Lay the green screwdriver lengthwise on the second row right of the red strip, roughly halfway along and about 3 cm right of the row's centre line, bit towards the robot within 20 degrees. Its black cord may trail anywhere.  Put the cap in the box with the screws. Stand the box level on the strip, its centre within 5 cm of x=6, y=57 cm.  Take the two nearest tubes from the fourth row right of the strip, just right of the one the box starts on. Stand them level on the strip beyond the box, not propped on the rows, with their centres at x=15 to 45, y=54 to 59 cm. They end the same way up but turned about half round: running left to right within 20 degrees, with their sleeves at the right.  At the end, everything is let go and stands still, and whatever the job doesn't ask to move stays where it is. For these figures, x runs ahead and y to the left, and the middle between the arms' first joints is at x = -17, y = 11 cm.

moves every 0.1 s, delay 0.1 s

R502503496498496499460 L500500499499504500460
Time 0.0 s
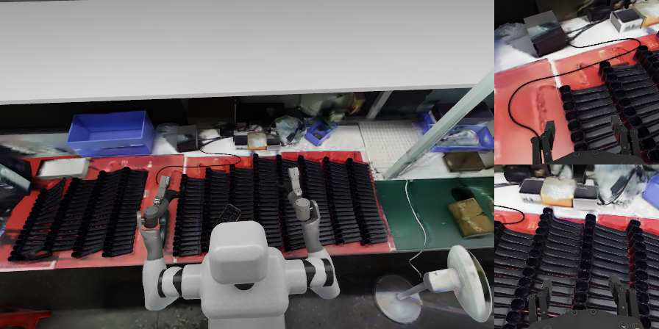C561 R549803399483558580598500520073e586792275 L413805392517558580598501479073e411792266

R503507492496492499460 L500501499497509501460
R508512486493488497467 L498501498496514502460
R510516482491484496486 L499501498495517502477
R513517481492483495495e558458505 L497502497495518503488
R514517482492483494500e555453507 L497501497495518503500
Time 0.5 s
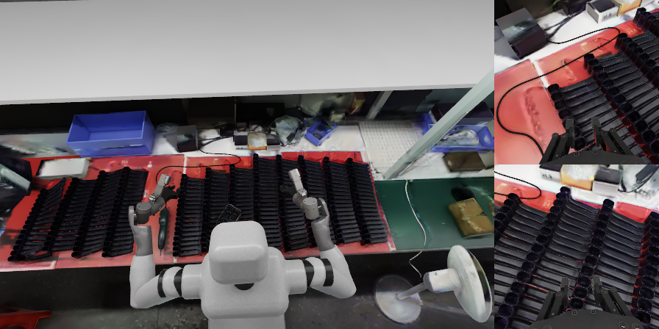C561 R550808392467567567590501543029e601782276 L414806390535564569589501455021e398784269

R513519480491483493500 L497502497495518504500
R512518481492483493500 L498501498495518504500
R511517482493483493500 L498501498495518504500
R512516482493483493500 L497501498496519504500
R511515482494483492500e520460517 L497501498496519505500e479467521
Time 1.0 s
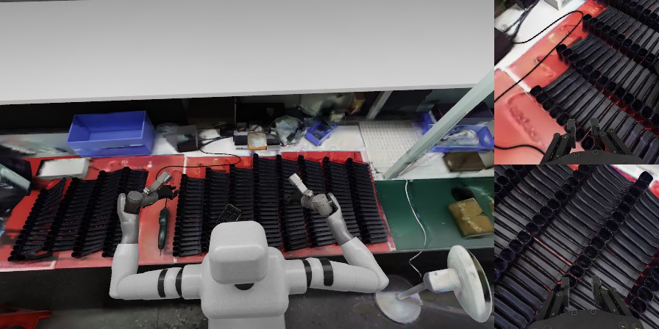C561 R554816381457579544572501569029e619761281 L414807388551571549569501427020e386770277

R512515483494483492500e515466517 L497501498496518505500e482468522
R512516483494483491500 L496501497496518506500
R511515484495483491500 L498501498497518505500
R509514483496483492500 L498499499498518505500
R510513484497483492500 L499499499498518505500e490466524
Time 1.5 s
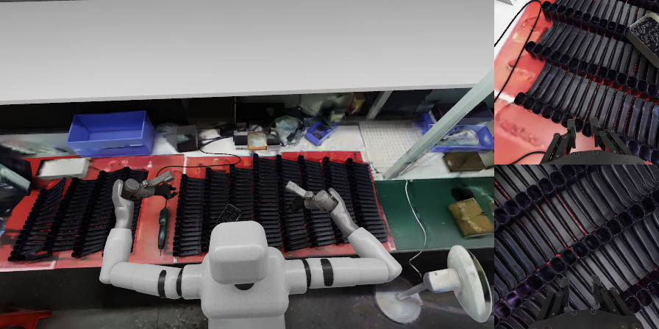C561 R559824371458588522547500588029e624750288 L414808386557578526540501409020e380758289

R510514483497483491500 L497500498498518506500
R509514483497483491500 L494501498498518507500
R508514483498483491500 L495500498499518507500
R508514483498483491500 L494499497499519508500
R506516483498484493500 L494499498499517507500
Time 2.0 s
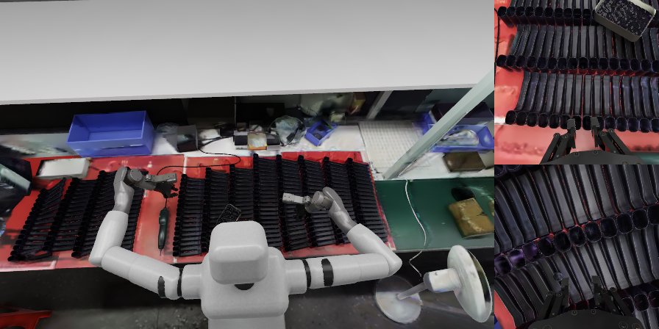C561 R564832361469595505517500599029e624748291 L414809384555584505508501400020e378741300

R505516486499487494500 L496499499500514506500
R505515487500490495500 L496499500500511505500
R502509492500494497500 L499499500500507502500
R500508494500497498500 L499499500500504502500
R500509495500498499500 L499500499500503501500
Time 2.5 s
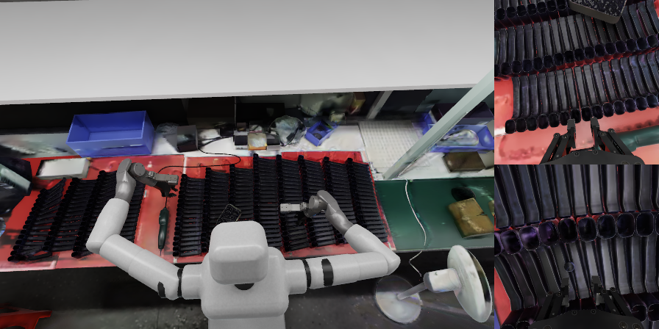C561 R566838356476597501502500600029e624749292 L413809383549587496491501400020e380730308

R500509495 L500500500500504501500
R500509496499498500500 L500500500500503501500
R501508496 L500499500500502501500
R501507496500499499500e500497503 L500499500500502501500
R501507497e501496503 L501499500500503501500
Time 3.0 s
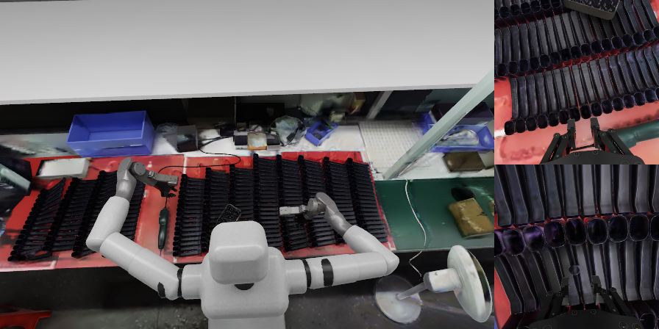C561 R566842354477597500499500600029e623750293 L412809383548588494487500401020e381729309

R501505498
R500502500
Le501493502
Le501493502
hold
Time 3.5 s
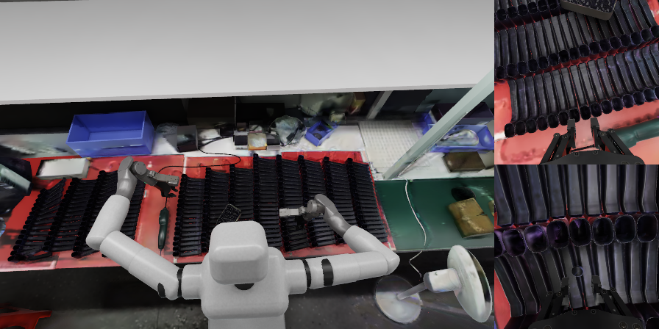C561 R566844353477597500499500600029e624749293 L413809383547588493485500401020e382727310

hold
hold
hold
hold
hold
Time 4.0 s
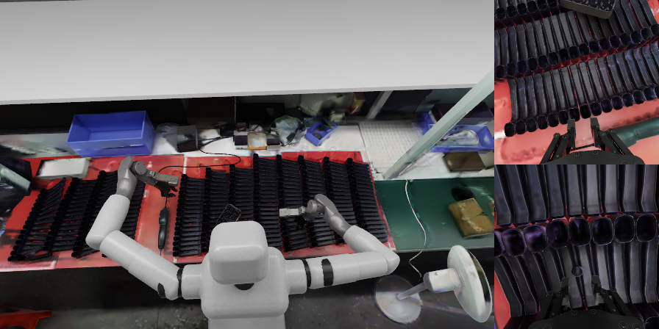C561 R566844354477597500499500600029e624749293 L412809383547588493485500401020e382726310

hold
hold
R500503499500499496500
R500506498500499492500
R495506496500499493500
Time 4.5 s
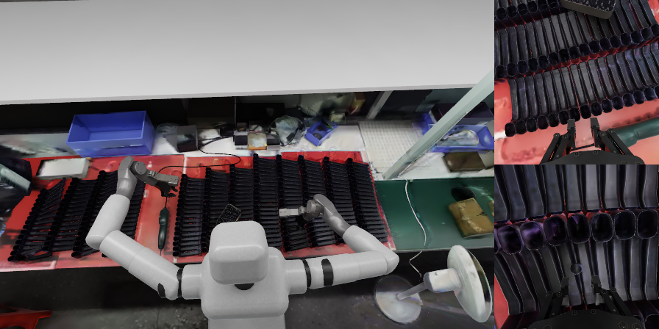C561 R567845353484599500499500600029e623751294 L413809383547588493485500401020e382726310

R494505497500499493500
R496505496500499492500
R494505497500499493500
R496506497500500496500
R496506499e498499506
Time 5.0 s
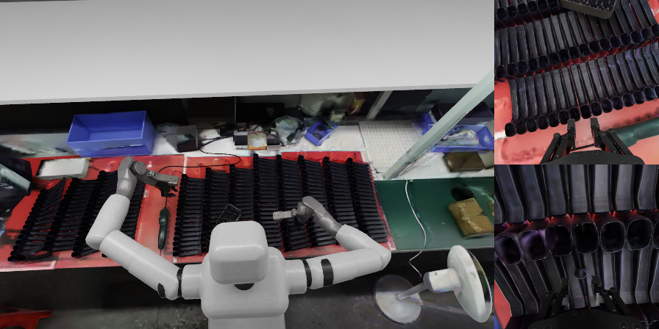C561 R565848352496600500499500600029e620755298 L413809383547588493485500401020e382726310

R499506500e500496505
R501505501
R502504500
R500504500
R499504499
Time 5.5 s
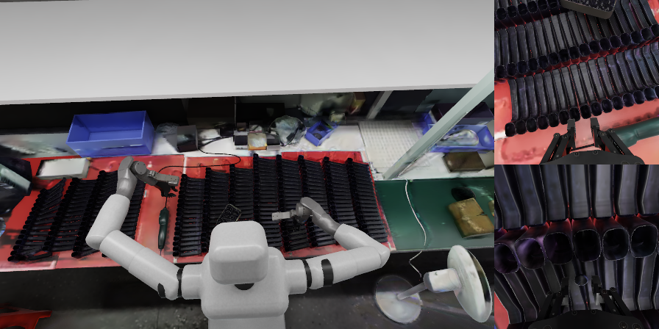C561 R565850353496600500499500600029e620755299 L413809383547588493485500401020e382726310

R499504498
R500504498
R500505498
R500500500
hold
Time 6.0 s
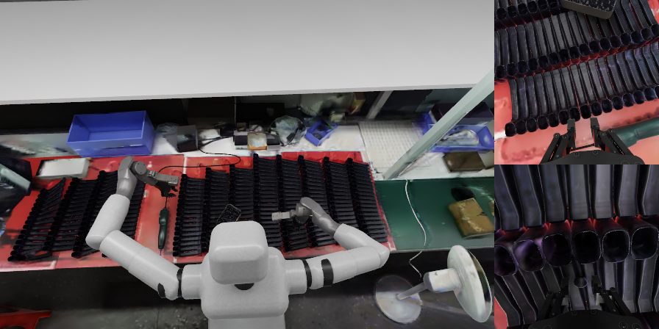C561 R565851353496600500499500600029e620755299 L413809383547588493485500401020e382726310

R500499500
hold
R500502499500500500495
R500504499500500500495
R500503499500500500491
R500503499500500500491
R500502499500500500491
R500502499500500500491
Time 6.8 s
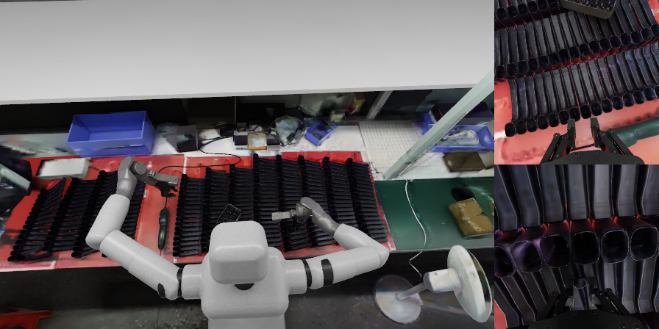C561 R565851353496600500499499600016e619755299 L413809383547588493485500401020e382726310

R500502499500500500493
R500501499500500500493
R500501499500499500495
R500501499500499500506
R500491499 L500501499501505501500
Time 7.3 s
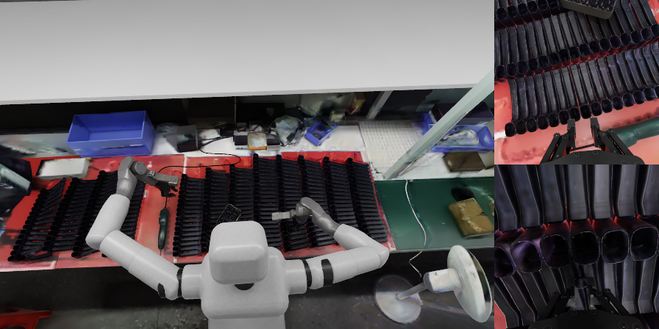C561 R565851353496600501499499600016e620754299 L413809383547588493485500401020e382726311

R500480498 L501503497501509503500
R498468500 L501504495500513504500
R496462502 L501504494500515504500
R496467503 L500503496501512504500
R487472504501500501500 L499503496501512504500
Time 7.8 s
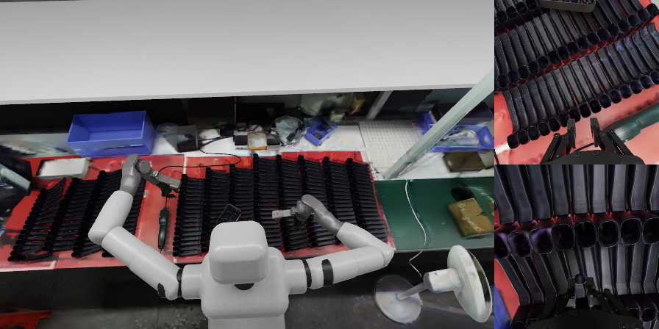C561 R565838352496600500499500600012e621750299 L413810381540591486465501406020e384724314

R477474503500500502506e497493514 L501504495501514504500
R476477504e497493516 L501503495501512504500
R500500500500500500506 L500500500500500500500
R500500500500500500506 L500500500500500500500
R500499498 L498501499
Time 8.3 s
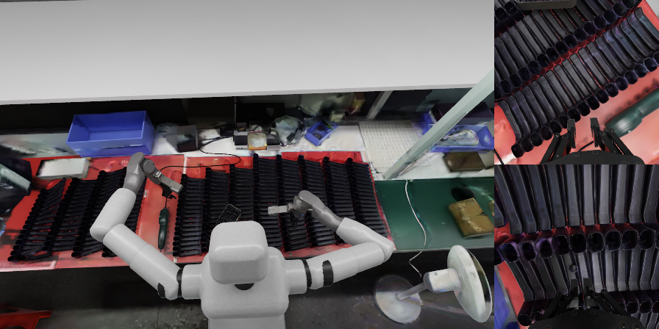C561 R560833353495600500500500600007e621748303 L413811381535592483453501411020e386723316

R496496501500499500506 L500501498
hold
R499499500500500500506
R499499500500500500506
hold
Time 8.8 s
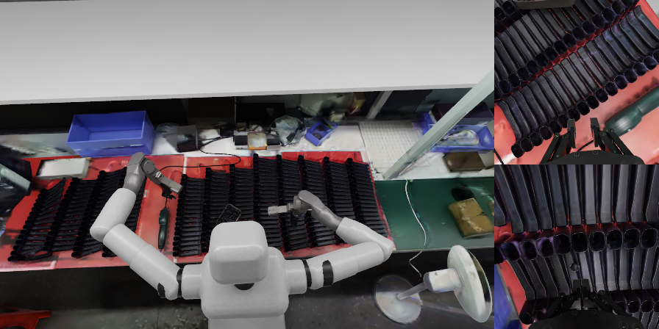C561 R559832353495600500499500600001e621747302 L413811380534592482452501412020e386723316

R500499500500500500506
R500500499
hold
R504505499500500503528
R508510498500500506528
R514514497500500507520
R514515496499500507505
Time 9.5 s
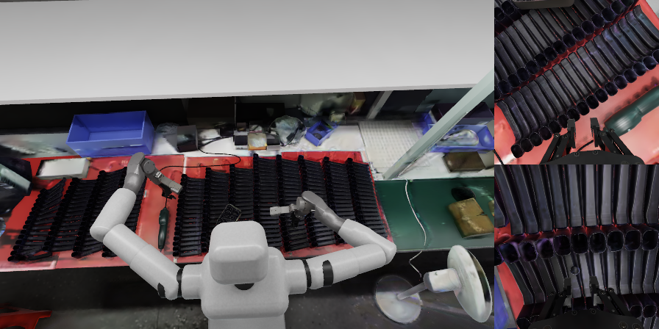C561 R560834353487599500498499600027e623746300 L413811380534592482452501412020e386723316

R513514496499500505500
R511511497499500504500
R507506498
R505506499500501501500
R502507500
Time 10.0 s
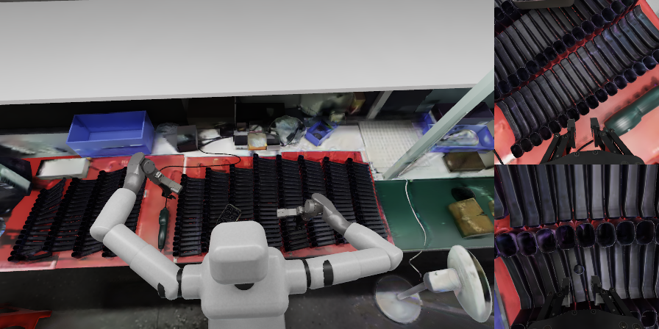C561 R564839352480598500498500600027e625744295 L413811380534592482452501412020e386723316

R504508499500500502500
R503508499
R504509498
R503507498499500501500
R501504498
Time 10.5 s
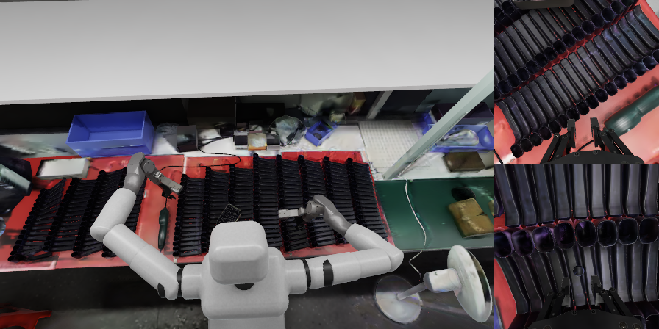C561 R565842352478597500497500600027e625744295 L413811380534592482452501412020e386723316

R501502499
hold
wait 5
R499503500501500496500
R499506500501500492500
R495505499500500493500
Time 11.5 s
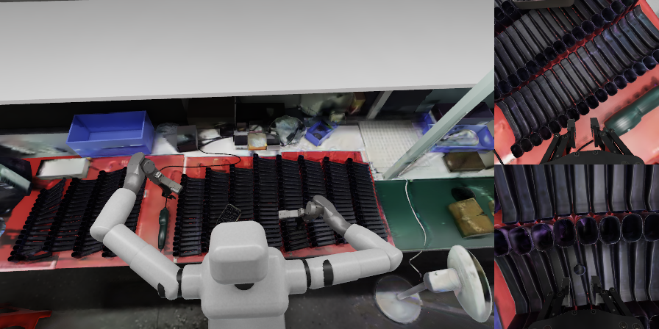C561 R566844351484599500498500600027e624746296 L413811380534592482452501412020e386723316

R495504501500500493500
R497505502501500491500
R496504501501499492500
R496504500500499497500
R497505501
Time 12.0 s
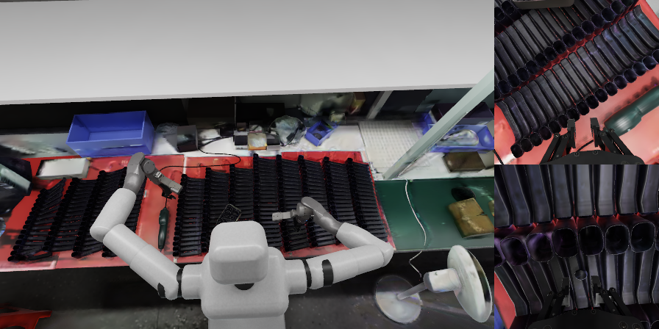C561 R564847351495600500498500600027e621751300 L413811380534592482452501412020e386723316

R500505502
R500505500
R501505500
R500505500
R500504500
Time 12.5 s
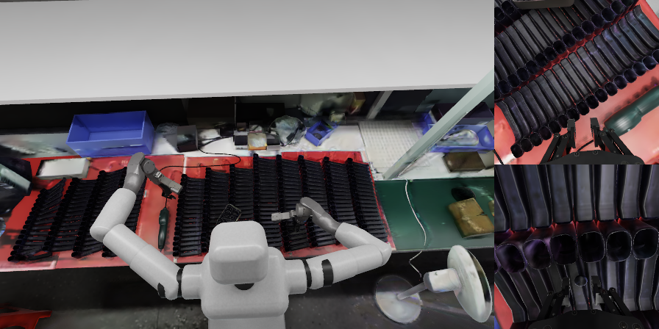C561 R564849351495600500498500600028e620752300 L413811380534592482452501412020e386723316

R500503500
R501503500
R501503500
R501504500
R500504501
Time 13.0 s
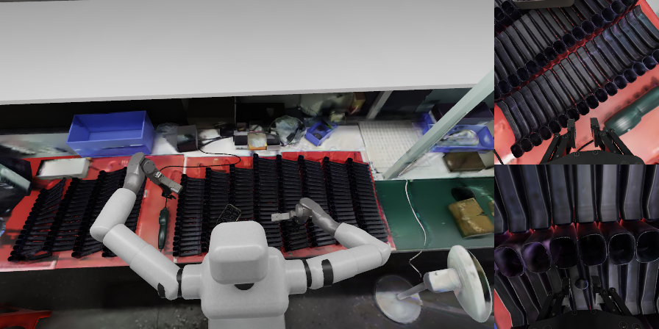C561 R564851351495600500498500600028e620753301 L413811380534592482452501412020e386723316

R500500500
hold
R500499500
R500498500
R500499500
R501499500
hold
R501501500500500500495
R501503500500500500495
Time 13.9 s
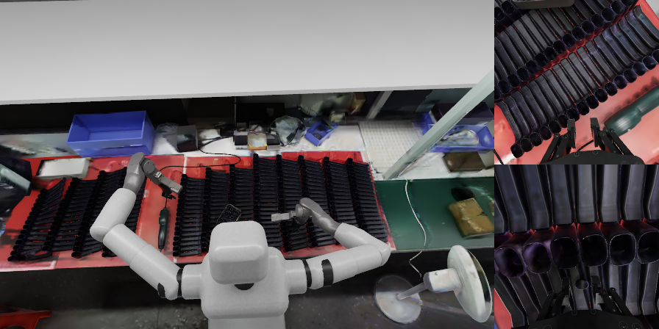C561 R564851351495600500498500600027e620753300 L413811380534592482452501412020e386723316

R501503500500500500491
R500502500500500500491
R500501500500500500491
R500501500500500500492
R500501500500500500493
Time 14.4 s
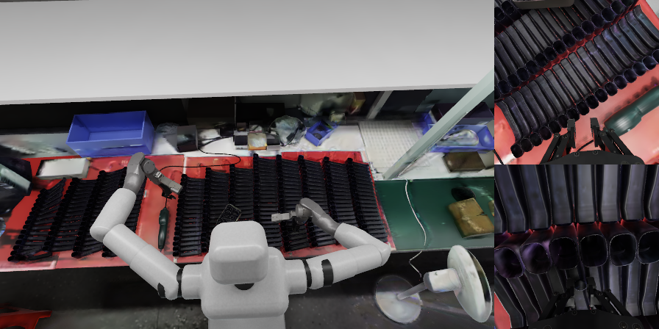C561 R565851351495600500498500600016e620752300 L413811380534592482452501412020e386723316

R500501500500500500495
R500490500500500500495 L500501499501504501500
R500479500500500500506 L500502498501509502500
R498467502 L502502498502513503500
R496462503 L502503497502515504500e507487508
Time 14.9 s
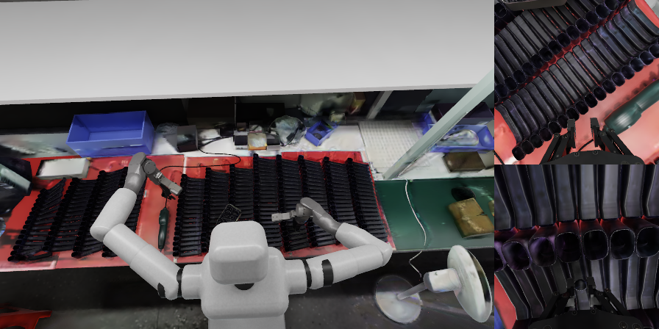C561 R564845350495600499498501600016e621750300 L413812379529594480443500418020e386722316

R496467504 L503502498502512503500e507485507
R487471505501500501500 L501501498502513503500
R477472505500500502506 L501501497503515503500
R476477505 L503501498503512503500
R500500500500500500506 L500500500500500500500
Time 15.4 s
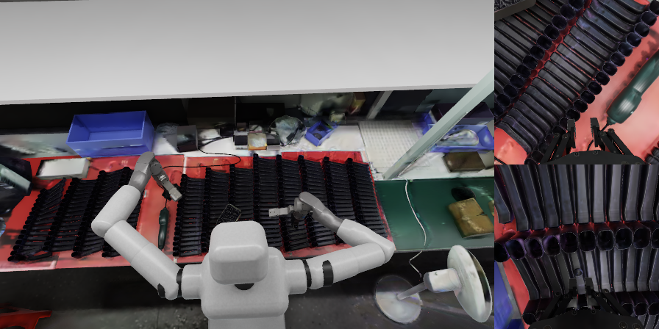C561 R558832352494600498498501600009e622748302 L413813378519596479426500433020e388719318

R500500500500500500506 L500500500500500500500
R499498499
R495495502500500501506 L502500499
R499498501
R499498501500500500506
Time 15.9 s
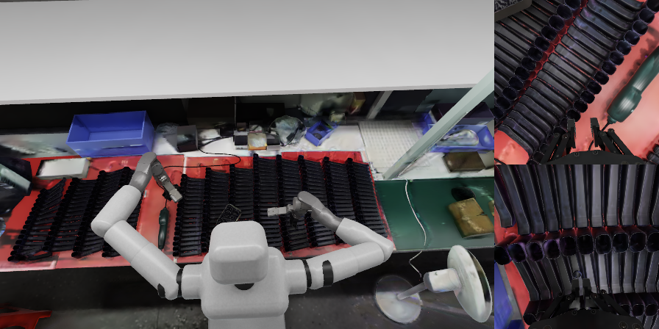C561 R558832351494600498498502600004e621748303 L413813377519596478426500433020e388719318

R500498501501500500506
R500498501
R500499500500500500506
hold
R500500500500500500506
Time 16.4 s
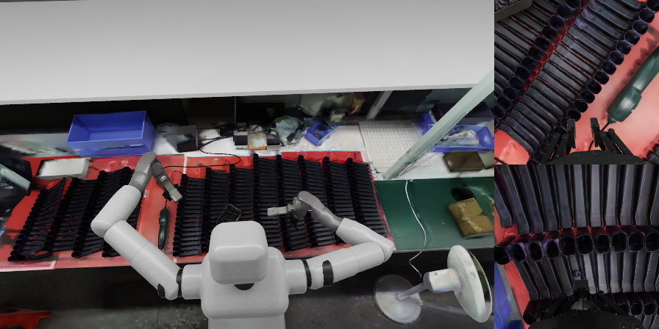C561 R558832351494600498498502600000e622747302 L413813378519596479426500433020e388718318

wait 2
R506505500500500503528
R512510499500500506528
R519515497500501506521
R519515497500501506505
R517513496500501505500
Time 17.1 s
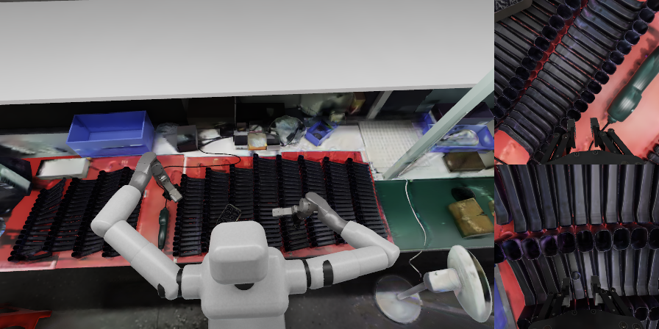C561 R562836351484599500498500600027e624744297 L413813378519596479426500433020e388718318

R514510497500501504500
R510507497
R507507499499500502500
R503507499
R504508499
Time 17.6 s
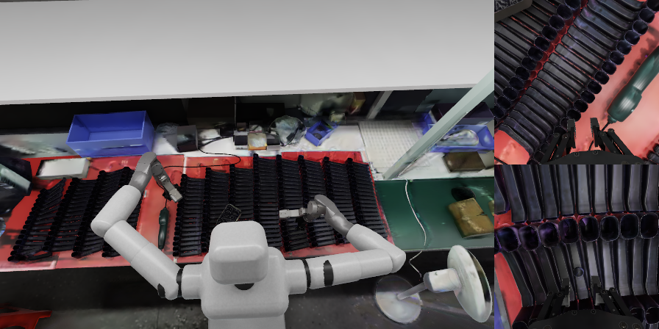C561 R567840351479598500498500600028e626742294 L413813378519596479426500433020e388718318

R503508498500500501500
R502509498
R502507498500500501500
R501504498
R501502498
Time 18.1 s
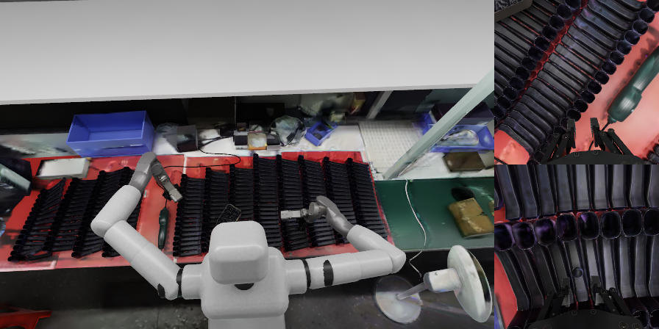C561 R567842351478597501498499600028e626742293 L413813378519596479426500433020e388718318

R501501498
R500501498
hold
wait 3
R500503500500500496500
R500506500500500492500
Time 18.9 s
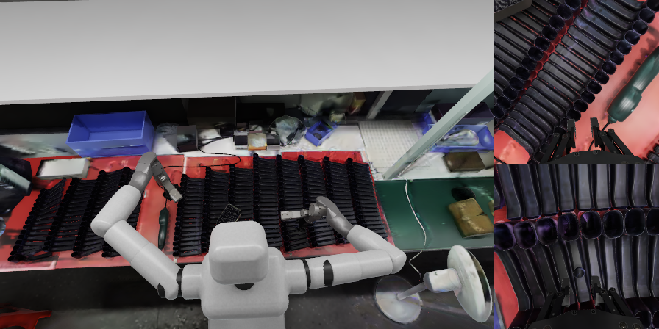C561 R569843350480598500499499600028e625743294 L413813378519596479426500433020e388718318

R496505501500500493500
R496504502500500493500
R497505502501499492500
R495505501501499493500
R496505500500500496500
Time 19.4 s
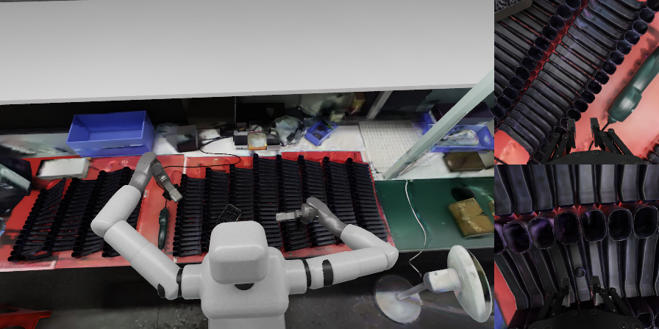C561 R568847350495600500498500600028e623748297 L413813378519596479426500433020e388718318

R497505501
R500505502
R500505502
R500505501
R500505500
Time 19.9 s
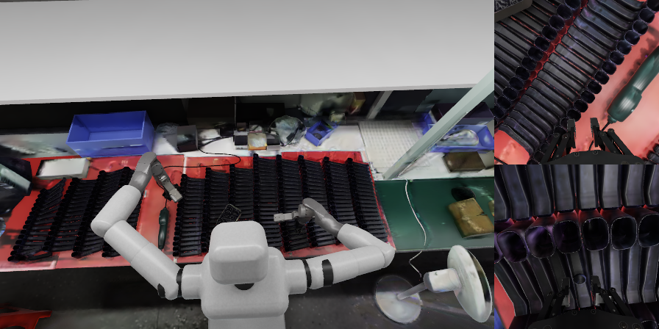C561 R567849350496600500498500600028e622750299 L413813378519596479426500433020e388718318

R500504501
R500503501
R500503501
R500504500
R500504500
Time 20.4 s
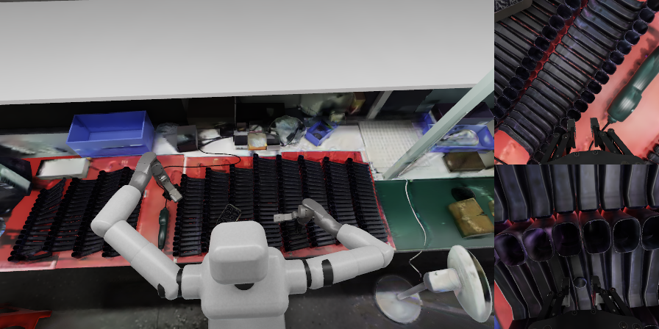C561 R567851350496600500498500600028e621751299 L413813378519596479426500433020e388718318

R500504500
R500504501
R500500500
hold
R500499500
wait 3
R501502500500500500495
R501504500500500500495
R500504500500500500494
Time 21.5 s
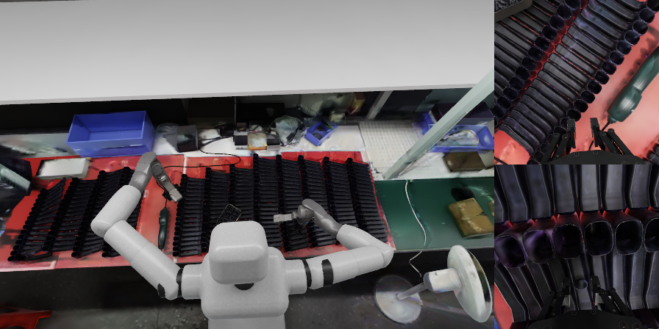C561 R567851350496600500498500600024e621751299 L413813378519596479426500433020e388718318

R500503501
R501503501
R501502501
R501502501
R501502501
R501502501
R501502501
R501502501500500500495
R501502501500500500495
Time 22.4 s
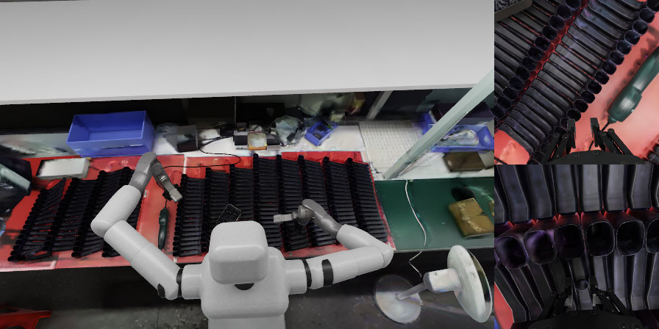C561 R567851350495600500498500600020e621751299 L413813378519596479426500433020e388718318

R501502501500500500494
R501502501500500500494
R501502501500500500494
R501502501500500499495
R501502501500501499507
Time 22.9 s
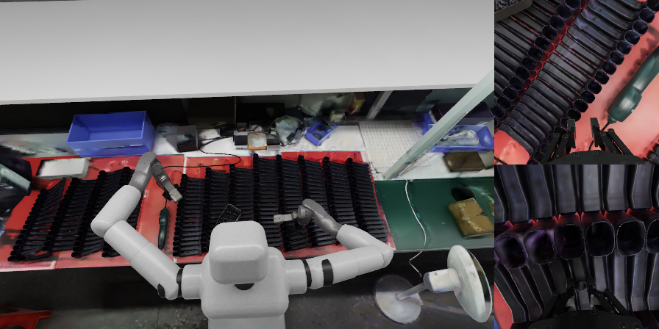C561 R567851350495600500498500600016e621751299 L413813378519596479426500433020e388718318

hold
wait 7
R500500501
R501498501
R501496501
R500494501
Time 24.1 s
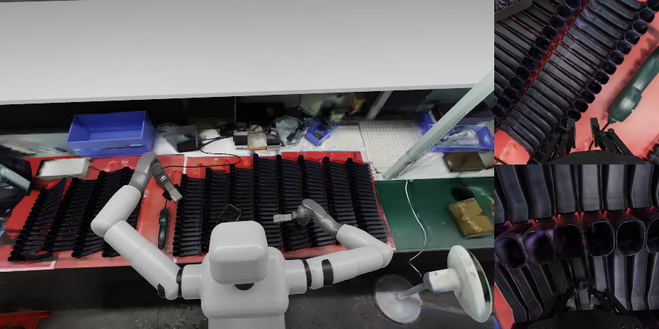C561 R568851350496600499499501600016e621751299 L413813378519596479426500433020e388718318

R499493501
R500492502
R500494502
R499497503
R499498502
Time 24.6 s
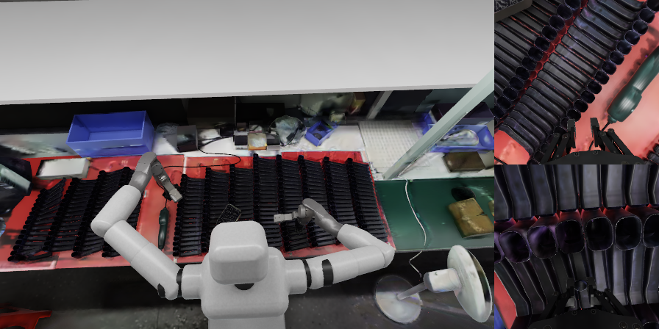C561 R568849350496600499499501600016e622750299 L413813378519596479426500433020e388718318

R499498502
R499498502
R499499502
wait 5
R501489500 L500501500501504501500
R501479500 L500502499502507501500
R496469502 L501502498502510502500
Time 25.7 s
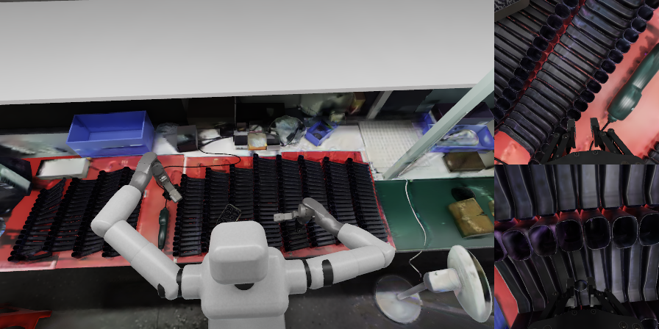C561 R568845350496600499499501600016e622749299 L413814377517596479422500437020e388718318

R492465502501499501500 L501502497503512502500
R492470503 L501501498503510502500
R484477503501500501500 L501500498502509501500e501493499
R472481503500500502500 L501501498503511501500e501493499
R471485504 L499501498503510502500
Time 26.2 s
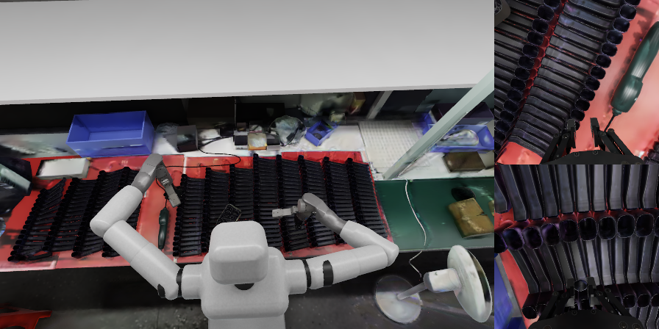C561 R560832351494600499499501600016e622746301 L414815377510598481411500454020e388717318

R470492505501499503500e492503519 L501501497502510501500
R466498503e489505523 L500502497503511501500
R470499504501499502500 L501502498503510501500
R469499504 L501501497503509501500
R467501504500500502500 L501501498503511501500
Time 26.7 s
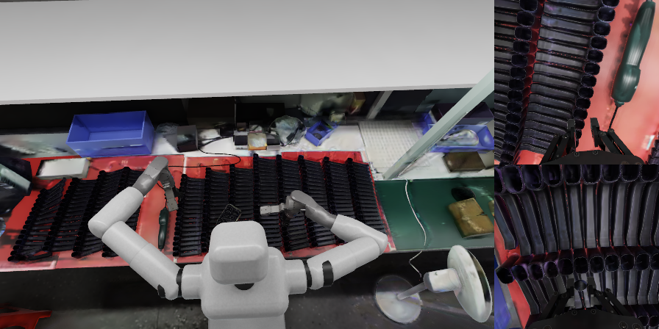C561 R546830353491600500499500600016e617750310 L414816375504599485404499471020e387716316

R468500503 L501501498503510500500
R469501503500499502500e485502522 L502502498503510500500
R466501503500500503500e482500524 L501503496503511500500
R471500505 L502502496503509500500
R471500505500499502500 L501502496503509500500
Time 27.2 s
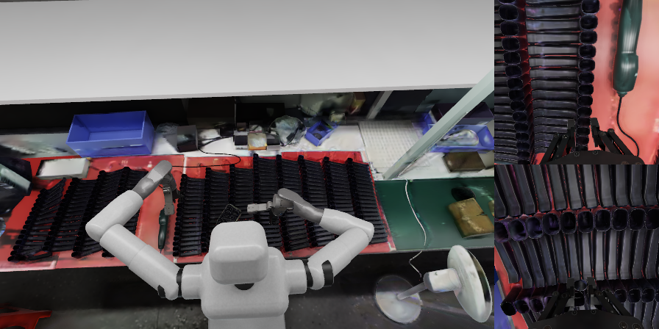C561 R529830355486599500499500600016e609754321 L414816375501600490401499489020e385718314

R466500504 L501503497503511500500
R470501503500500502500 L502503497502510499500
R469501503500500503500 L502502497503510499500
R467501504e477504517 L501502497504511499500
R469501502500500502500e478502516 L502503496502509499500
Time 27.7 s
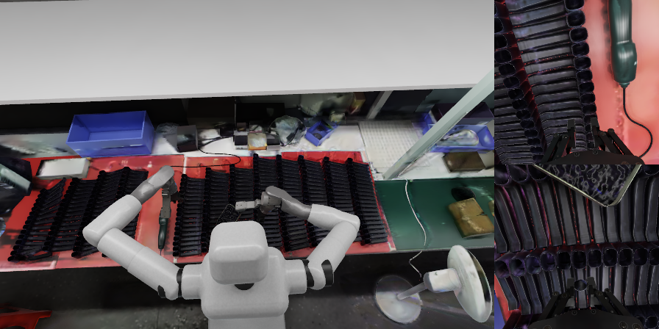C561 R513830357482598499499501600016e598758328 L414817374499600496400500509020e382720310

R470500505501499502500 L502503496502509499500
R467501504 L501503497503511499500
R469501503500500502500 L501502496503509499500e496499492
R471501505 L502502496503509499500e497497493
R469501505501500501500 L500502497503511500500
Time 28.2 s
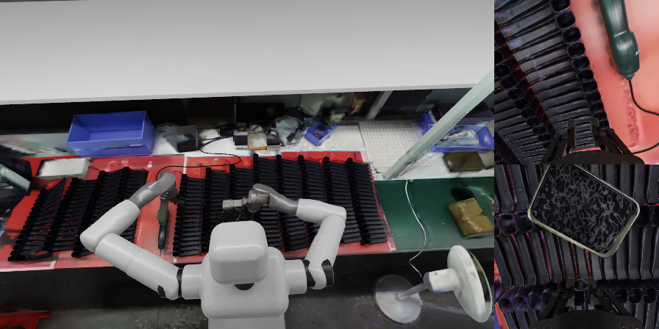C561 R497830358477597498499502600016e587758336 L415818373500600502404500527020e380723306

R472499508 L500502496502509499500
R473503504500500502500 L501502497502508498500
R476506504 L500502497502508498500
R479506502 L501502497502507499500e499491496
R482505501500500501500 L501502497502505499500e501487499
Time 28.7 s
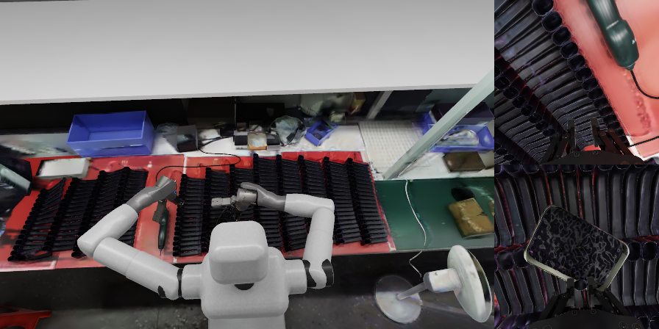C561 R484831361476597499498501600016e577755342 L416819371503600505409501542020e378723303

R488504501 L499500499501504500500
R493507500e495497502 L499500500501503500500
R496509500e497496503 L499500500501503500500
R499509502 L499500499501503500500
R499508501 L499501499e501493499
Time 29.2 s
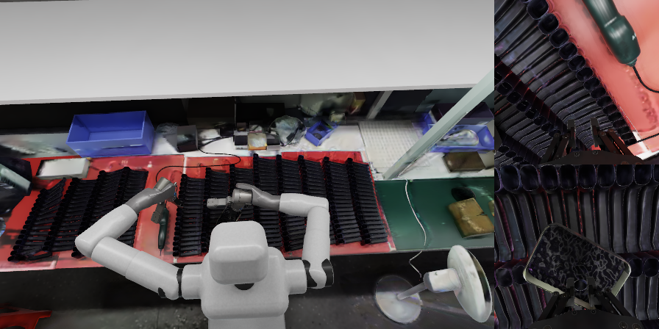C561 R480833362475597499499501600016e573756343 L416819371503600507412500548020e378720303

R499508500 L500501500501502499500e501493500
R499510499 L500500500501503500500
R499509500
R500506499e500495502
R500503499e501494502
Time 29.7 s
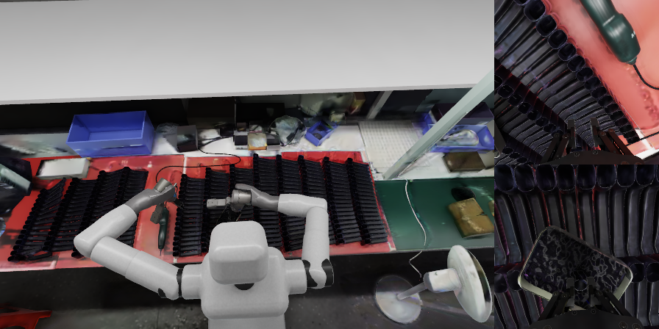C561 R479836361475597499499501600016e571757343 L416819371504600507414500551020e378719302

R501501502
hold
hold
hold
hold
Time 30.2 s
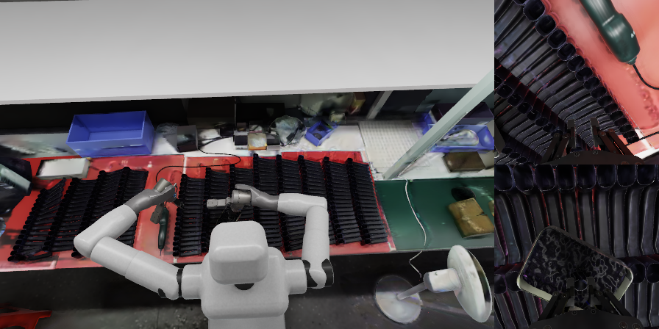C561 R479836362475597499498500600016e571755344 L416819371504600508414499550020e378719302

hold
hold
hold
R500500500500500501514
R500500500500500501512
R501500499500500500508
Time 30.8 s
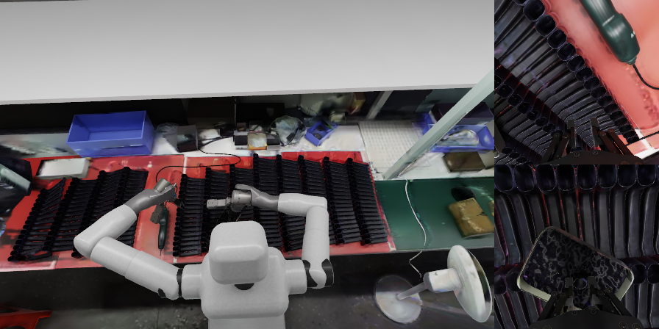C561 R479837362475597499499500600027e571755344 L416819371504600508414499550020e378719302

hold
hold
hold
R500488500
R501475501
R511468504 L506501500
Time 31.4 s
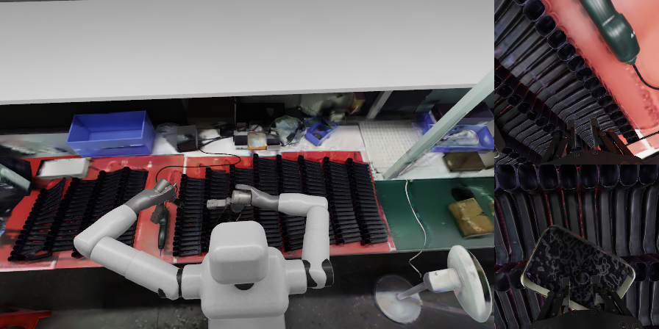C561 R479833361475597499498501600027e574753344 L416819371504600508414499550020e379719303

R521470507 L512502499
R525473507 L515502499
R528482508e526472500 L520503499
R533491508e529472497 L524503499
R540496511 L527504498
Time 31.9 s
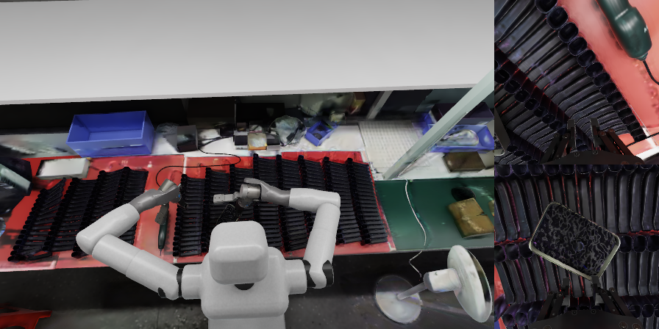C561 R492822363474597499498501600027e584744344 L423820370504600508413500550020e380718306

R525497506 L517503499
R524497505 L517503499
R529497505 L522503499
R539498508e527478488 L528504498
R524498505e516482493 L517503498
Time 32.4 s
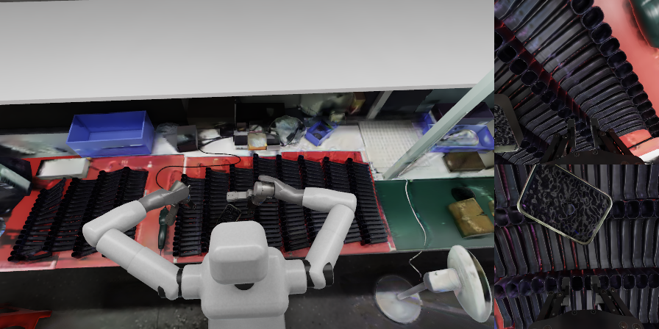C561 R507821365474597499498501600027e595737339 L434822369504600508413500550020e383718311

R524497507 L517503498
R530497506 L522503499
R539497508 L528504498
R524498505 L516503498
R523498505 L516503498
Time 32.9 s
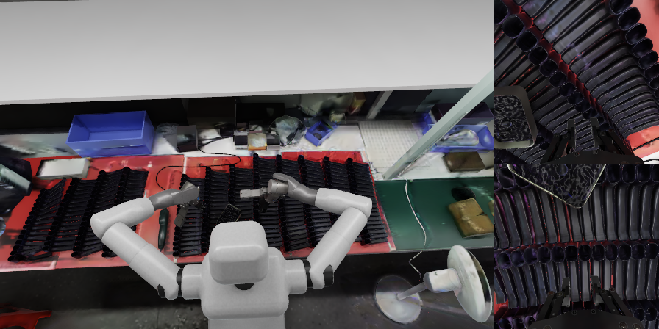C561 R520820368474597499499500600027e605730333 L443823368504600508414500550020e388717317

R530497505 L522503499
R539497508 L528504498
R524498505 L517503498
R523498505 L517504498
R530497506 L522505499
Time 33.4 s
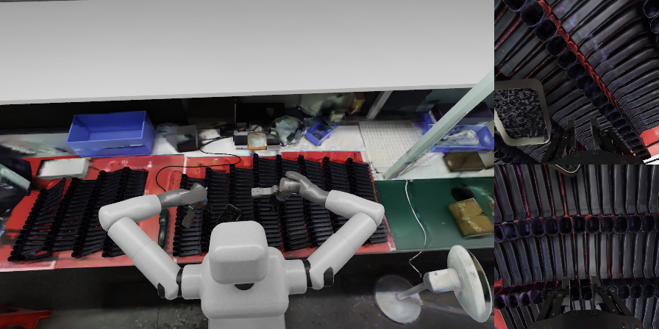C561 R533820369474597499497500600027e611727326 L452825368504600508413499550020e392718323

R539497508 L527506498
R525498506 L516504499e507507508
R523498506 L515506499e507509508
R526498505 L517507500
R530498507 L519507499
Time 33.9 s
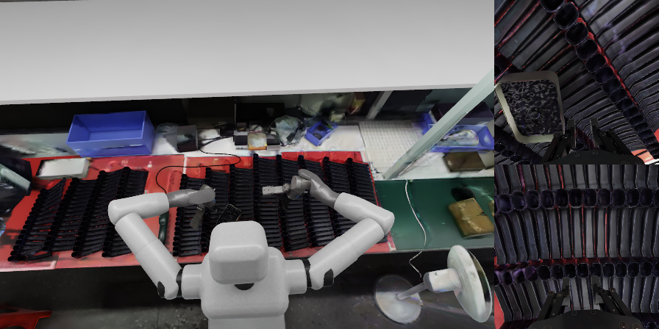C561 R547819371474597499498500600027e616725320 L461827367504600508413499550020e397720328

R524498505 L516506500
R517498504 L512505500
R514498503 L509505500
R512499503 L508504500
R512499503 L507504499
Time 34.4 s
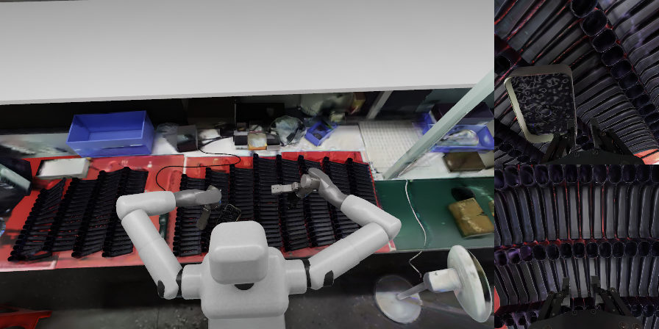C561 R555818373474597499498500600027e619724316 L467830367504600508414499550020e402721332

R510499503 L506503500
R509499503 L506503500
R509499502 L506503500
R509499502 L506503500
R508499502 L505503500
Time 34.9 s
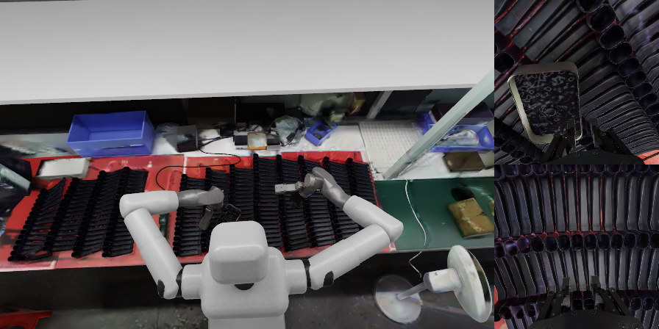C561 R558818373474597499498500600027e620724314 L469831367504600508414499550020e403722333

R505499502 L503501500
R503499501
R502500501
hold
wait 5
L499507498
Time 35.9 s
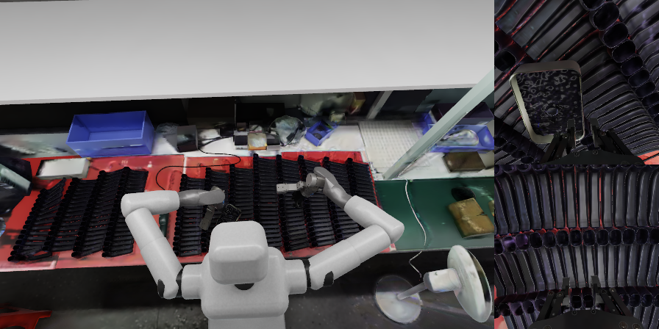C561 R560818374474597499498500600027e620724314 L470831367504600508414499550020e404723334

L498511497
L498513496
L499508497
L499507499
L500507500
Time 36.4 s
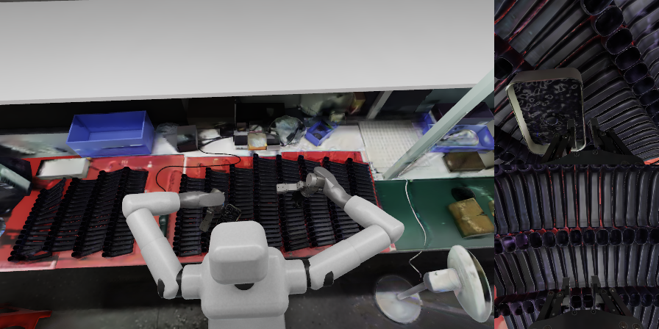C561 R560818374474597499498500600027e620724314 L469835366504600508414499551020e404725334

L499508499
L500508499
L499508500
L500507500
L499504499
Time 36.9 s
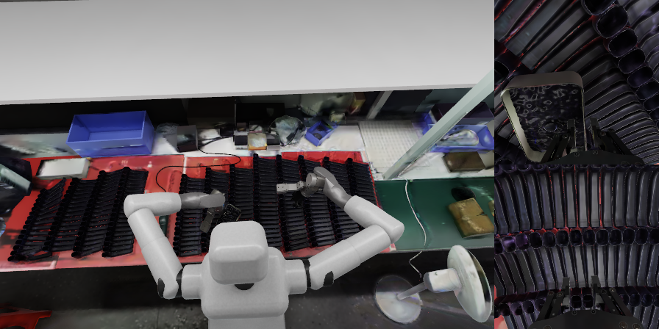C561 R560818374474597499498500600027e620724314 L469839367504600508414499550020e405727334

hold
hold
hold
L500501500500500499481
L500501500500500499481
L499500500500499500490
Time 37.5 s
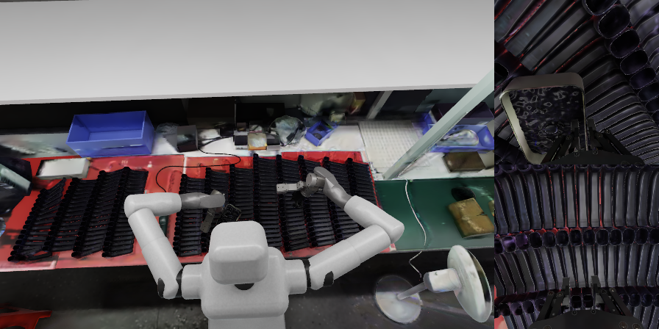C561 R560818374474597499498500600027e620724314 L469839366505600508414500551003e405727334

hold
hold
hold
L500490500
L500480500
L500473503
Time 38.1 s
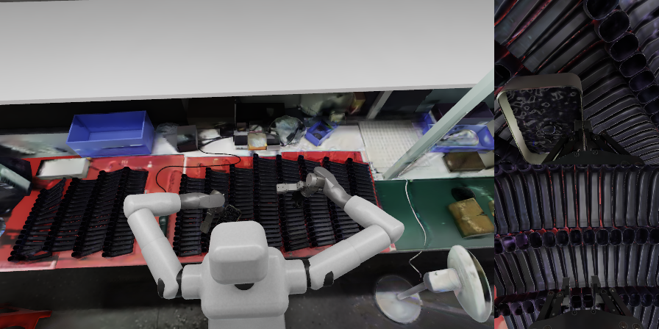C561 R560818374474597499498500600027e620724314 L469837365504600507413500550003e404726334

L502471505
L502482504
L502492504
L501497502
L501497502
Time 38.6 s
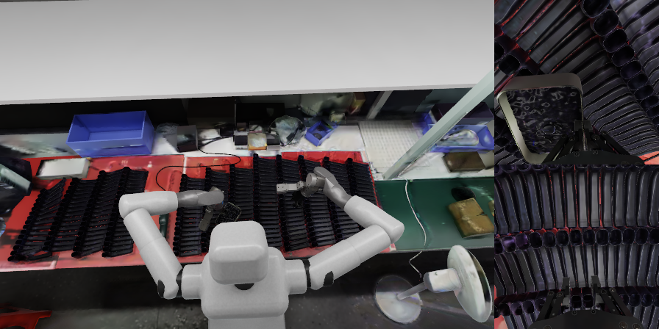C561 R560818374474597499498500600027e620724314 L469830366504600507413500550003e403722332

L501497503
L501498502
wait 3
L487500496500498500498
L475500491500496500498
L466501487500495500498
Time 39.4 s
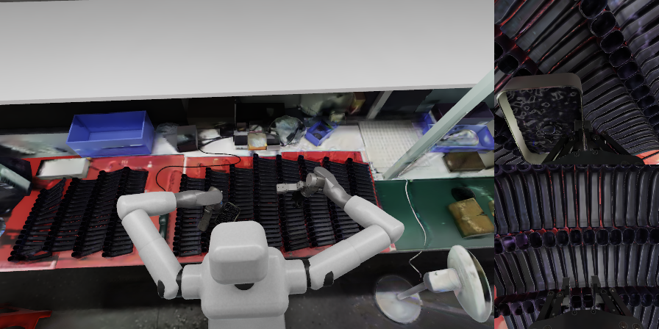C561 R560818374474597499498500600027e620724314 L464829365504600508412500548003e399721329

L466501485500495500498
L465501484500495500498
L477501489500497500498
L477501488499496500498e481507477
L472500486499496500498e478509471
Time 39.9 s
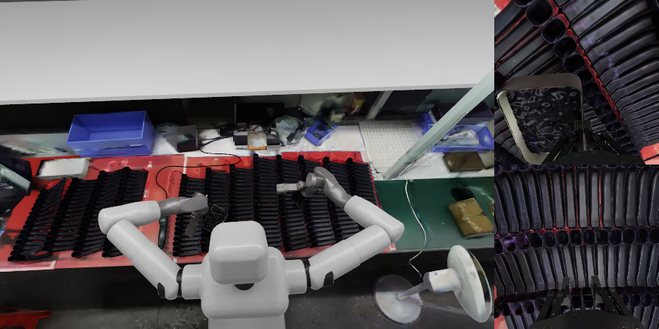C561 R560818374474597499498500600027e620724314 L450829360503600509409500541003e387722317

L465502484499494500498
L478502489500496499498
L478501488500497500498
L472500486499496500498
L465501484499494500498
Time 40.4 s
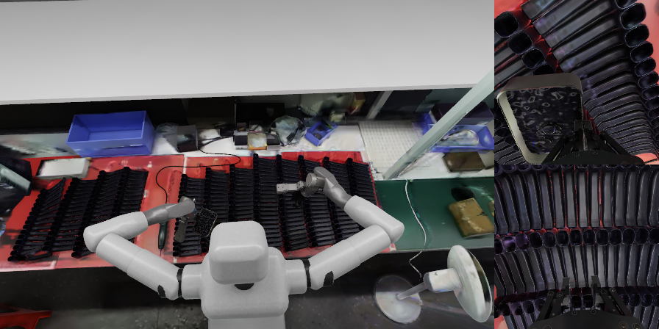C561 R560818374474597499498500600027e620724314 L435829354503600509406499534003e379724304

L477501489500496500498e489508472
L478501488499497500498e491509471
L473501486499496499498
L466502484500494499498
L478501489500496499498
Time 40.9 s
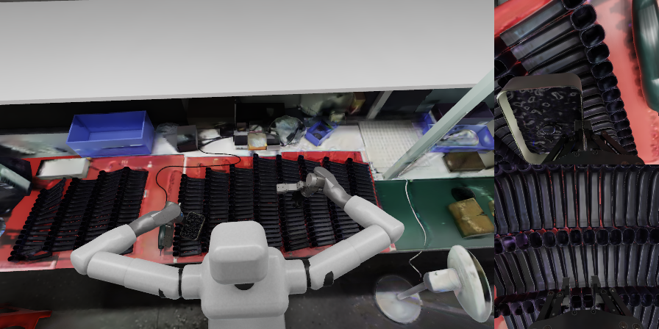C561 R560818374474597499498500600027e620724314 L420829349502600509403500526003e373727287

L478501488499496500498
L472501487499496500498
L465501485500494500498
L477501489500496500498
L478501489499496500498
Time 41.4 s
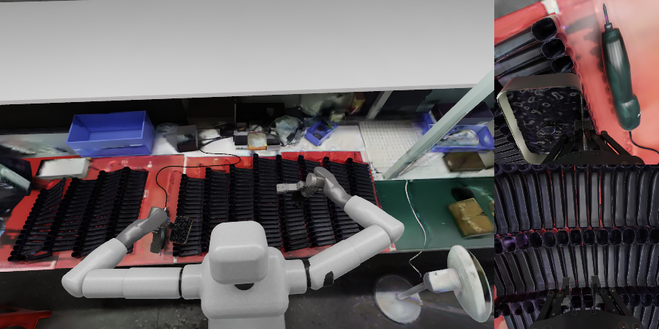C561 R560818374474597499498500600027e620724314 L407829343501600509402499519003e372729272

L473501487499496499498
L464501486500494500498
L477500490500495500498
L477500491500496500498
L472500489500496499498
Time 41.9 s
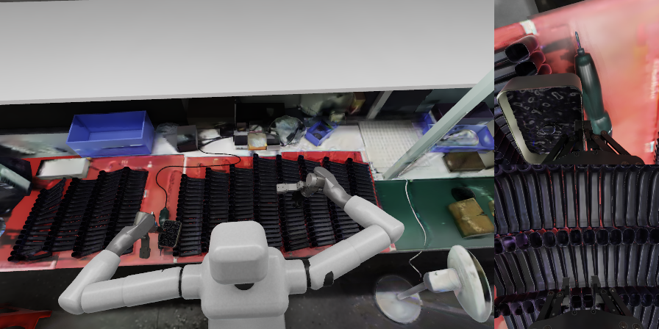C561 R560818374474597499498500600027e620724314 L394829338501600509401500513003e373731262

L464500485500494500498
L477500490500496500498e502492489
L477500490500496500498e502488493
L473502486499496500498
L464503482499494500498
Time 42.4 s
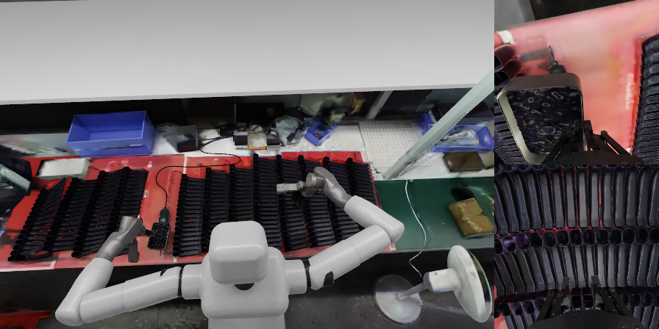C561 R560818374474597499498500600027e620724314 L379829333500600510400500505003e374729255

L477502488499496500498
L477506489499496500498
L474512488499496500498e499489503
L466515484499494500498e499488504
L481511488499497500498
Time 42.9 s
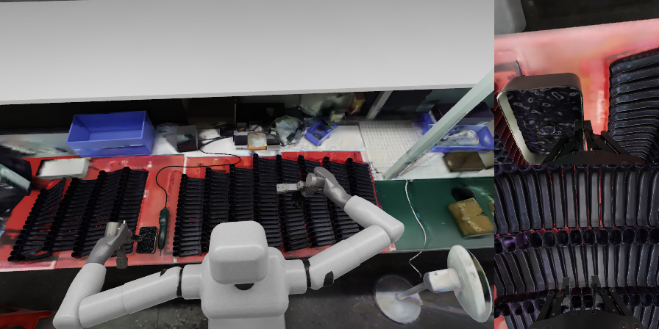C561 R560818374474597499498500600027e620724314 L365832328500600510400500496003e374727253

L492520493
L499528498
L499531494
L499525495
L499518496
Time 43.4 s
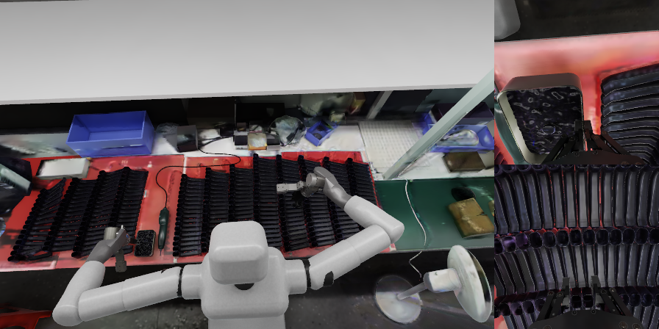C561 R560818374474597499498500600027e620724314 L362843327499599510400500495003e373727258

L500515496
L501514497
L501513497
L501510497
L501509497
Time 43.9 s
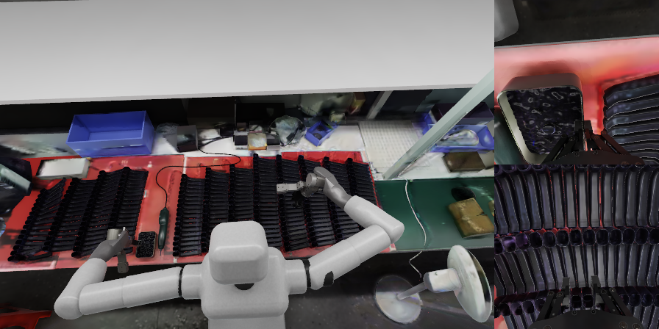C561 R560818374474597499498500600027e620724314 L362848327499599510400500495003e372728262

L501509497
L501510497
L501509497
L501506497
L501503497
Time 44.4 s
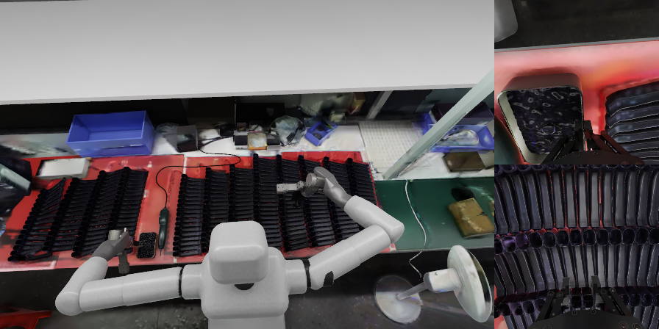C561 R560818374474597499498500600027e620724314 L362851327499599510400500495003e372728264

L501502497
L501502498
L501502498
L501502498
L501502498
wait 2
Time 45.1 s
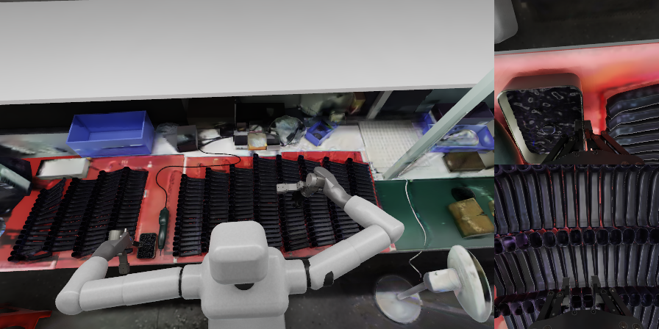C561 R560818374474597499498500600027e620724314 L362852326499600509400500496003e372728264

hold
hold
L500500500500499500518
L500500500500499500518
L500500500500500500515
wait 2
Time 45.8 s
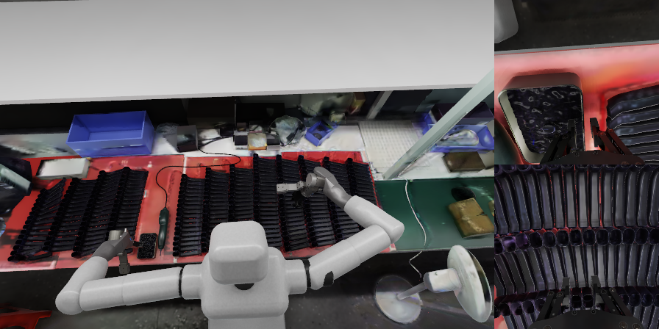C561 R560818374474597499498500600027e620724314 L362852326500600509400500495020e372728263

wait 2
L501487500
L501475500
L511468515
L523468527
L530480534
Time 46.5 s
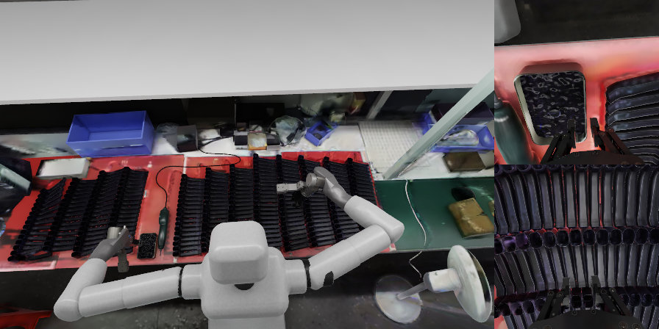C561 R560818374474597499498500600027e620724314 L367842330499600508400500494020e373728261

L528493531
L527499528
L516499517
L516499516
L518499518
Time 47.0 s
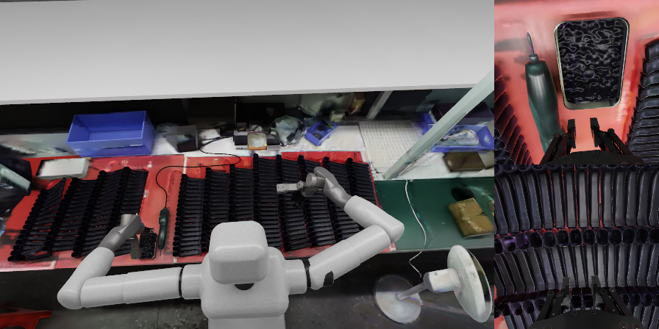C561 R560818374474597499498500600027e620724314 L377840341499600509400500494020e372729269

L521499521
L516499518
L511499513
L508499511
L506499509
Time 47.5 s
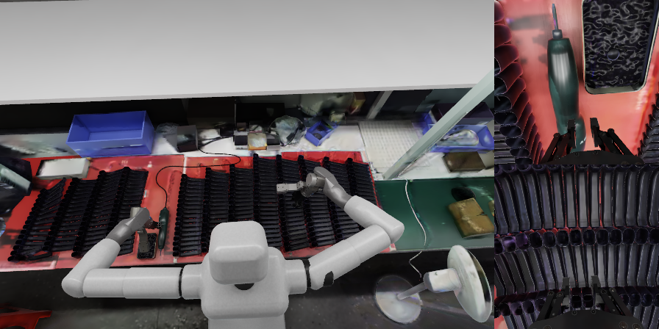C561 R560818374474597499498500600027e620724314 L385840348500600509400500495020e372730276

L506499509
L505499507
L505499507
L504499507
L504499507
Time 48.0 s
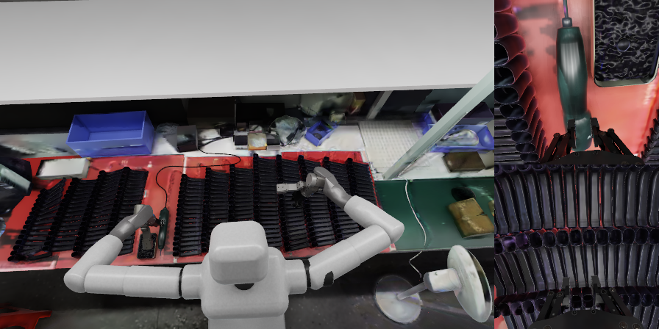C561 R560818374474597499498500600027e620724314 L388840351500600509400500495020e372731279

L504499506
L502499504
L500499502
hold
hold
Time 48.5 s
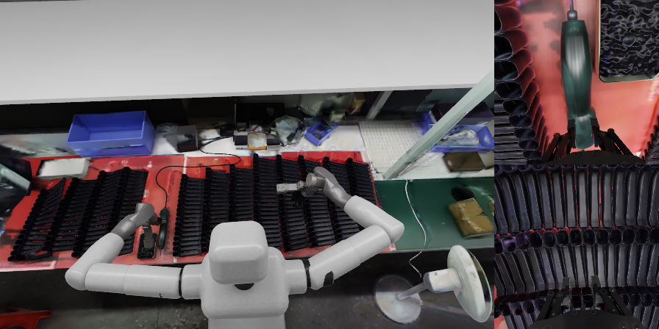C561 R560818374474597499498500600027e620724314 L389840353500600509400500495020e372731281

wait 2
L501506502500501500539
L503513502500503500539
L504520499499502500527
L502521496499501500509
L501518496
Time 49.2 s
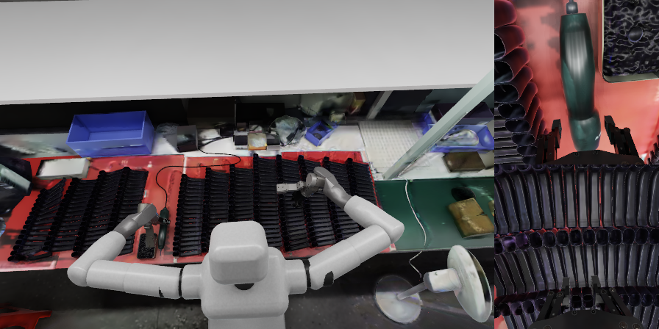C561 R560818374474597499498500600027e620724314 L390845354500599510400500497057e372732284

L500515496
L501511497
L501509497
L501509497
L500509497
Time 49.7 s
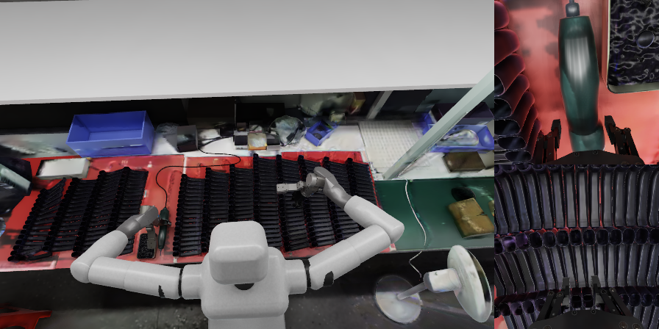C561 R560818374474597499498500600027e620724314 L390850354500599510400500497058e373733286

L500509497
L500509497
L501507497
L501504497
L501503498
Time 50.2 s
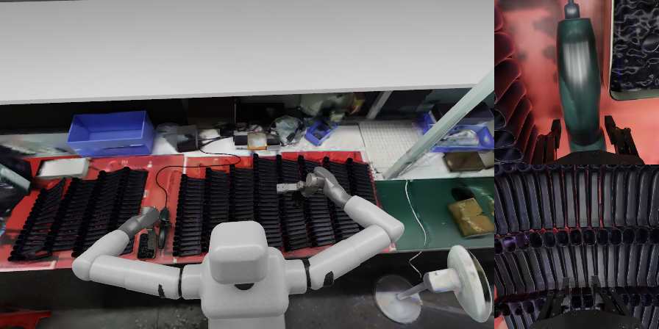C561 R560818374474597499498500600027e620724314 L390853354500599510400500498058e373734288

L500502497
L501502497
L500501498
hold
hold
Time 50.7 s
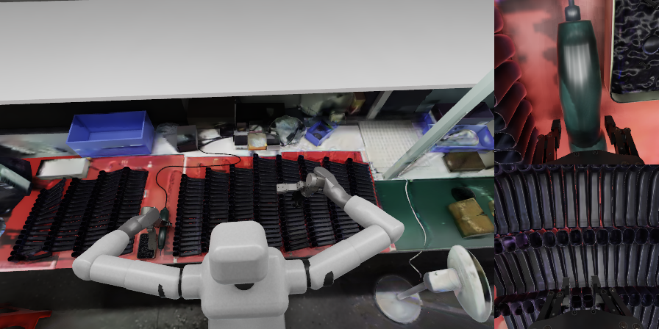C561 R560818374474597499498500600027e620724314 L390853353500600510400500498058e373734288

hold
L500500500499500500471
L500500500499500500471
L500500501500500500479
L501500501500500500488
L501500501500500500488
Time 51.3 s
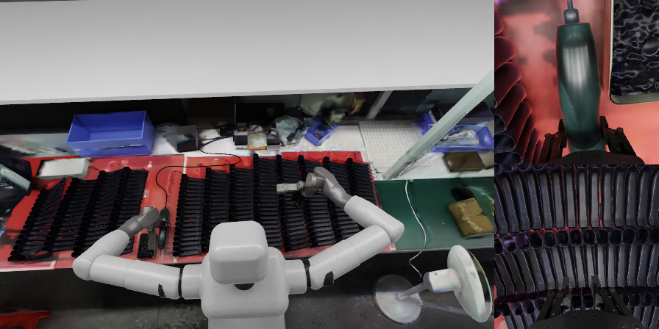C561 R560818374474597499498500600027e620724314 L390853353500600509400500498041e373734287

L501500501500500500488
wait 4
L501486501
L501473501
L503454506
L506443510
L519459516
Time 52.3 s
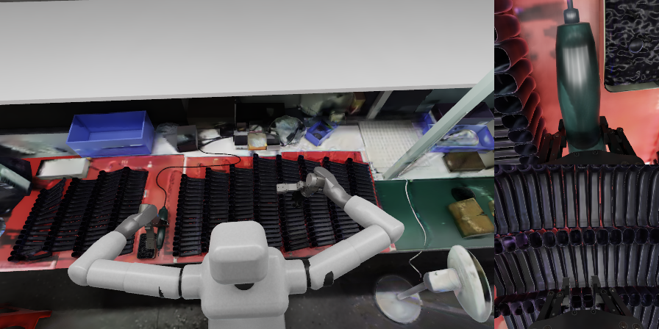C561 R560818374474597499498500600027e620724314 L392839352500600506400500498041e373732284

L529481521503500500490
L536493520
L524494515
L523495515
L528497517
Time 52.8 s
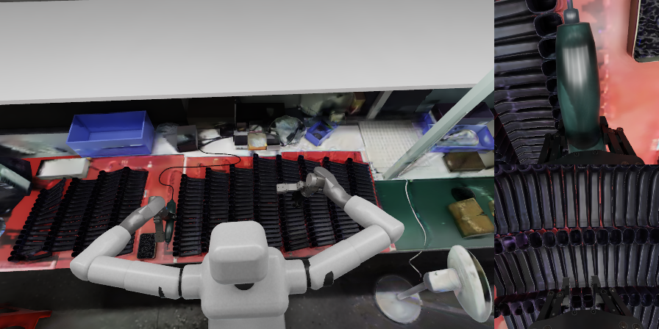C561 R560818374474597499498500600027e620724314 L404835358499600508400499497041e373732289

L537497520
L525496515
L524496514e506508517
L528497517e508509521
L537498519
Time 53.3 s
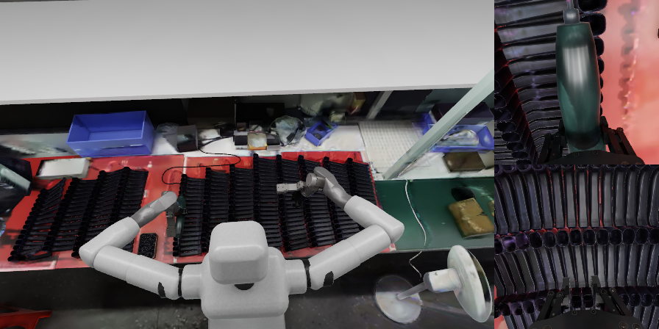C561 R560818374474597499498500600027e620724314 L419834365500600508400500497041e377734299

L525498513
L524498514
L528498516
L537497518
L525497514
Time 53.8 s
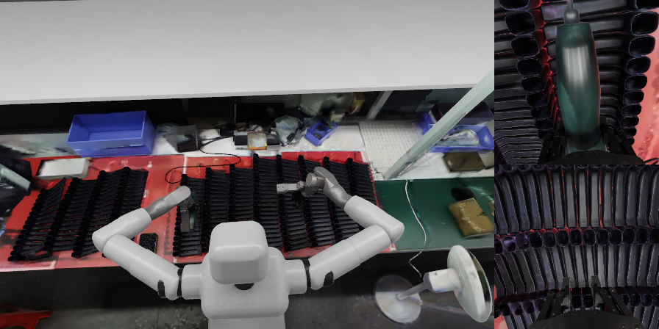C561 R560818374474597499498500600027e620724314 L434834371500600508400500497041e383736311

L525497514
L528498516
L537497518
L525497514
L525498514
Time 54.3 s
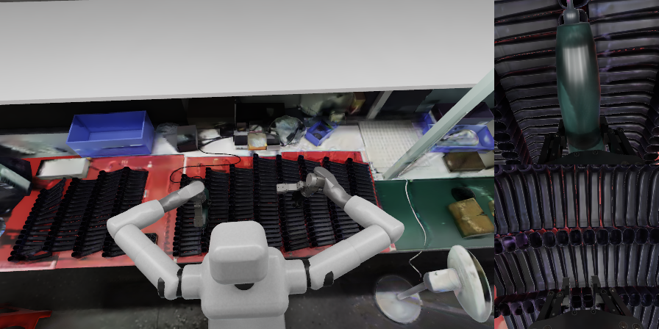C561 R560818374474597499498500600027e620724314 L448834376500600508400500498041e391739322

L529498516
L537497518
L525497514
L520507511
L517515510501501500490e519501515
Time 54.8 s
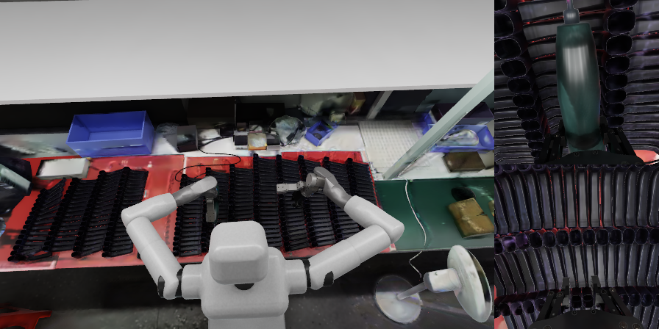C561 R560818374474597499498500600027e620724314 L460835382499600509400500497041e401741330

L519517509e520501515
L513513509
L508506508
L504507502
L501509502
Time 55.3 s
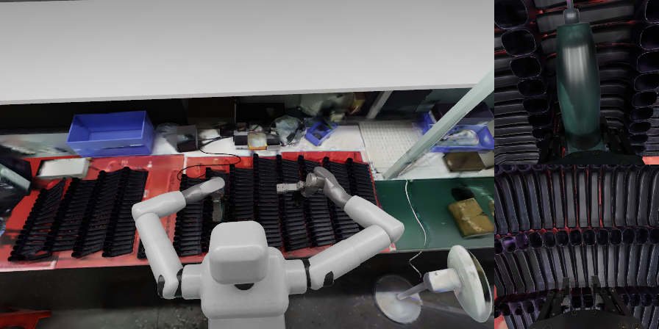C561 R560818374474597499498500600027e620724314 L466842385500600509400500499041e407742334

L500510501
L501507501
L501505502
L501505502
L501506502
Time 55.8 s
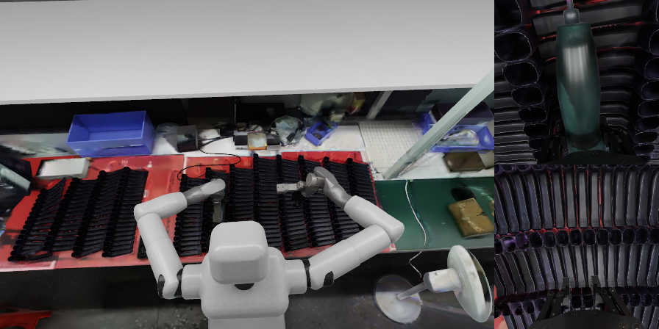C561 R560818374474597499498500600027e620724314 L466847385500600509400500499041e408744334

L501506502
L501503502
hold
L501498502
L501498502
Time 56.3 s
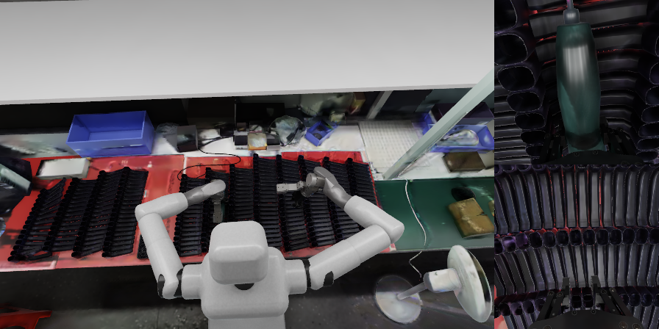C561 R560818374474597499498500600027e620724314 L466848385500600509400500499041e409745334

L501498501
L501499501
L501499501
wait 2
L500499501500500500514
L500499501500500500509
L500500500500500500507
L498502498
L499502499
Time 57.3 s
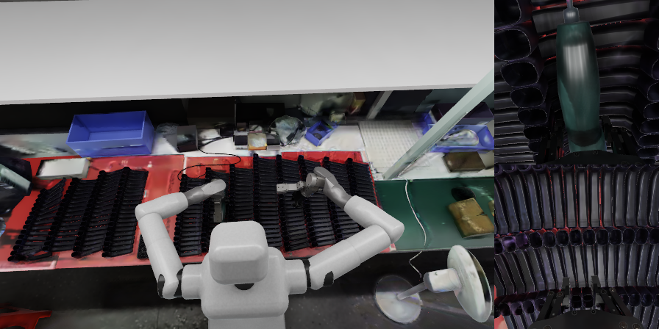C561 R560818374474597499498500600027e620724314 L467848386500600510400500499049e409744335

L499502499
L499488499
L499475498
L507463492498499500500
L514458483496498500500
L521473477496498499500
L521490474496498499500
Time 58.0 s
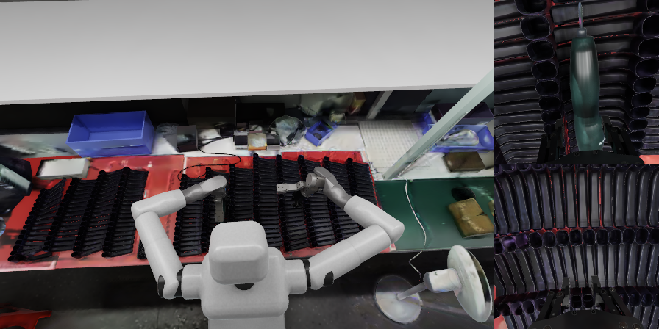C561 R560818374474597499498500600027e620724314 L471833379500600505400500496049e408739335

L522499469494499499500e510488508
L517500479496500499500e511484509
L513499482497500501500
L517500475496498501500
L524500469494498500500
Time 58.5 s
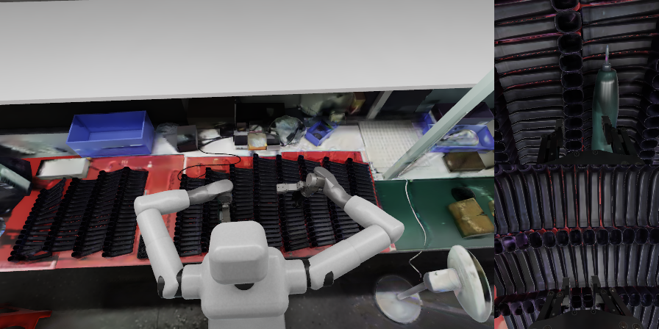C561 R560818374474597499498500600027e620724314 L479833366500600497400500492049e411735338

L516500478496499499500e512489507
L516500479496499499500e513485508
L516499476496499501500
L523500470495499500500
L515500479496499500500
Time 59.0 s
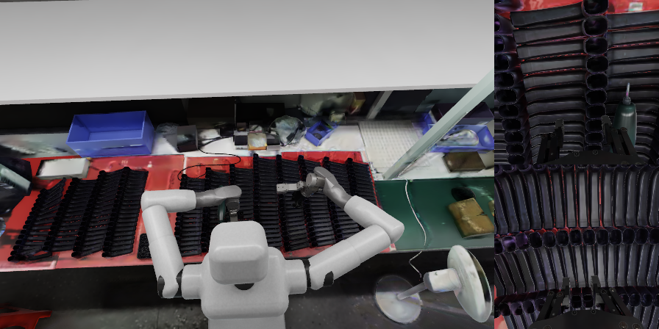C561 R560818374474597499498500600027e620724314 L489833353501599488401500489049e418732341

L515500478496499499500e513492506
L519500474495498499500e517490507
L521500471495499500500
L514500480496499500500
L515501478496499499500
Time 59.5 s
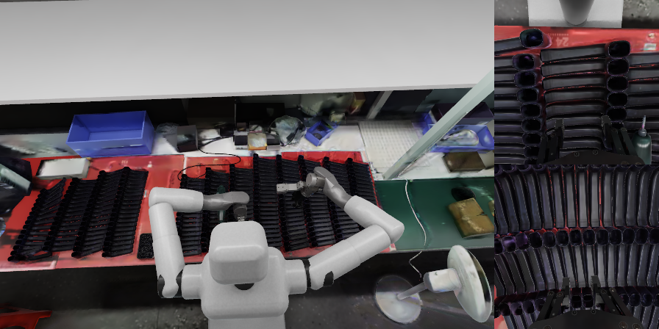C561 R560818374474597499498500600027e620724314 L497833342503598481401500486049e424731343

L519502473495498499500e516499505
L524502467493499499500e520500506
L514502480496500500500
L514505481497499499500
L516507478496498499500
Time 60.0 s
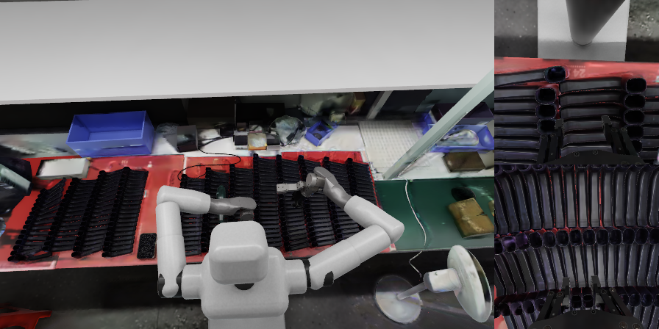C561 R560818374474597499498500600027e620724314 L505835331505596474402500482049e431733344

L517507475495499499500
L515506480496499499500
L511505486497499499500
L509504489
L507504490498499499500
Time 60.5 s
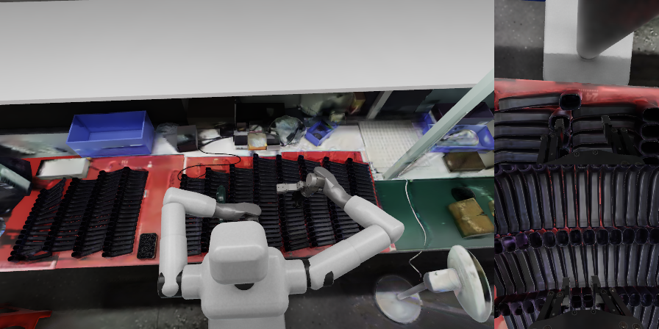C561 R560818374474597499498500600027e620724314 L511838322506595469402500481049e435738345

L507503490
L505503493
L505502493498500500500
L505503493
L505503493
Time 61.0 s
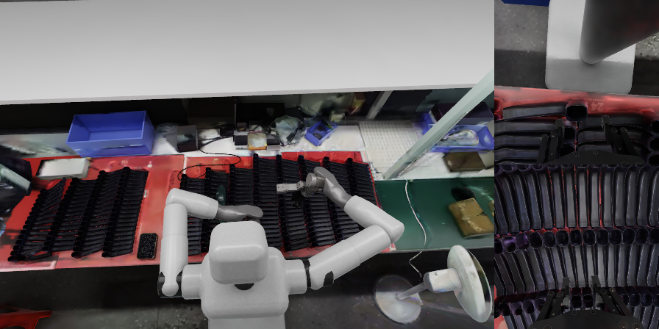C561 R560818374474597499498500600027e620724314 L513839319507594466402500480049e436740345

L504502493499499500500
L502501496
L501500497
L501500498
L501500498
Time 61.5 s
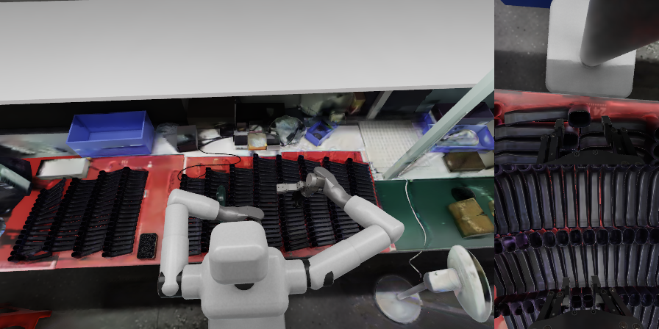C561 R560818374474597499498500600027e620724314 L514840317507594466402500479049e438741344

hold
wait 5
L501506499
L502511498500501500500
L501513498
L501508499
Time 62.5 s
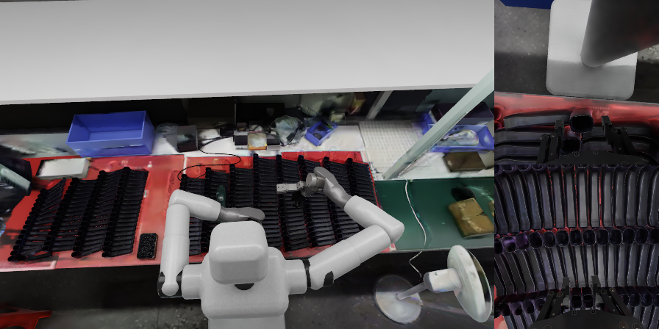C561 R560818374474597499498500600027e620724314 L515842316507594465402500480049e439743344

L500506500
L499507500
L498508500e498510497
L498508500e497511497
L499507499
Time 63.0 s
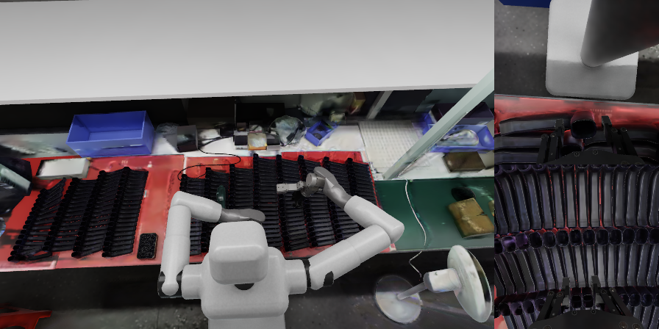C561 R560818374474597499498500600027e620724314 L515846316507594466402500480049e439745344

L499506500
L499504501
L499502501
hold
hold
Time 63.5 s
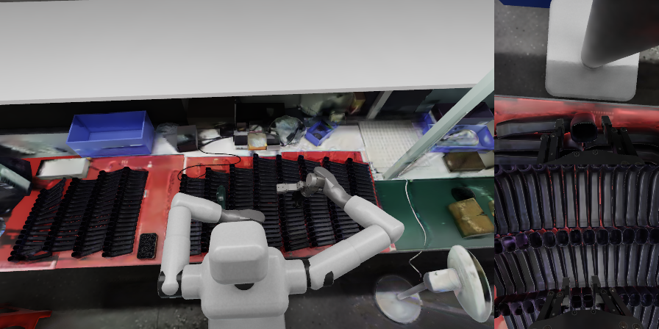C561 R560818374474597499498500600027e620724314 L515847316507594465402500480049e439747343

hold
L499501500500501500471
L499501500500501500471
L499500500500500500480
L500500500500500500489
L500500500500500500489
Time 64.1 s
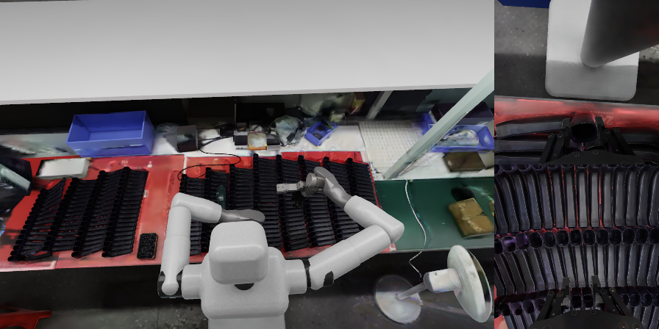C561 R560818374474597499498500600027e620724314 L515847316507594465402500481033e438746343

L500500500500500500489
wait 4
L500487500
L500473499
L498455501500498499490
L496444502500496499490
L485456509501489499490
L476472514501483499490
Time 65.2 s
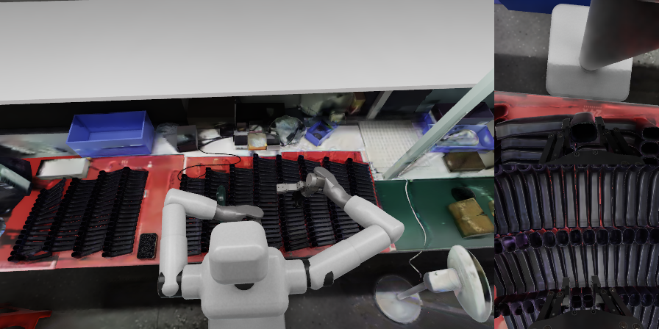C561 R560818374474597499498500600027e620724314 L512828316510593465404500473033e431738344

L481488510501488500490
L483494510501488500490e476488493
L477498512500483500490e468490488
L467500518500480500490
L468499515500480500490
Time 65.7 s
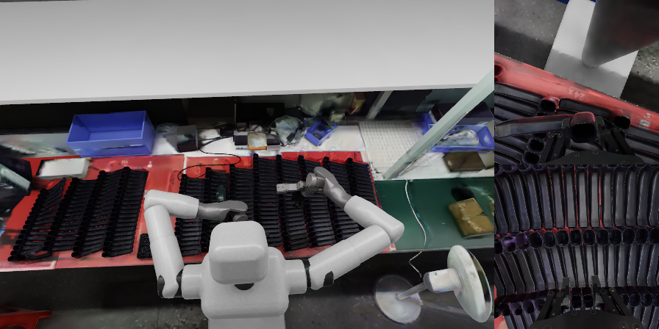C561 R560818374474597499498500600027e620724314 L500826323519593470415500447033e414733338

L469499515500479500490
L469499514500480500490
L468499514500480500490
L469499514500479500490
L469499515500479500490
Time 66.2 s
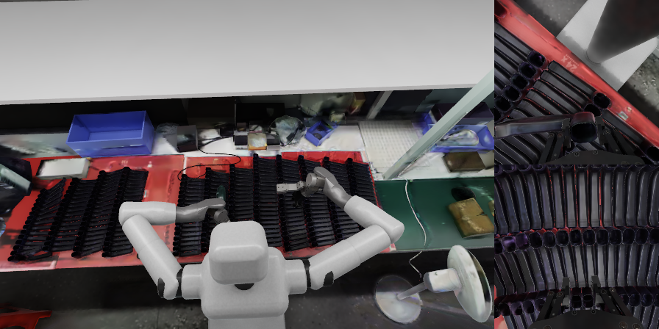C561 R560818374474597499498500600027e620724314 L485825331528594479440500420033e395733326

L469499515500480500490e471505466
L469500514500480500490e473506465
L470499514500479499490
L470499514500479499490
L469499515500479500490
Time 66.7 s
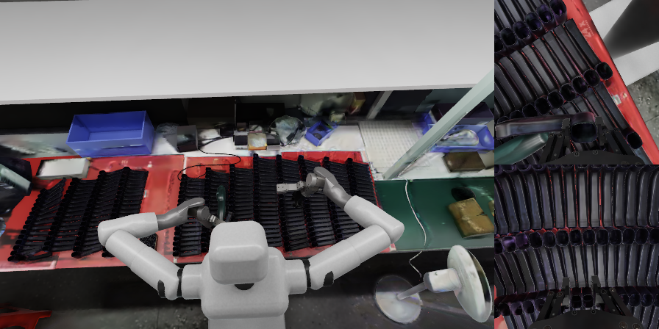C561 R560818374474597499498500600027e620724314 L470825338534593490472500404033e382734310

L469499515500479500490
L469499516500480499490
L469499515500480499490
L468499516500479500490
L468499516500479500490
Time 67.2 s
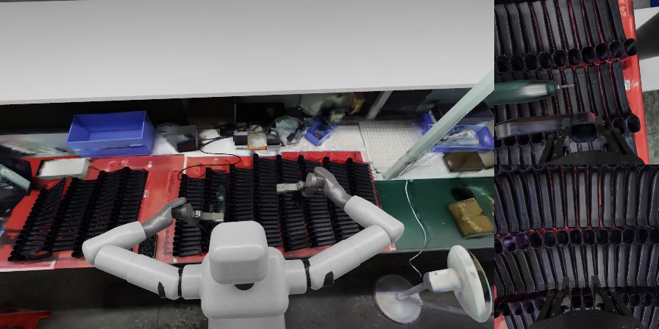C561 R560818374474597499498500600027e620724314 L454825346536593503508500400033e376733296

L468499516501479500490
L468500516501479501490
L468500515500480500490
L468499516500480500490
L466499516500479500490
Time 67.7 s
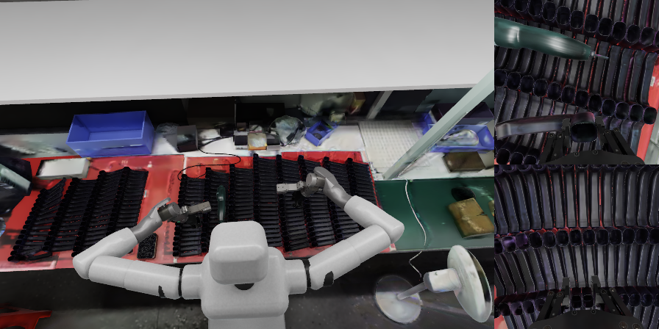C561 R560818374474597499498500600027e620724314 L439825354533593515543500410033e373732287

L468499516500480500490
L467499516500480501490
L467499516501479501490
L467499515501479500490
L467500515500480500490
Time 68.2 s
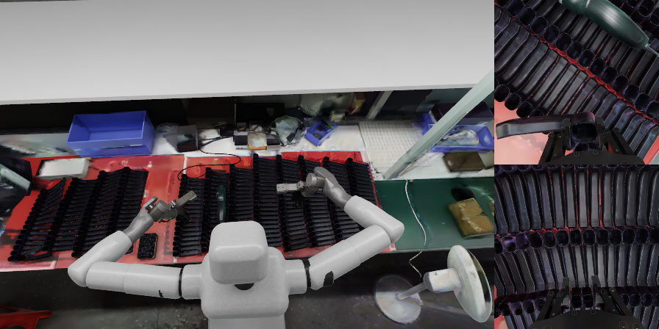C561 R560818374474597499498500600027e620724314 L424825362525593526573500431033e372731282

L467499516500480500490
L467499516500480500490
L466499515500480501490
L466499515501479501490
L468500515501480500490
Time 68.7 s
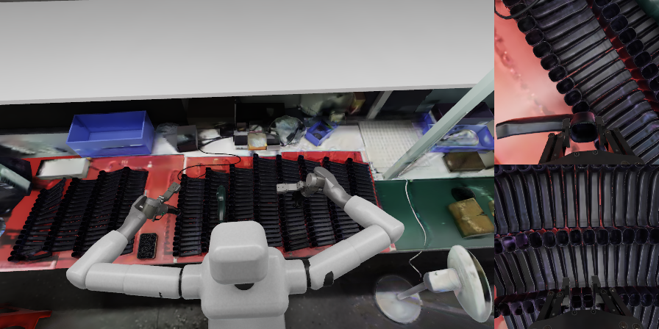C561 R560818374474597499498500600027e620724314 L408825370514593533592500462033e372732281

L468507515500480500490
L469513516500481500490
L482510510500489500490e501509505
L490518505500494500490e501511505
L495527503500496500490
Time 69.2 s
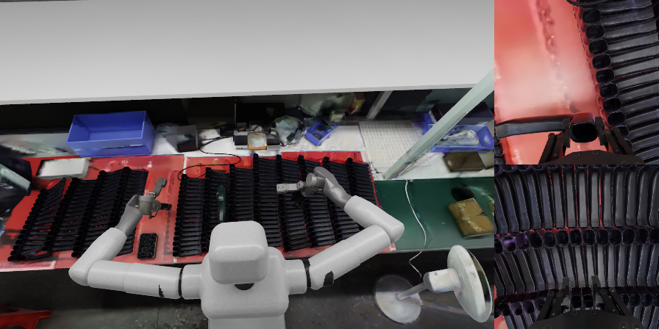C561 R560818374474597499498500600027e620724314 L396831376505593536599500487033e373734284

L495529502500496500490
L496523501
L497516500500498500490
L499513500
L500512501
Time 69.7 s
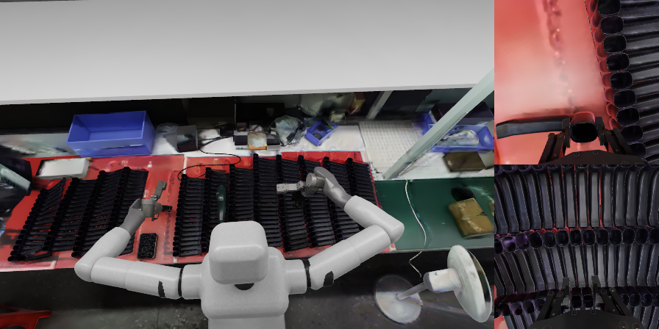C561 R560818374474597499498500600027e620724314 L394841376503593536600500491033e374738287

L500511500
L501509500
L501508500
L501507500
L501507500
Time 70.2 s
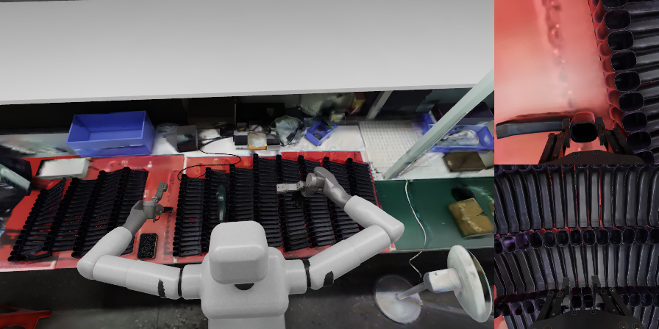C561 R560818374474597499498500600027e620724314 L394846376503593536600500491033e374739289

L501507501
L501504501
hold
hold
hold
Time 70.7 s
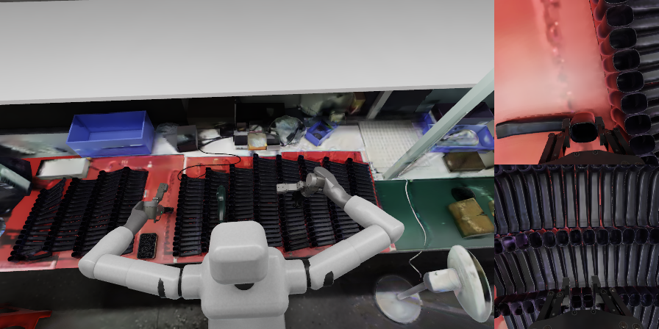C561 R560818374474597499498500600027e620724314 L394847376503593536600500491033e374740290

L500500500500500500517
L500500500500500500517
L500500500500500500513
hold
hold
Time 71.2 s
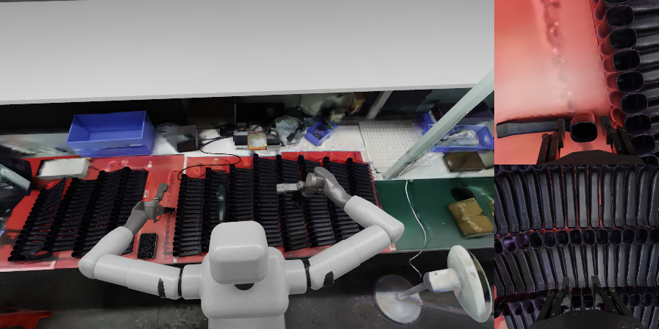C561 R560818374474597499498500600027e620724314 L394847376503593536600500491047e374739289

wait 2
L500487500
L500474500
L507462499500505500500
L516460496500511500500
L525474494501516500500
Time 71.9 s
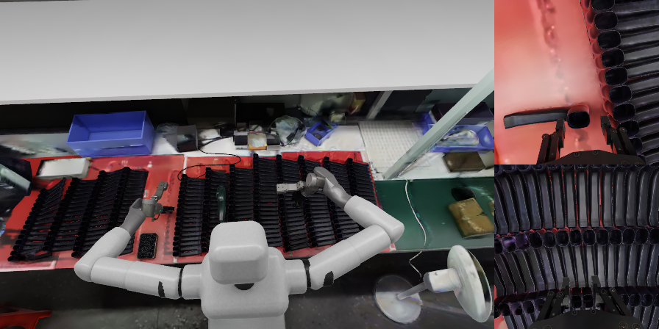C561 R560818374474597499498500600027e620724314 L398836374506594534599500483047e373737286

L529489492501519500500
L532498488499520500500
L530499487499519500500
L531499488499519500500
L532499488499519500500
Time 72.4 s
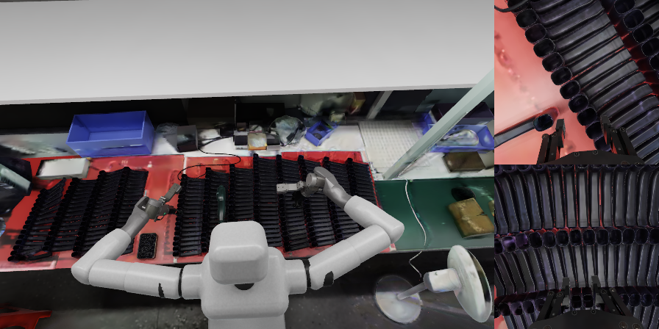C561 R560818374474597499498500600027e620724314 L412833369517594530587500450047e373735285

L532499488499520500500
L532499488500520500500
L532499489500519500500
L533499489499519500500
L532499489500520500500
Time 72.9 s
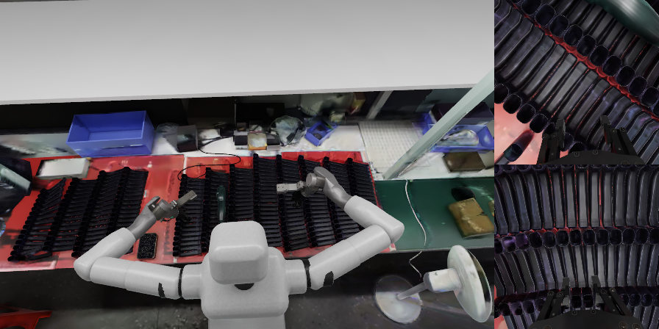C561 R560818374474597499498500600027e620724314 L428834362525594521564500423047e374736288

L532498489500520500500e503508509
L532499488499520501500e503509510
L534499488499519500500
L533499487500519500500
L532499488500520500500
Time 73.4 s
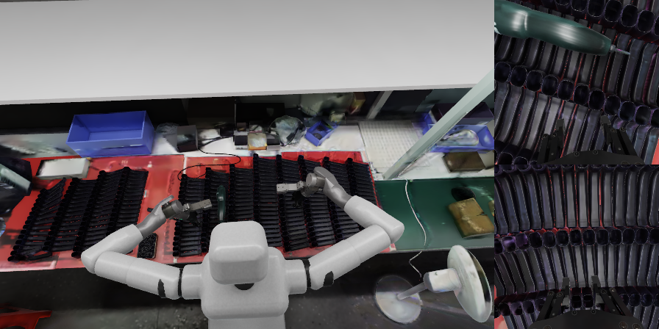C561 R560818374474597499498500600027e620724314 L443833356530595511533500406047e376739295

L532499488500520500500
L532499489500520501500
L532499488500520501500
L532498489500520500500
L531499489500520500500
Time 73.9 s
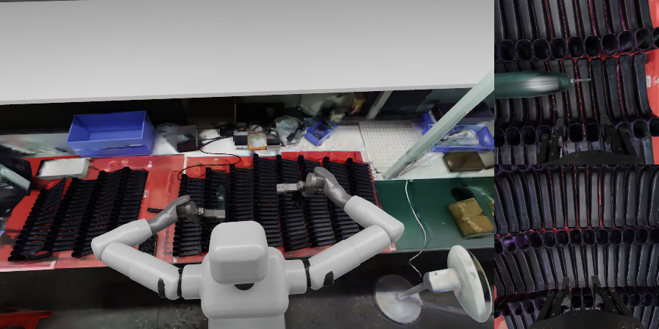C561 R560818374474597499498500600027e620724314 L459833349531595499498500400047e380741305

L531499489500520501500
L531499489500520501500
L531499489501520500500e517508523
L530499489501519500500e518508523
L532499488500519500500
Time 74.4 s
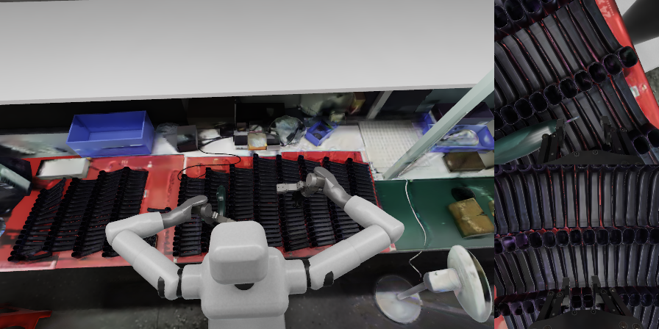C561 R560818374474597499498500600027e620724314 L474833343528596489463500407047e389743318

L531499489500520501500
L530499490501520501500
L530500490501520501500
L530501489501520501500
L530502490501520501500
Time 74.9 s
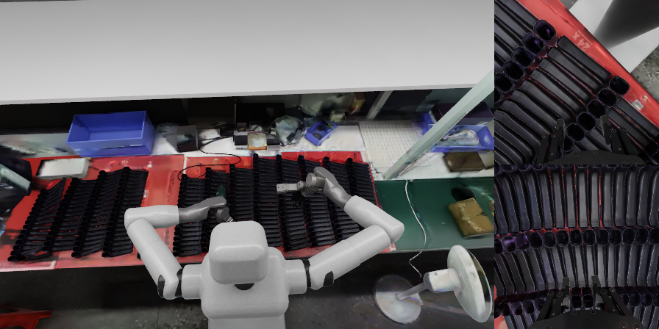C561 R560818374474597499498500600027e620724314 L489834337521596481433500426047e402744330

L530503489501520500500
L531504490501519500500
L530506489500519501500
L530507490501520501500e543494520
L528507491501518501500e541491517
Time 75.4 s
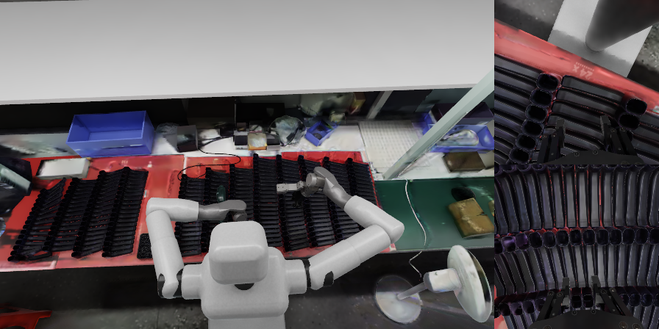C561 R560818374474597499498500600027e620724314 L505836330513596476411500455047e419745339

L517504496501511501500
L514503496501509500500
L513504496501510500500
L514503495500510500500e524493506
L511503496500507501500e521491505
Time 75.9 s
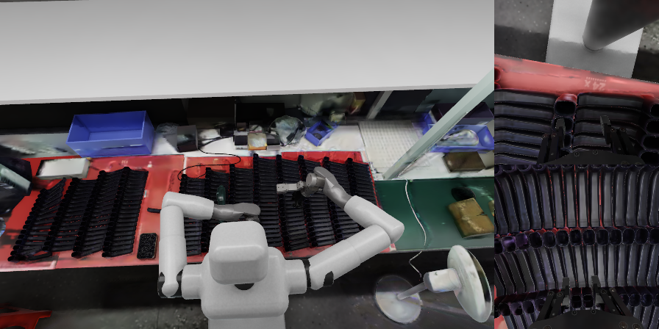C561 R560818374474597499498500600027e620724314 L513838326508596474404500473047e433743343

L508502500501505501500
L507502499501504500500
L506501499500504500500
L506501498500504500500
L506502498500504500500
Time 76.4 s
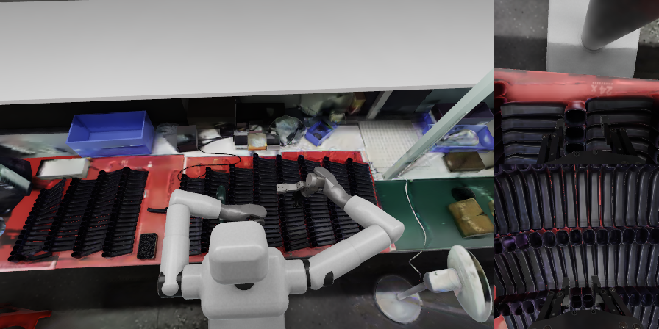C561 R560818374474597499498500600027e620724314 L516839326505597475402500481047e440741344

L506502497500504500500
L504502498e509496501
L502501499e505495501
hold
hold
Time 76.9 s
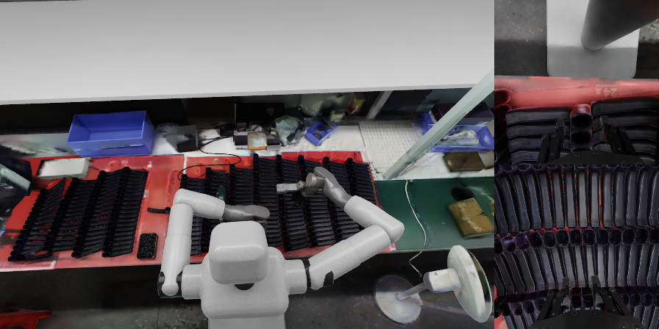C561 R560818374474597499498500600027e620724314 L518840325504597475401500485047e443741345

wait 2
L500506500500501500500
L500511500
L500512499
L500507499
L500506499
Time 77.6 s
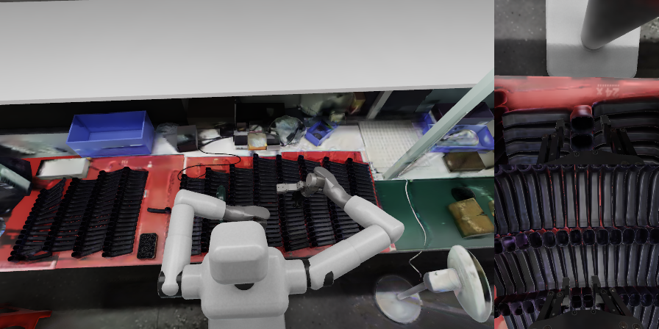C561 R560818374474597499498500600027e620724314 L518843325504597475401500485047e444742344

L500507499
L500508499
L500508499
L500508499
L500506498
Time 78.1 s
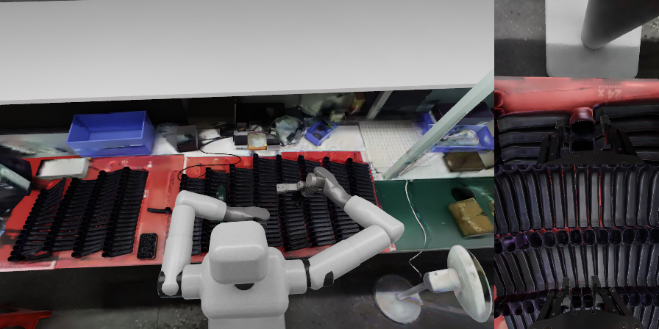C561 R560818374474597499498500600027e620724314 L518847325504597475401500485047e444744344

L500503499
Le498506499
Le498506499
hold
hold
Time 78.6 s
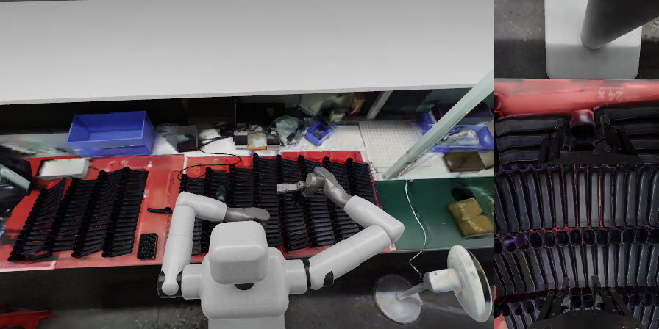C561 R560818374474597499498500600027e620724314 L518847325504597475401500486047e444746344

hold
L500500500500500500473
L501500500500501500473
L500500500500501500481
L500500499500500500489
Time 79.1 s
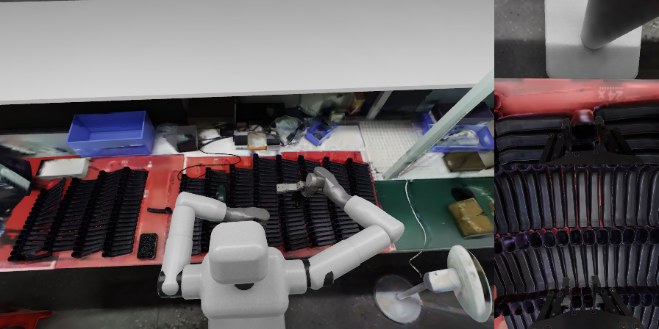C561 R560818374474597499498500600027e620724314 L518847325504597475401500486033e444746344

L500500499500500500489
L500500499500500500489
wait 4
L500486500
L500473499
L499455501501498499490
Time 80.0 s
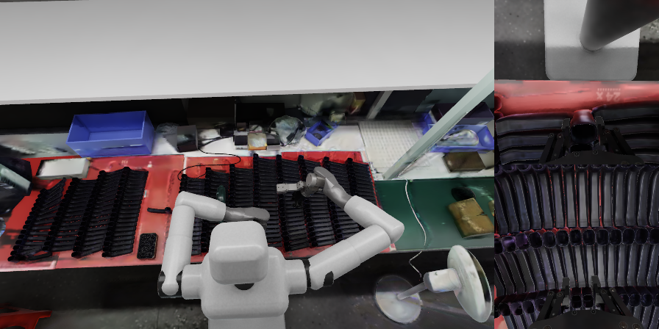C561 R560818374474597499498500600027e620724314 L518843324503597474401499486033e441743344

L495444501501496499490
L484456506501489499490
L475473510501483500490
L469489510500480500490e461483493
L470495509500480499490e462486491
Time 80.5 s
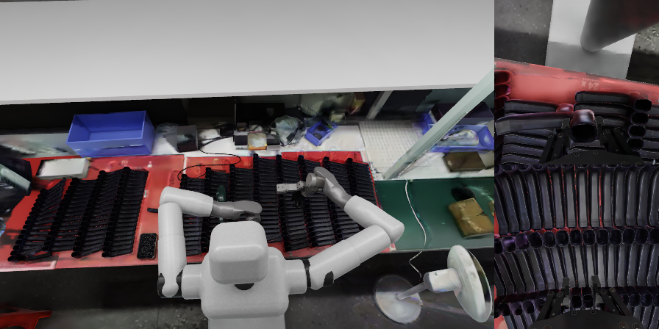C561 R560818374474597499498500600027e620724314 L509825326510596476407500464033e427734343

L466500511501480501490
L467500510500479500490
L469500508500480500490
L468500508500480500490
L469501507500479500490
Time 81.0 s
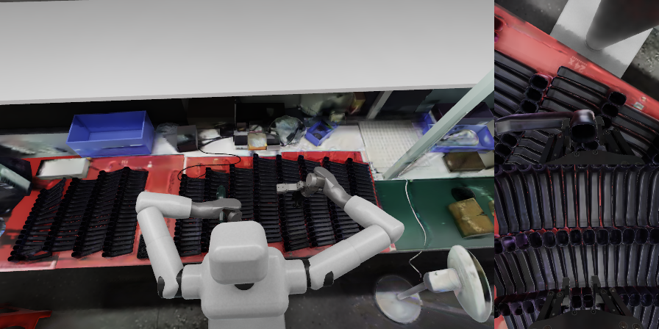C561 R560818374474597499498500600027e620724314 L493825332517597482426501433033e408732336

L468501508499479500490
L469500507499480500490
L469500508500479500490
L469500508500479499490
L469500508500479499490
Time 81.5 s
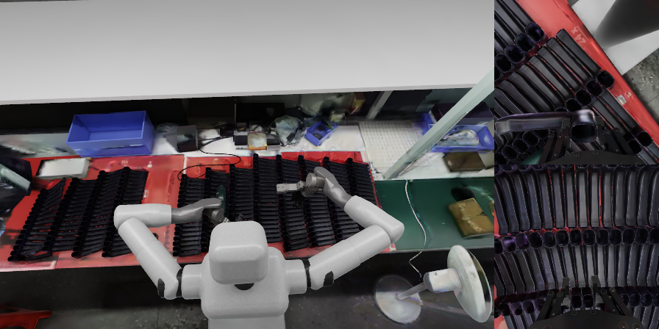C561 R560818374474597499498500600027e620724314 L478825337523597489455500411033e392733323

L469500509500479500490
L470500508500480500490
L469500509500480500490e479507465
L469500509500479499490e481507465
L469500509500479499490
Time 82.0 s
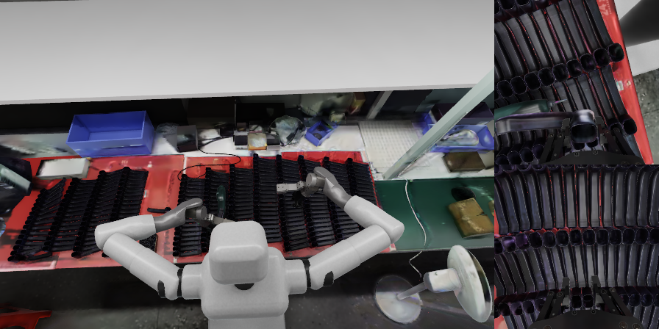C561 R560818374474597499498500600027e620724314 L462825342526597498490500400033e381734307

L469500509500479500490
L469499509500479500490
L469500509500479500490
L468500509500479500490
L467500509500480500490
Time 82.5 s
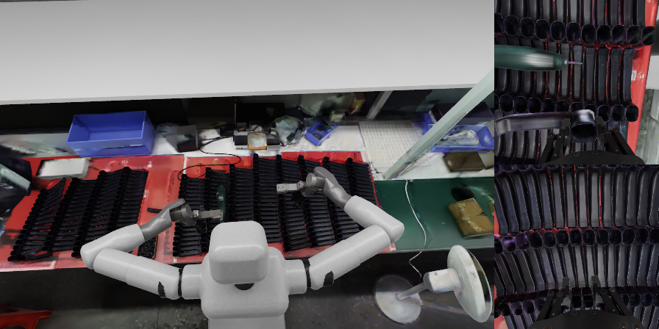C561 R560818374474597499498500600027e620724314 L447825346525597507527500404033e375734293

L467500510500480500490
L467500510500479500490
L467500510501479501490
L466500510501479501490
L467500510500479500490
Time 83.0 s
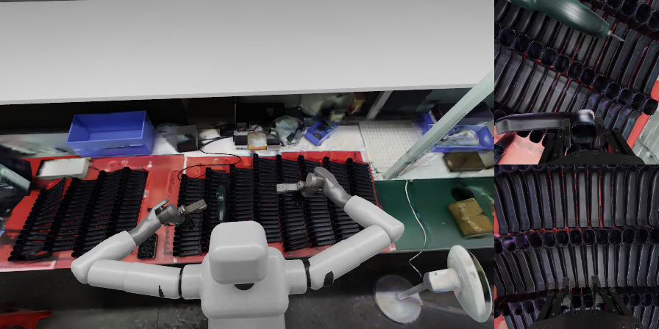C561 R560818374474597499498500600027e620724314 L431825351521596516560500420033e372732283

L466500510500479500490
L466500510500479501490
L466500509500479501490
L467500510500480500490
L466500510500480500490
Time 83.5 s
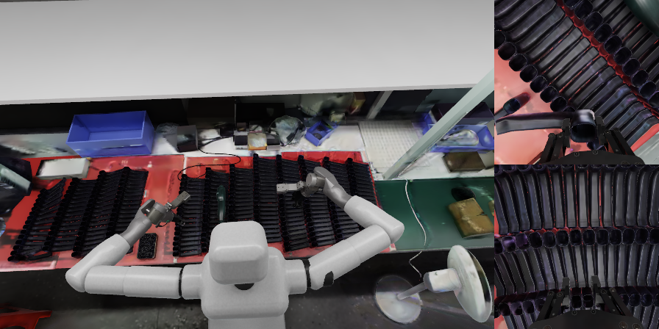C561 R560818374474597499498500600027e620724314 L415825356514597522585499447033e372731278

L466500511501479500490
L466501510501479501490
L466508509500479501490
L467514510500480500490
L477525507500486500490
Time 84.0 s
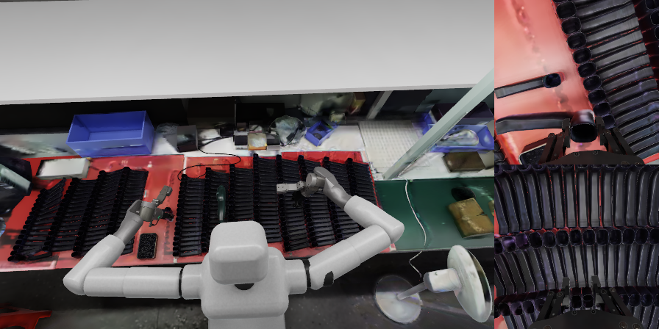C561 R560818374474597499498500600027e620724314 L399828361505596526598499482033e372731277

L488531503500493501490
L495530499499496500490
L495524499499497500490
L496517500
L499514500
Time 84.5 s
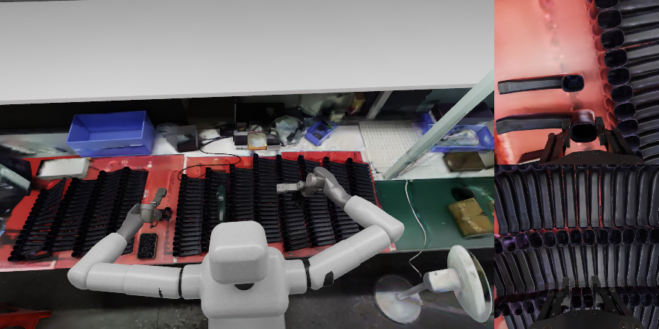C561 R560818374474597499498500600027e620724314 L395840362503596526600500490033e372734281

L500513500
L501512499
L501510499
L500508500
L500508500e501507501
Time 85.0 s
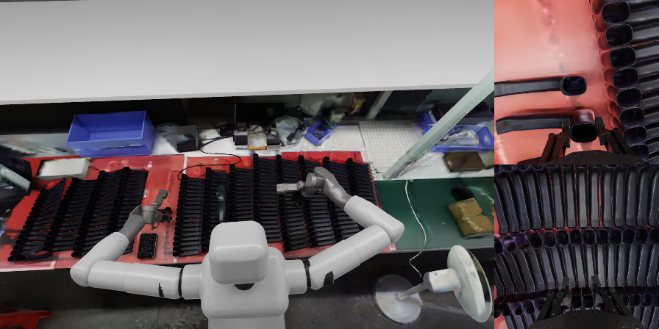C561 R560818374474597499498500600027e620724314 L395844362503596526600500490033e373735283

L500508500e501508501
L502509500
L501505500
L501501501
hold
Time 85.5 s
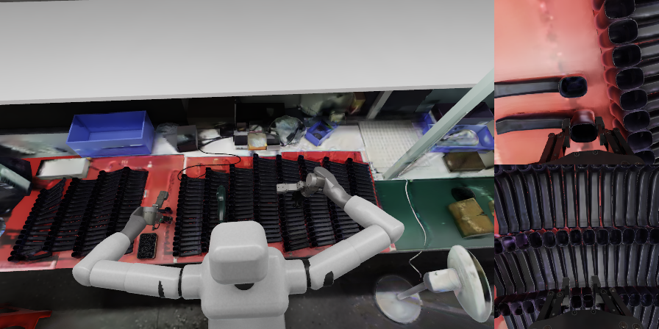C561 R560818374474597499498500600027e620724314 L395847362503597526600500490033e373737284

hold
hold
L500500501500499500519
L500500501500499500519
L500500501500500500515
hold
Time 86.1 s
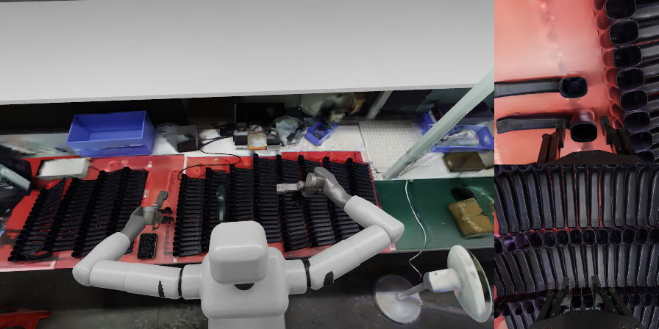C561 R560818374474597499498500600027e620724314 L395847362502597526600500491049e373737284

hold
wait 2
L500488499
L501475497
L499457497
L499447496
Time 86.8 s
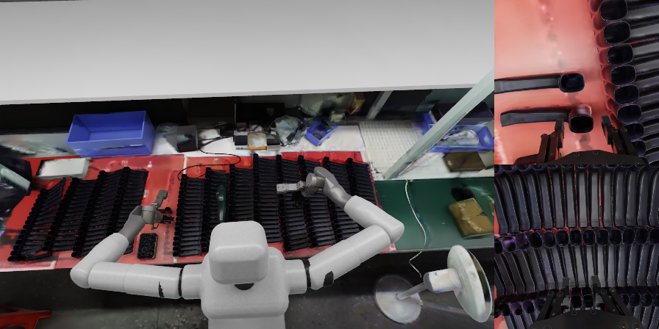C561 R560818374474597499498500600027e620724314 L395839360503597525600499490050e372735280

L498452498
L499461500
L499479500
L499492501
hold
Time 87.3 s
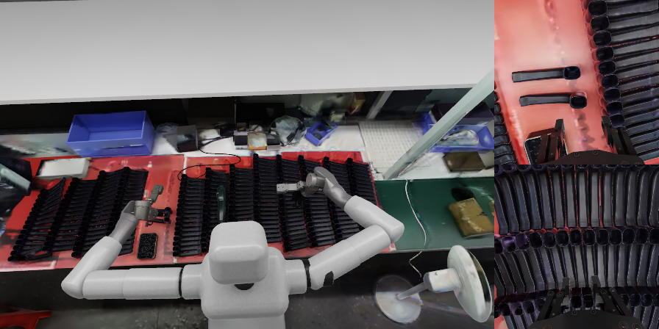C561 R560818374474597499498500600027e620724314 L395824360503597526600500490050e372730274

hold
L498499499
L498499500
hold
hold
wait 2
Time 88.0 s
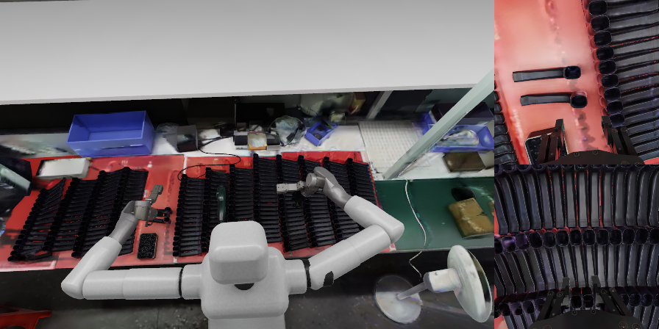C561 R560818374474597499498500600027e620724314 L395823360503597526600500491050e372730274

hold
hold
hold
hold
hold
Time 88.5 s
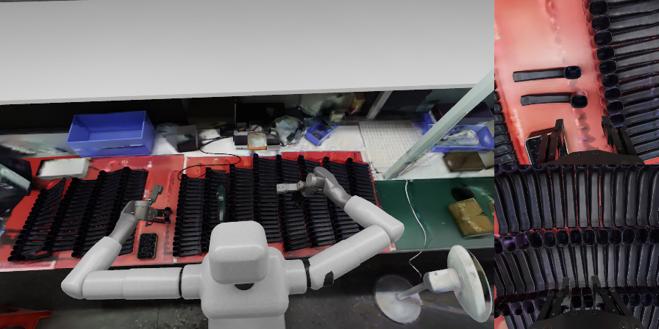C561 R560818374474597499498500600027e620724314 L395823360503597526600500491050e372730274

hold
hold
hold
hold
hold
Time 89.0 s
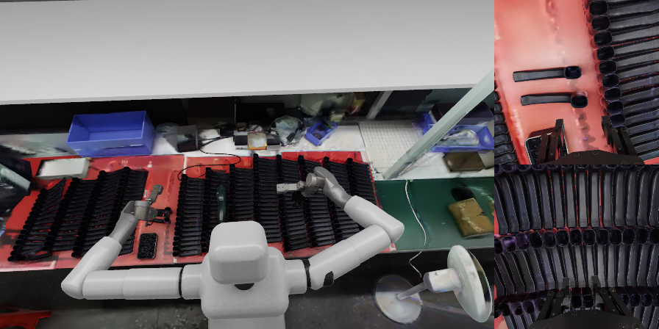C561 R560818374474597499498500600027e620724314 L395823360503597526600500491050e372730274

done
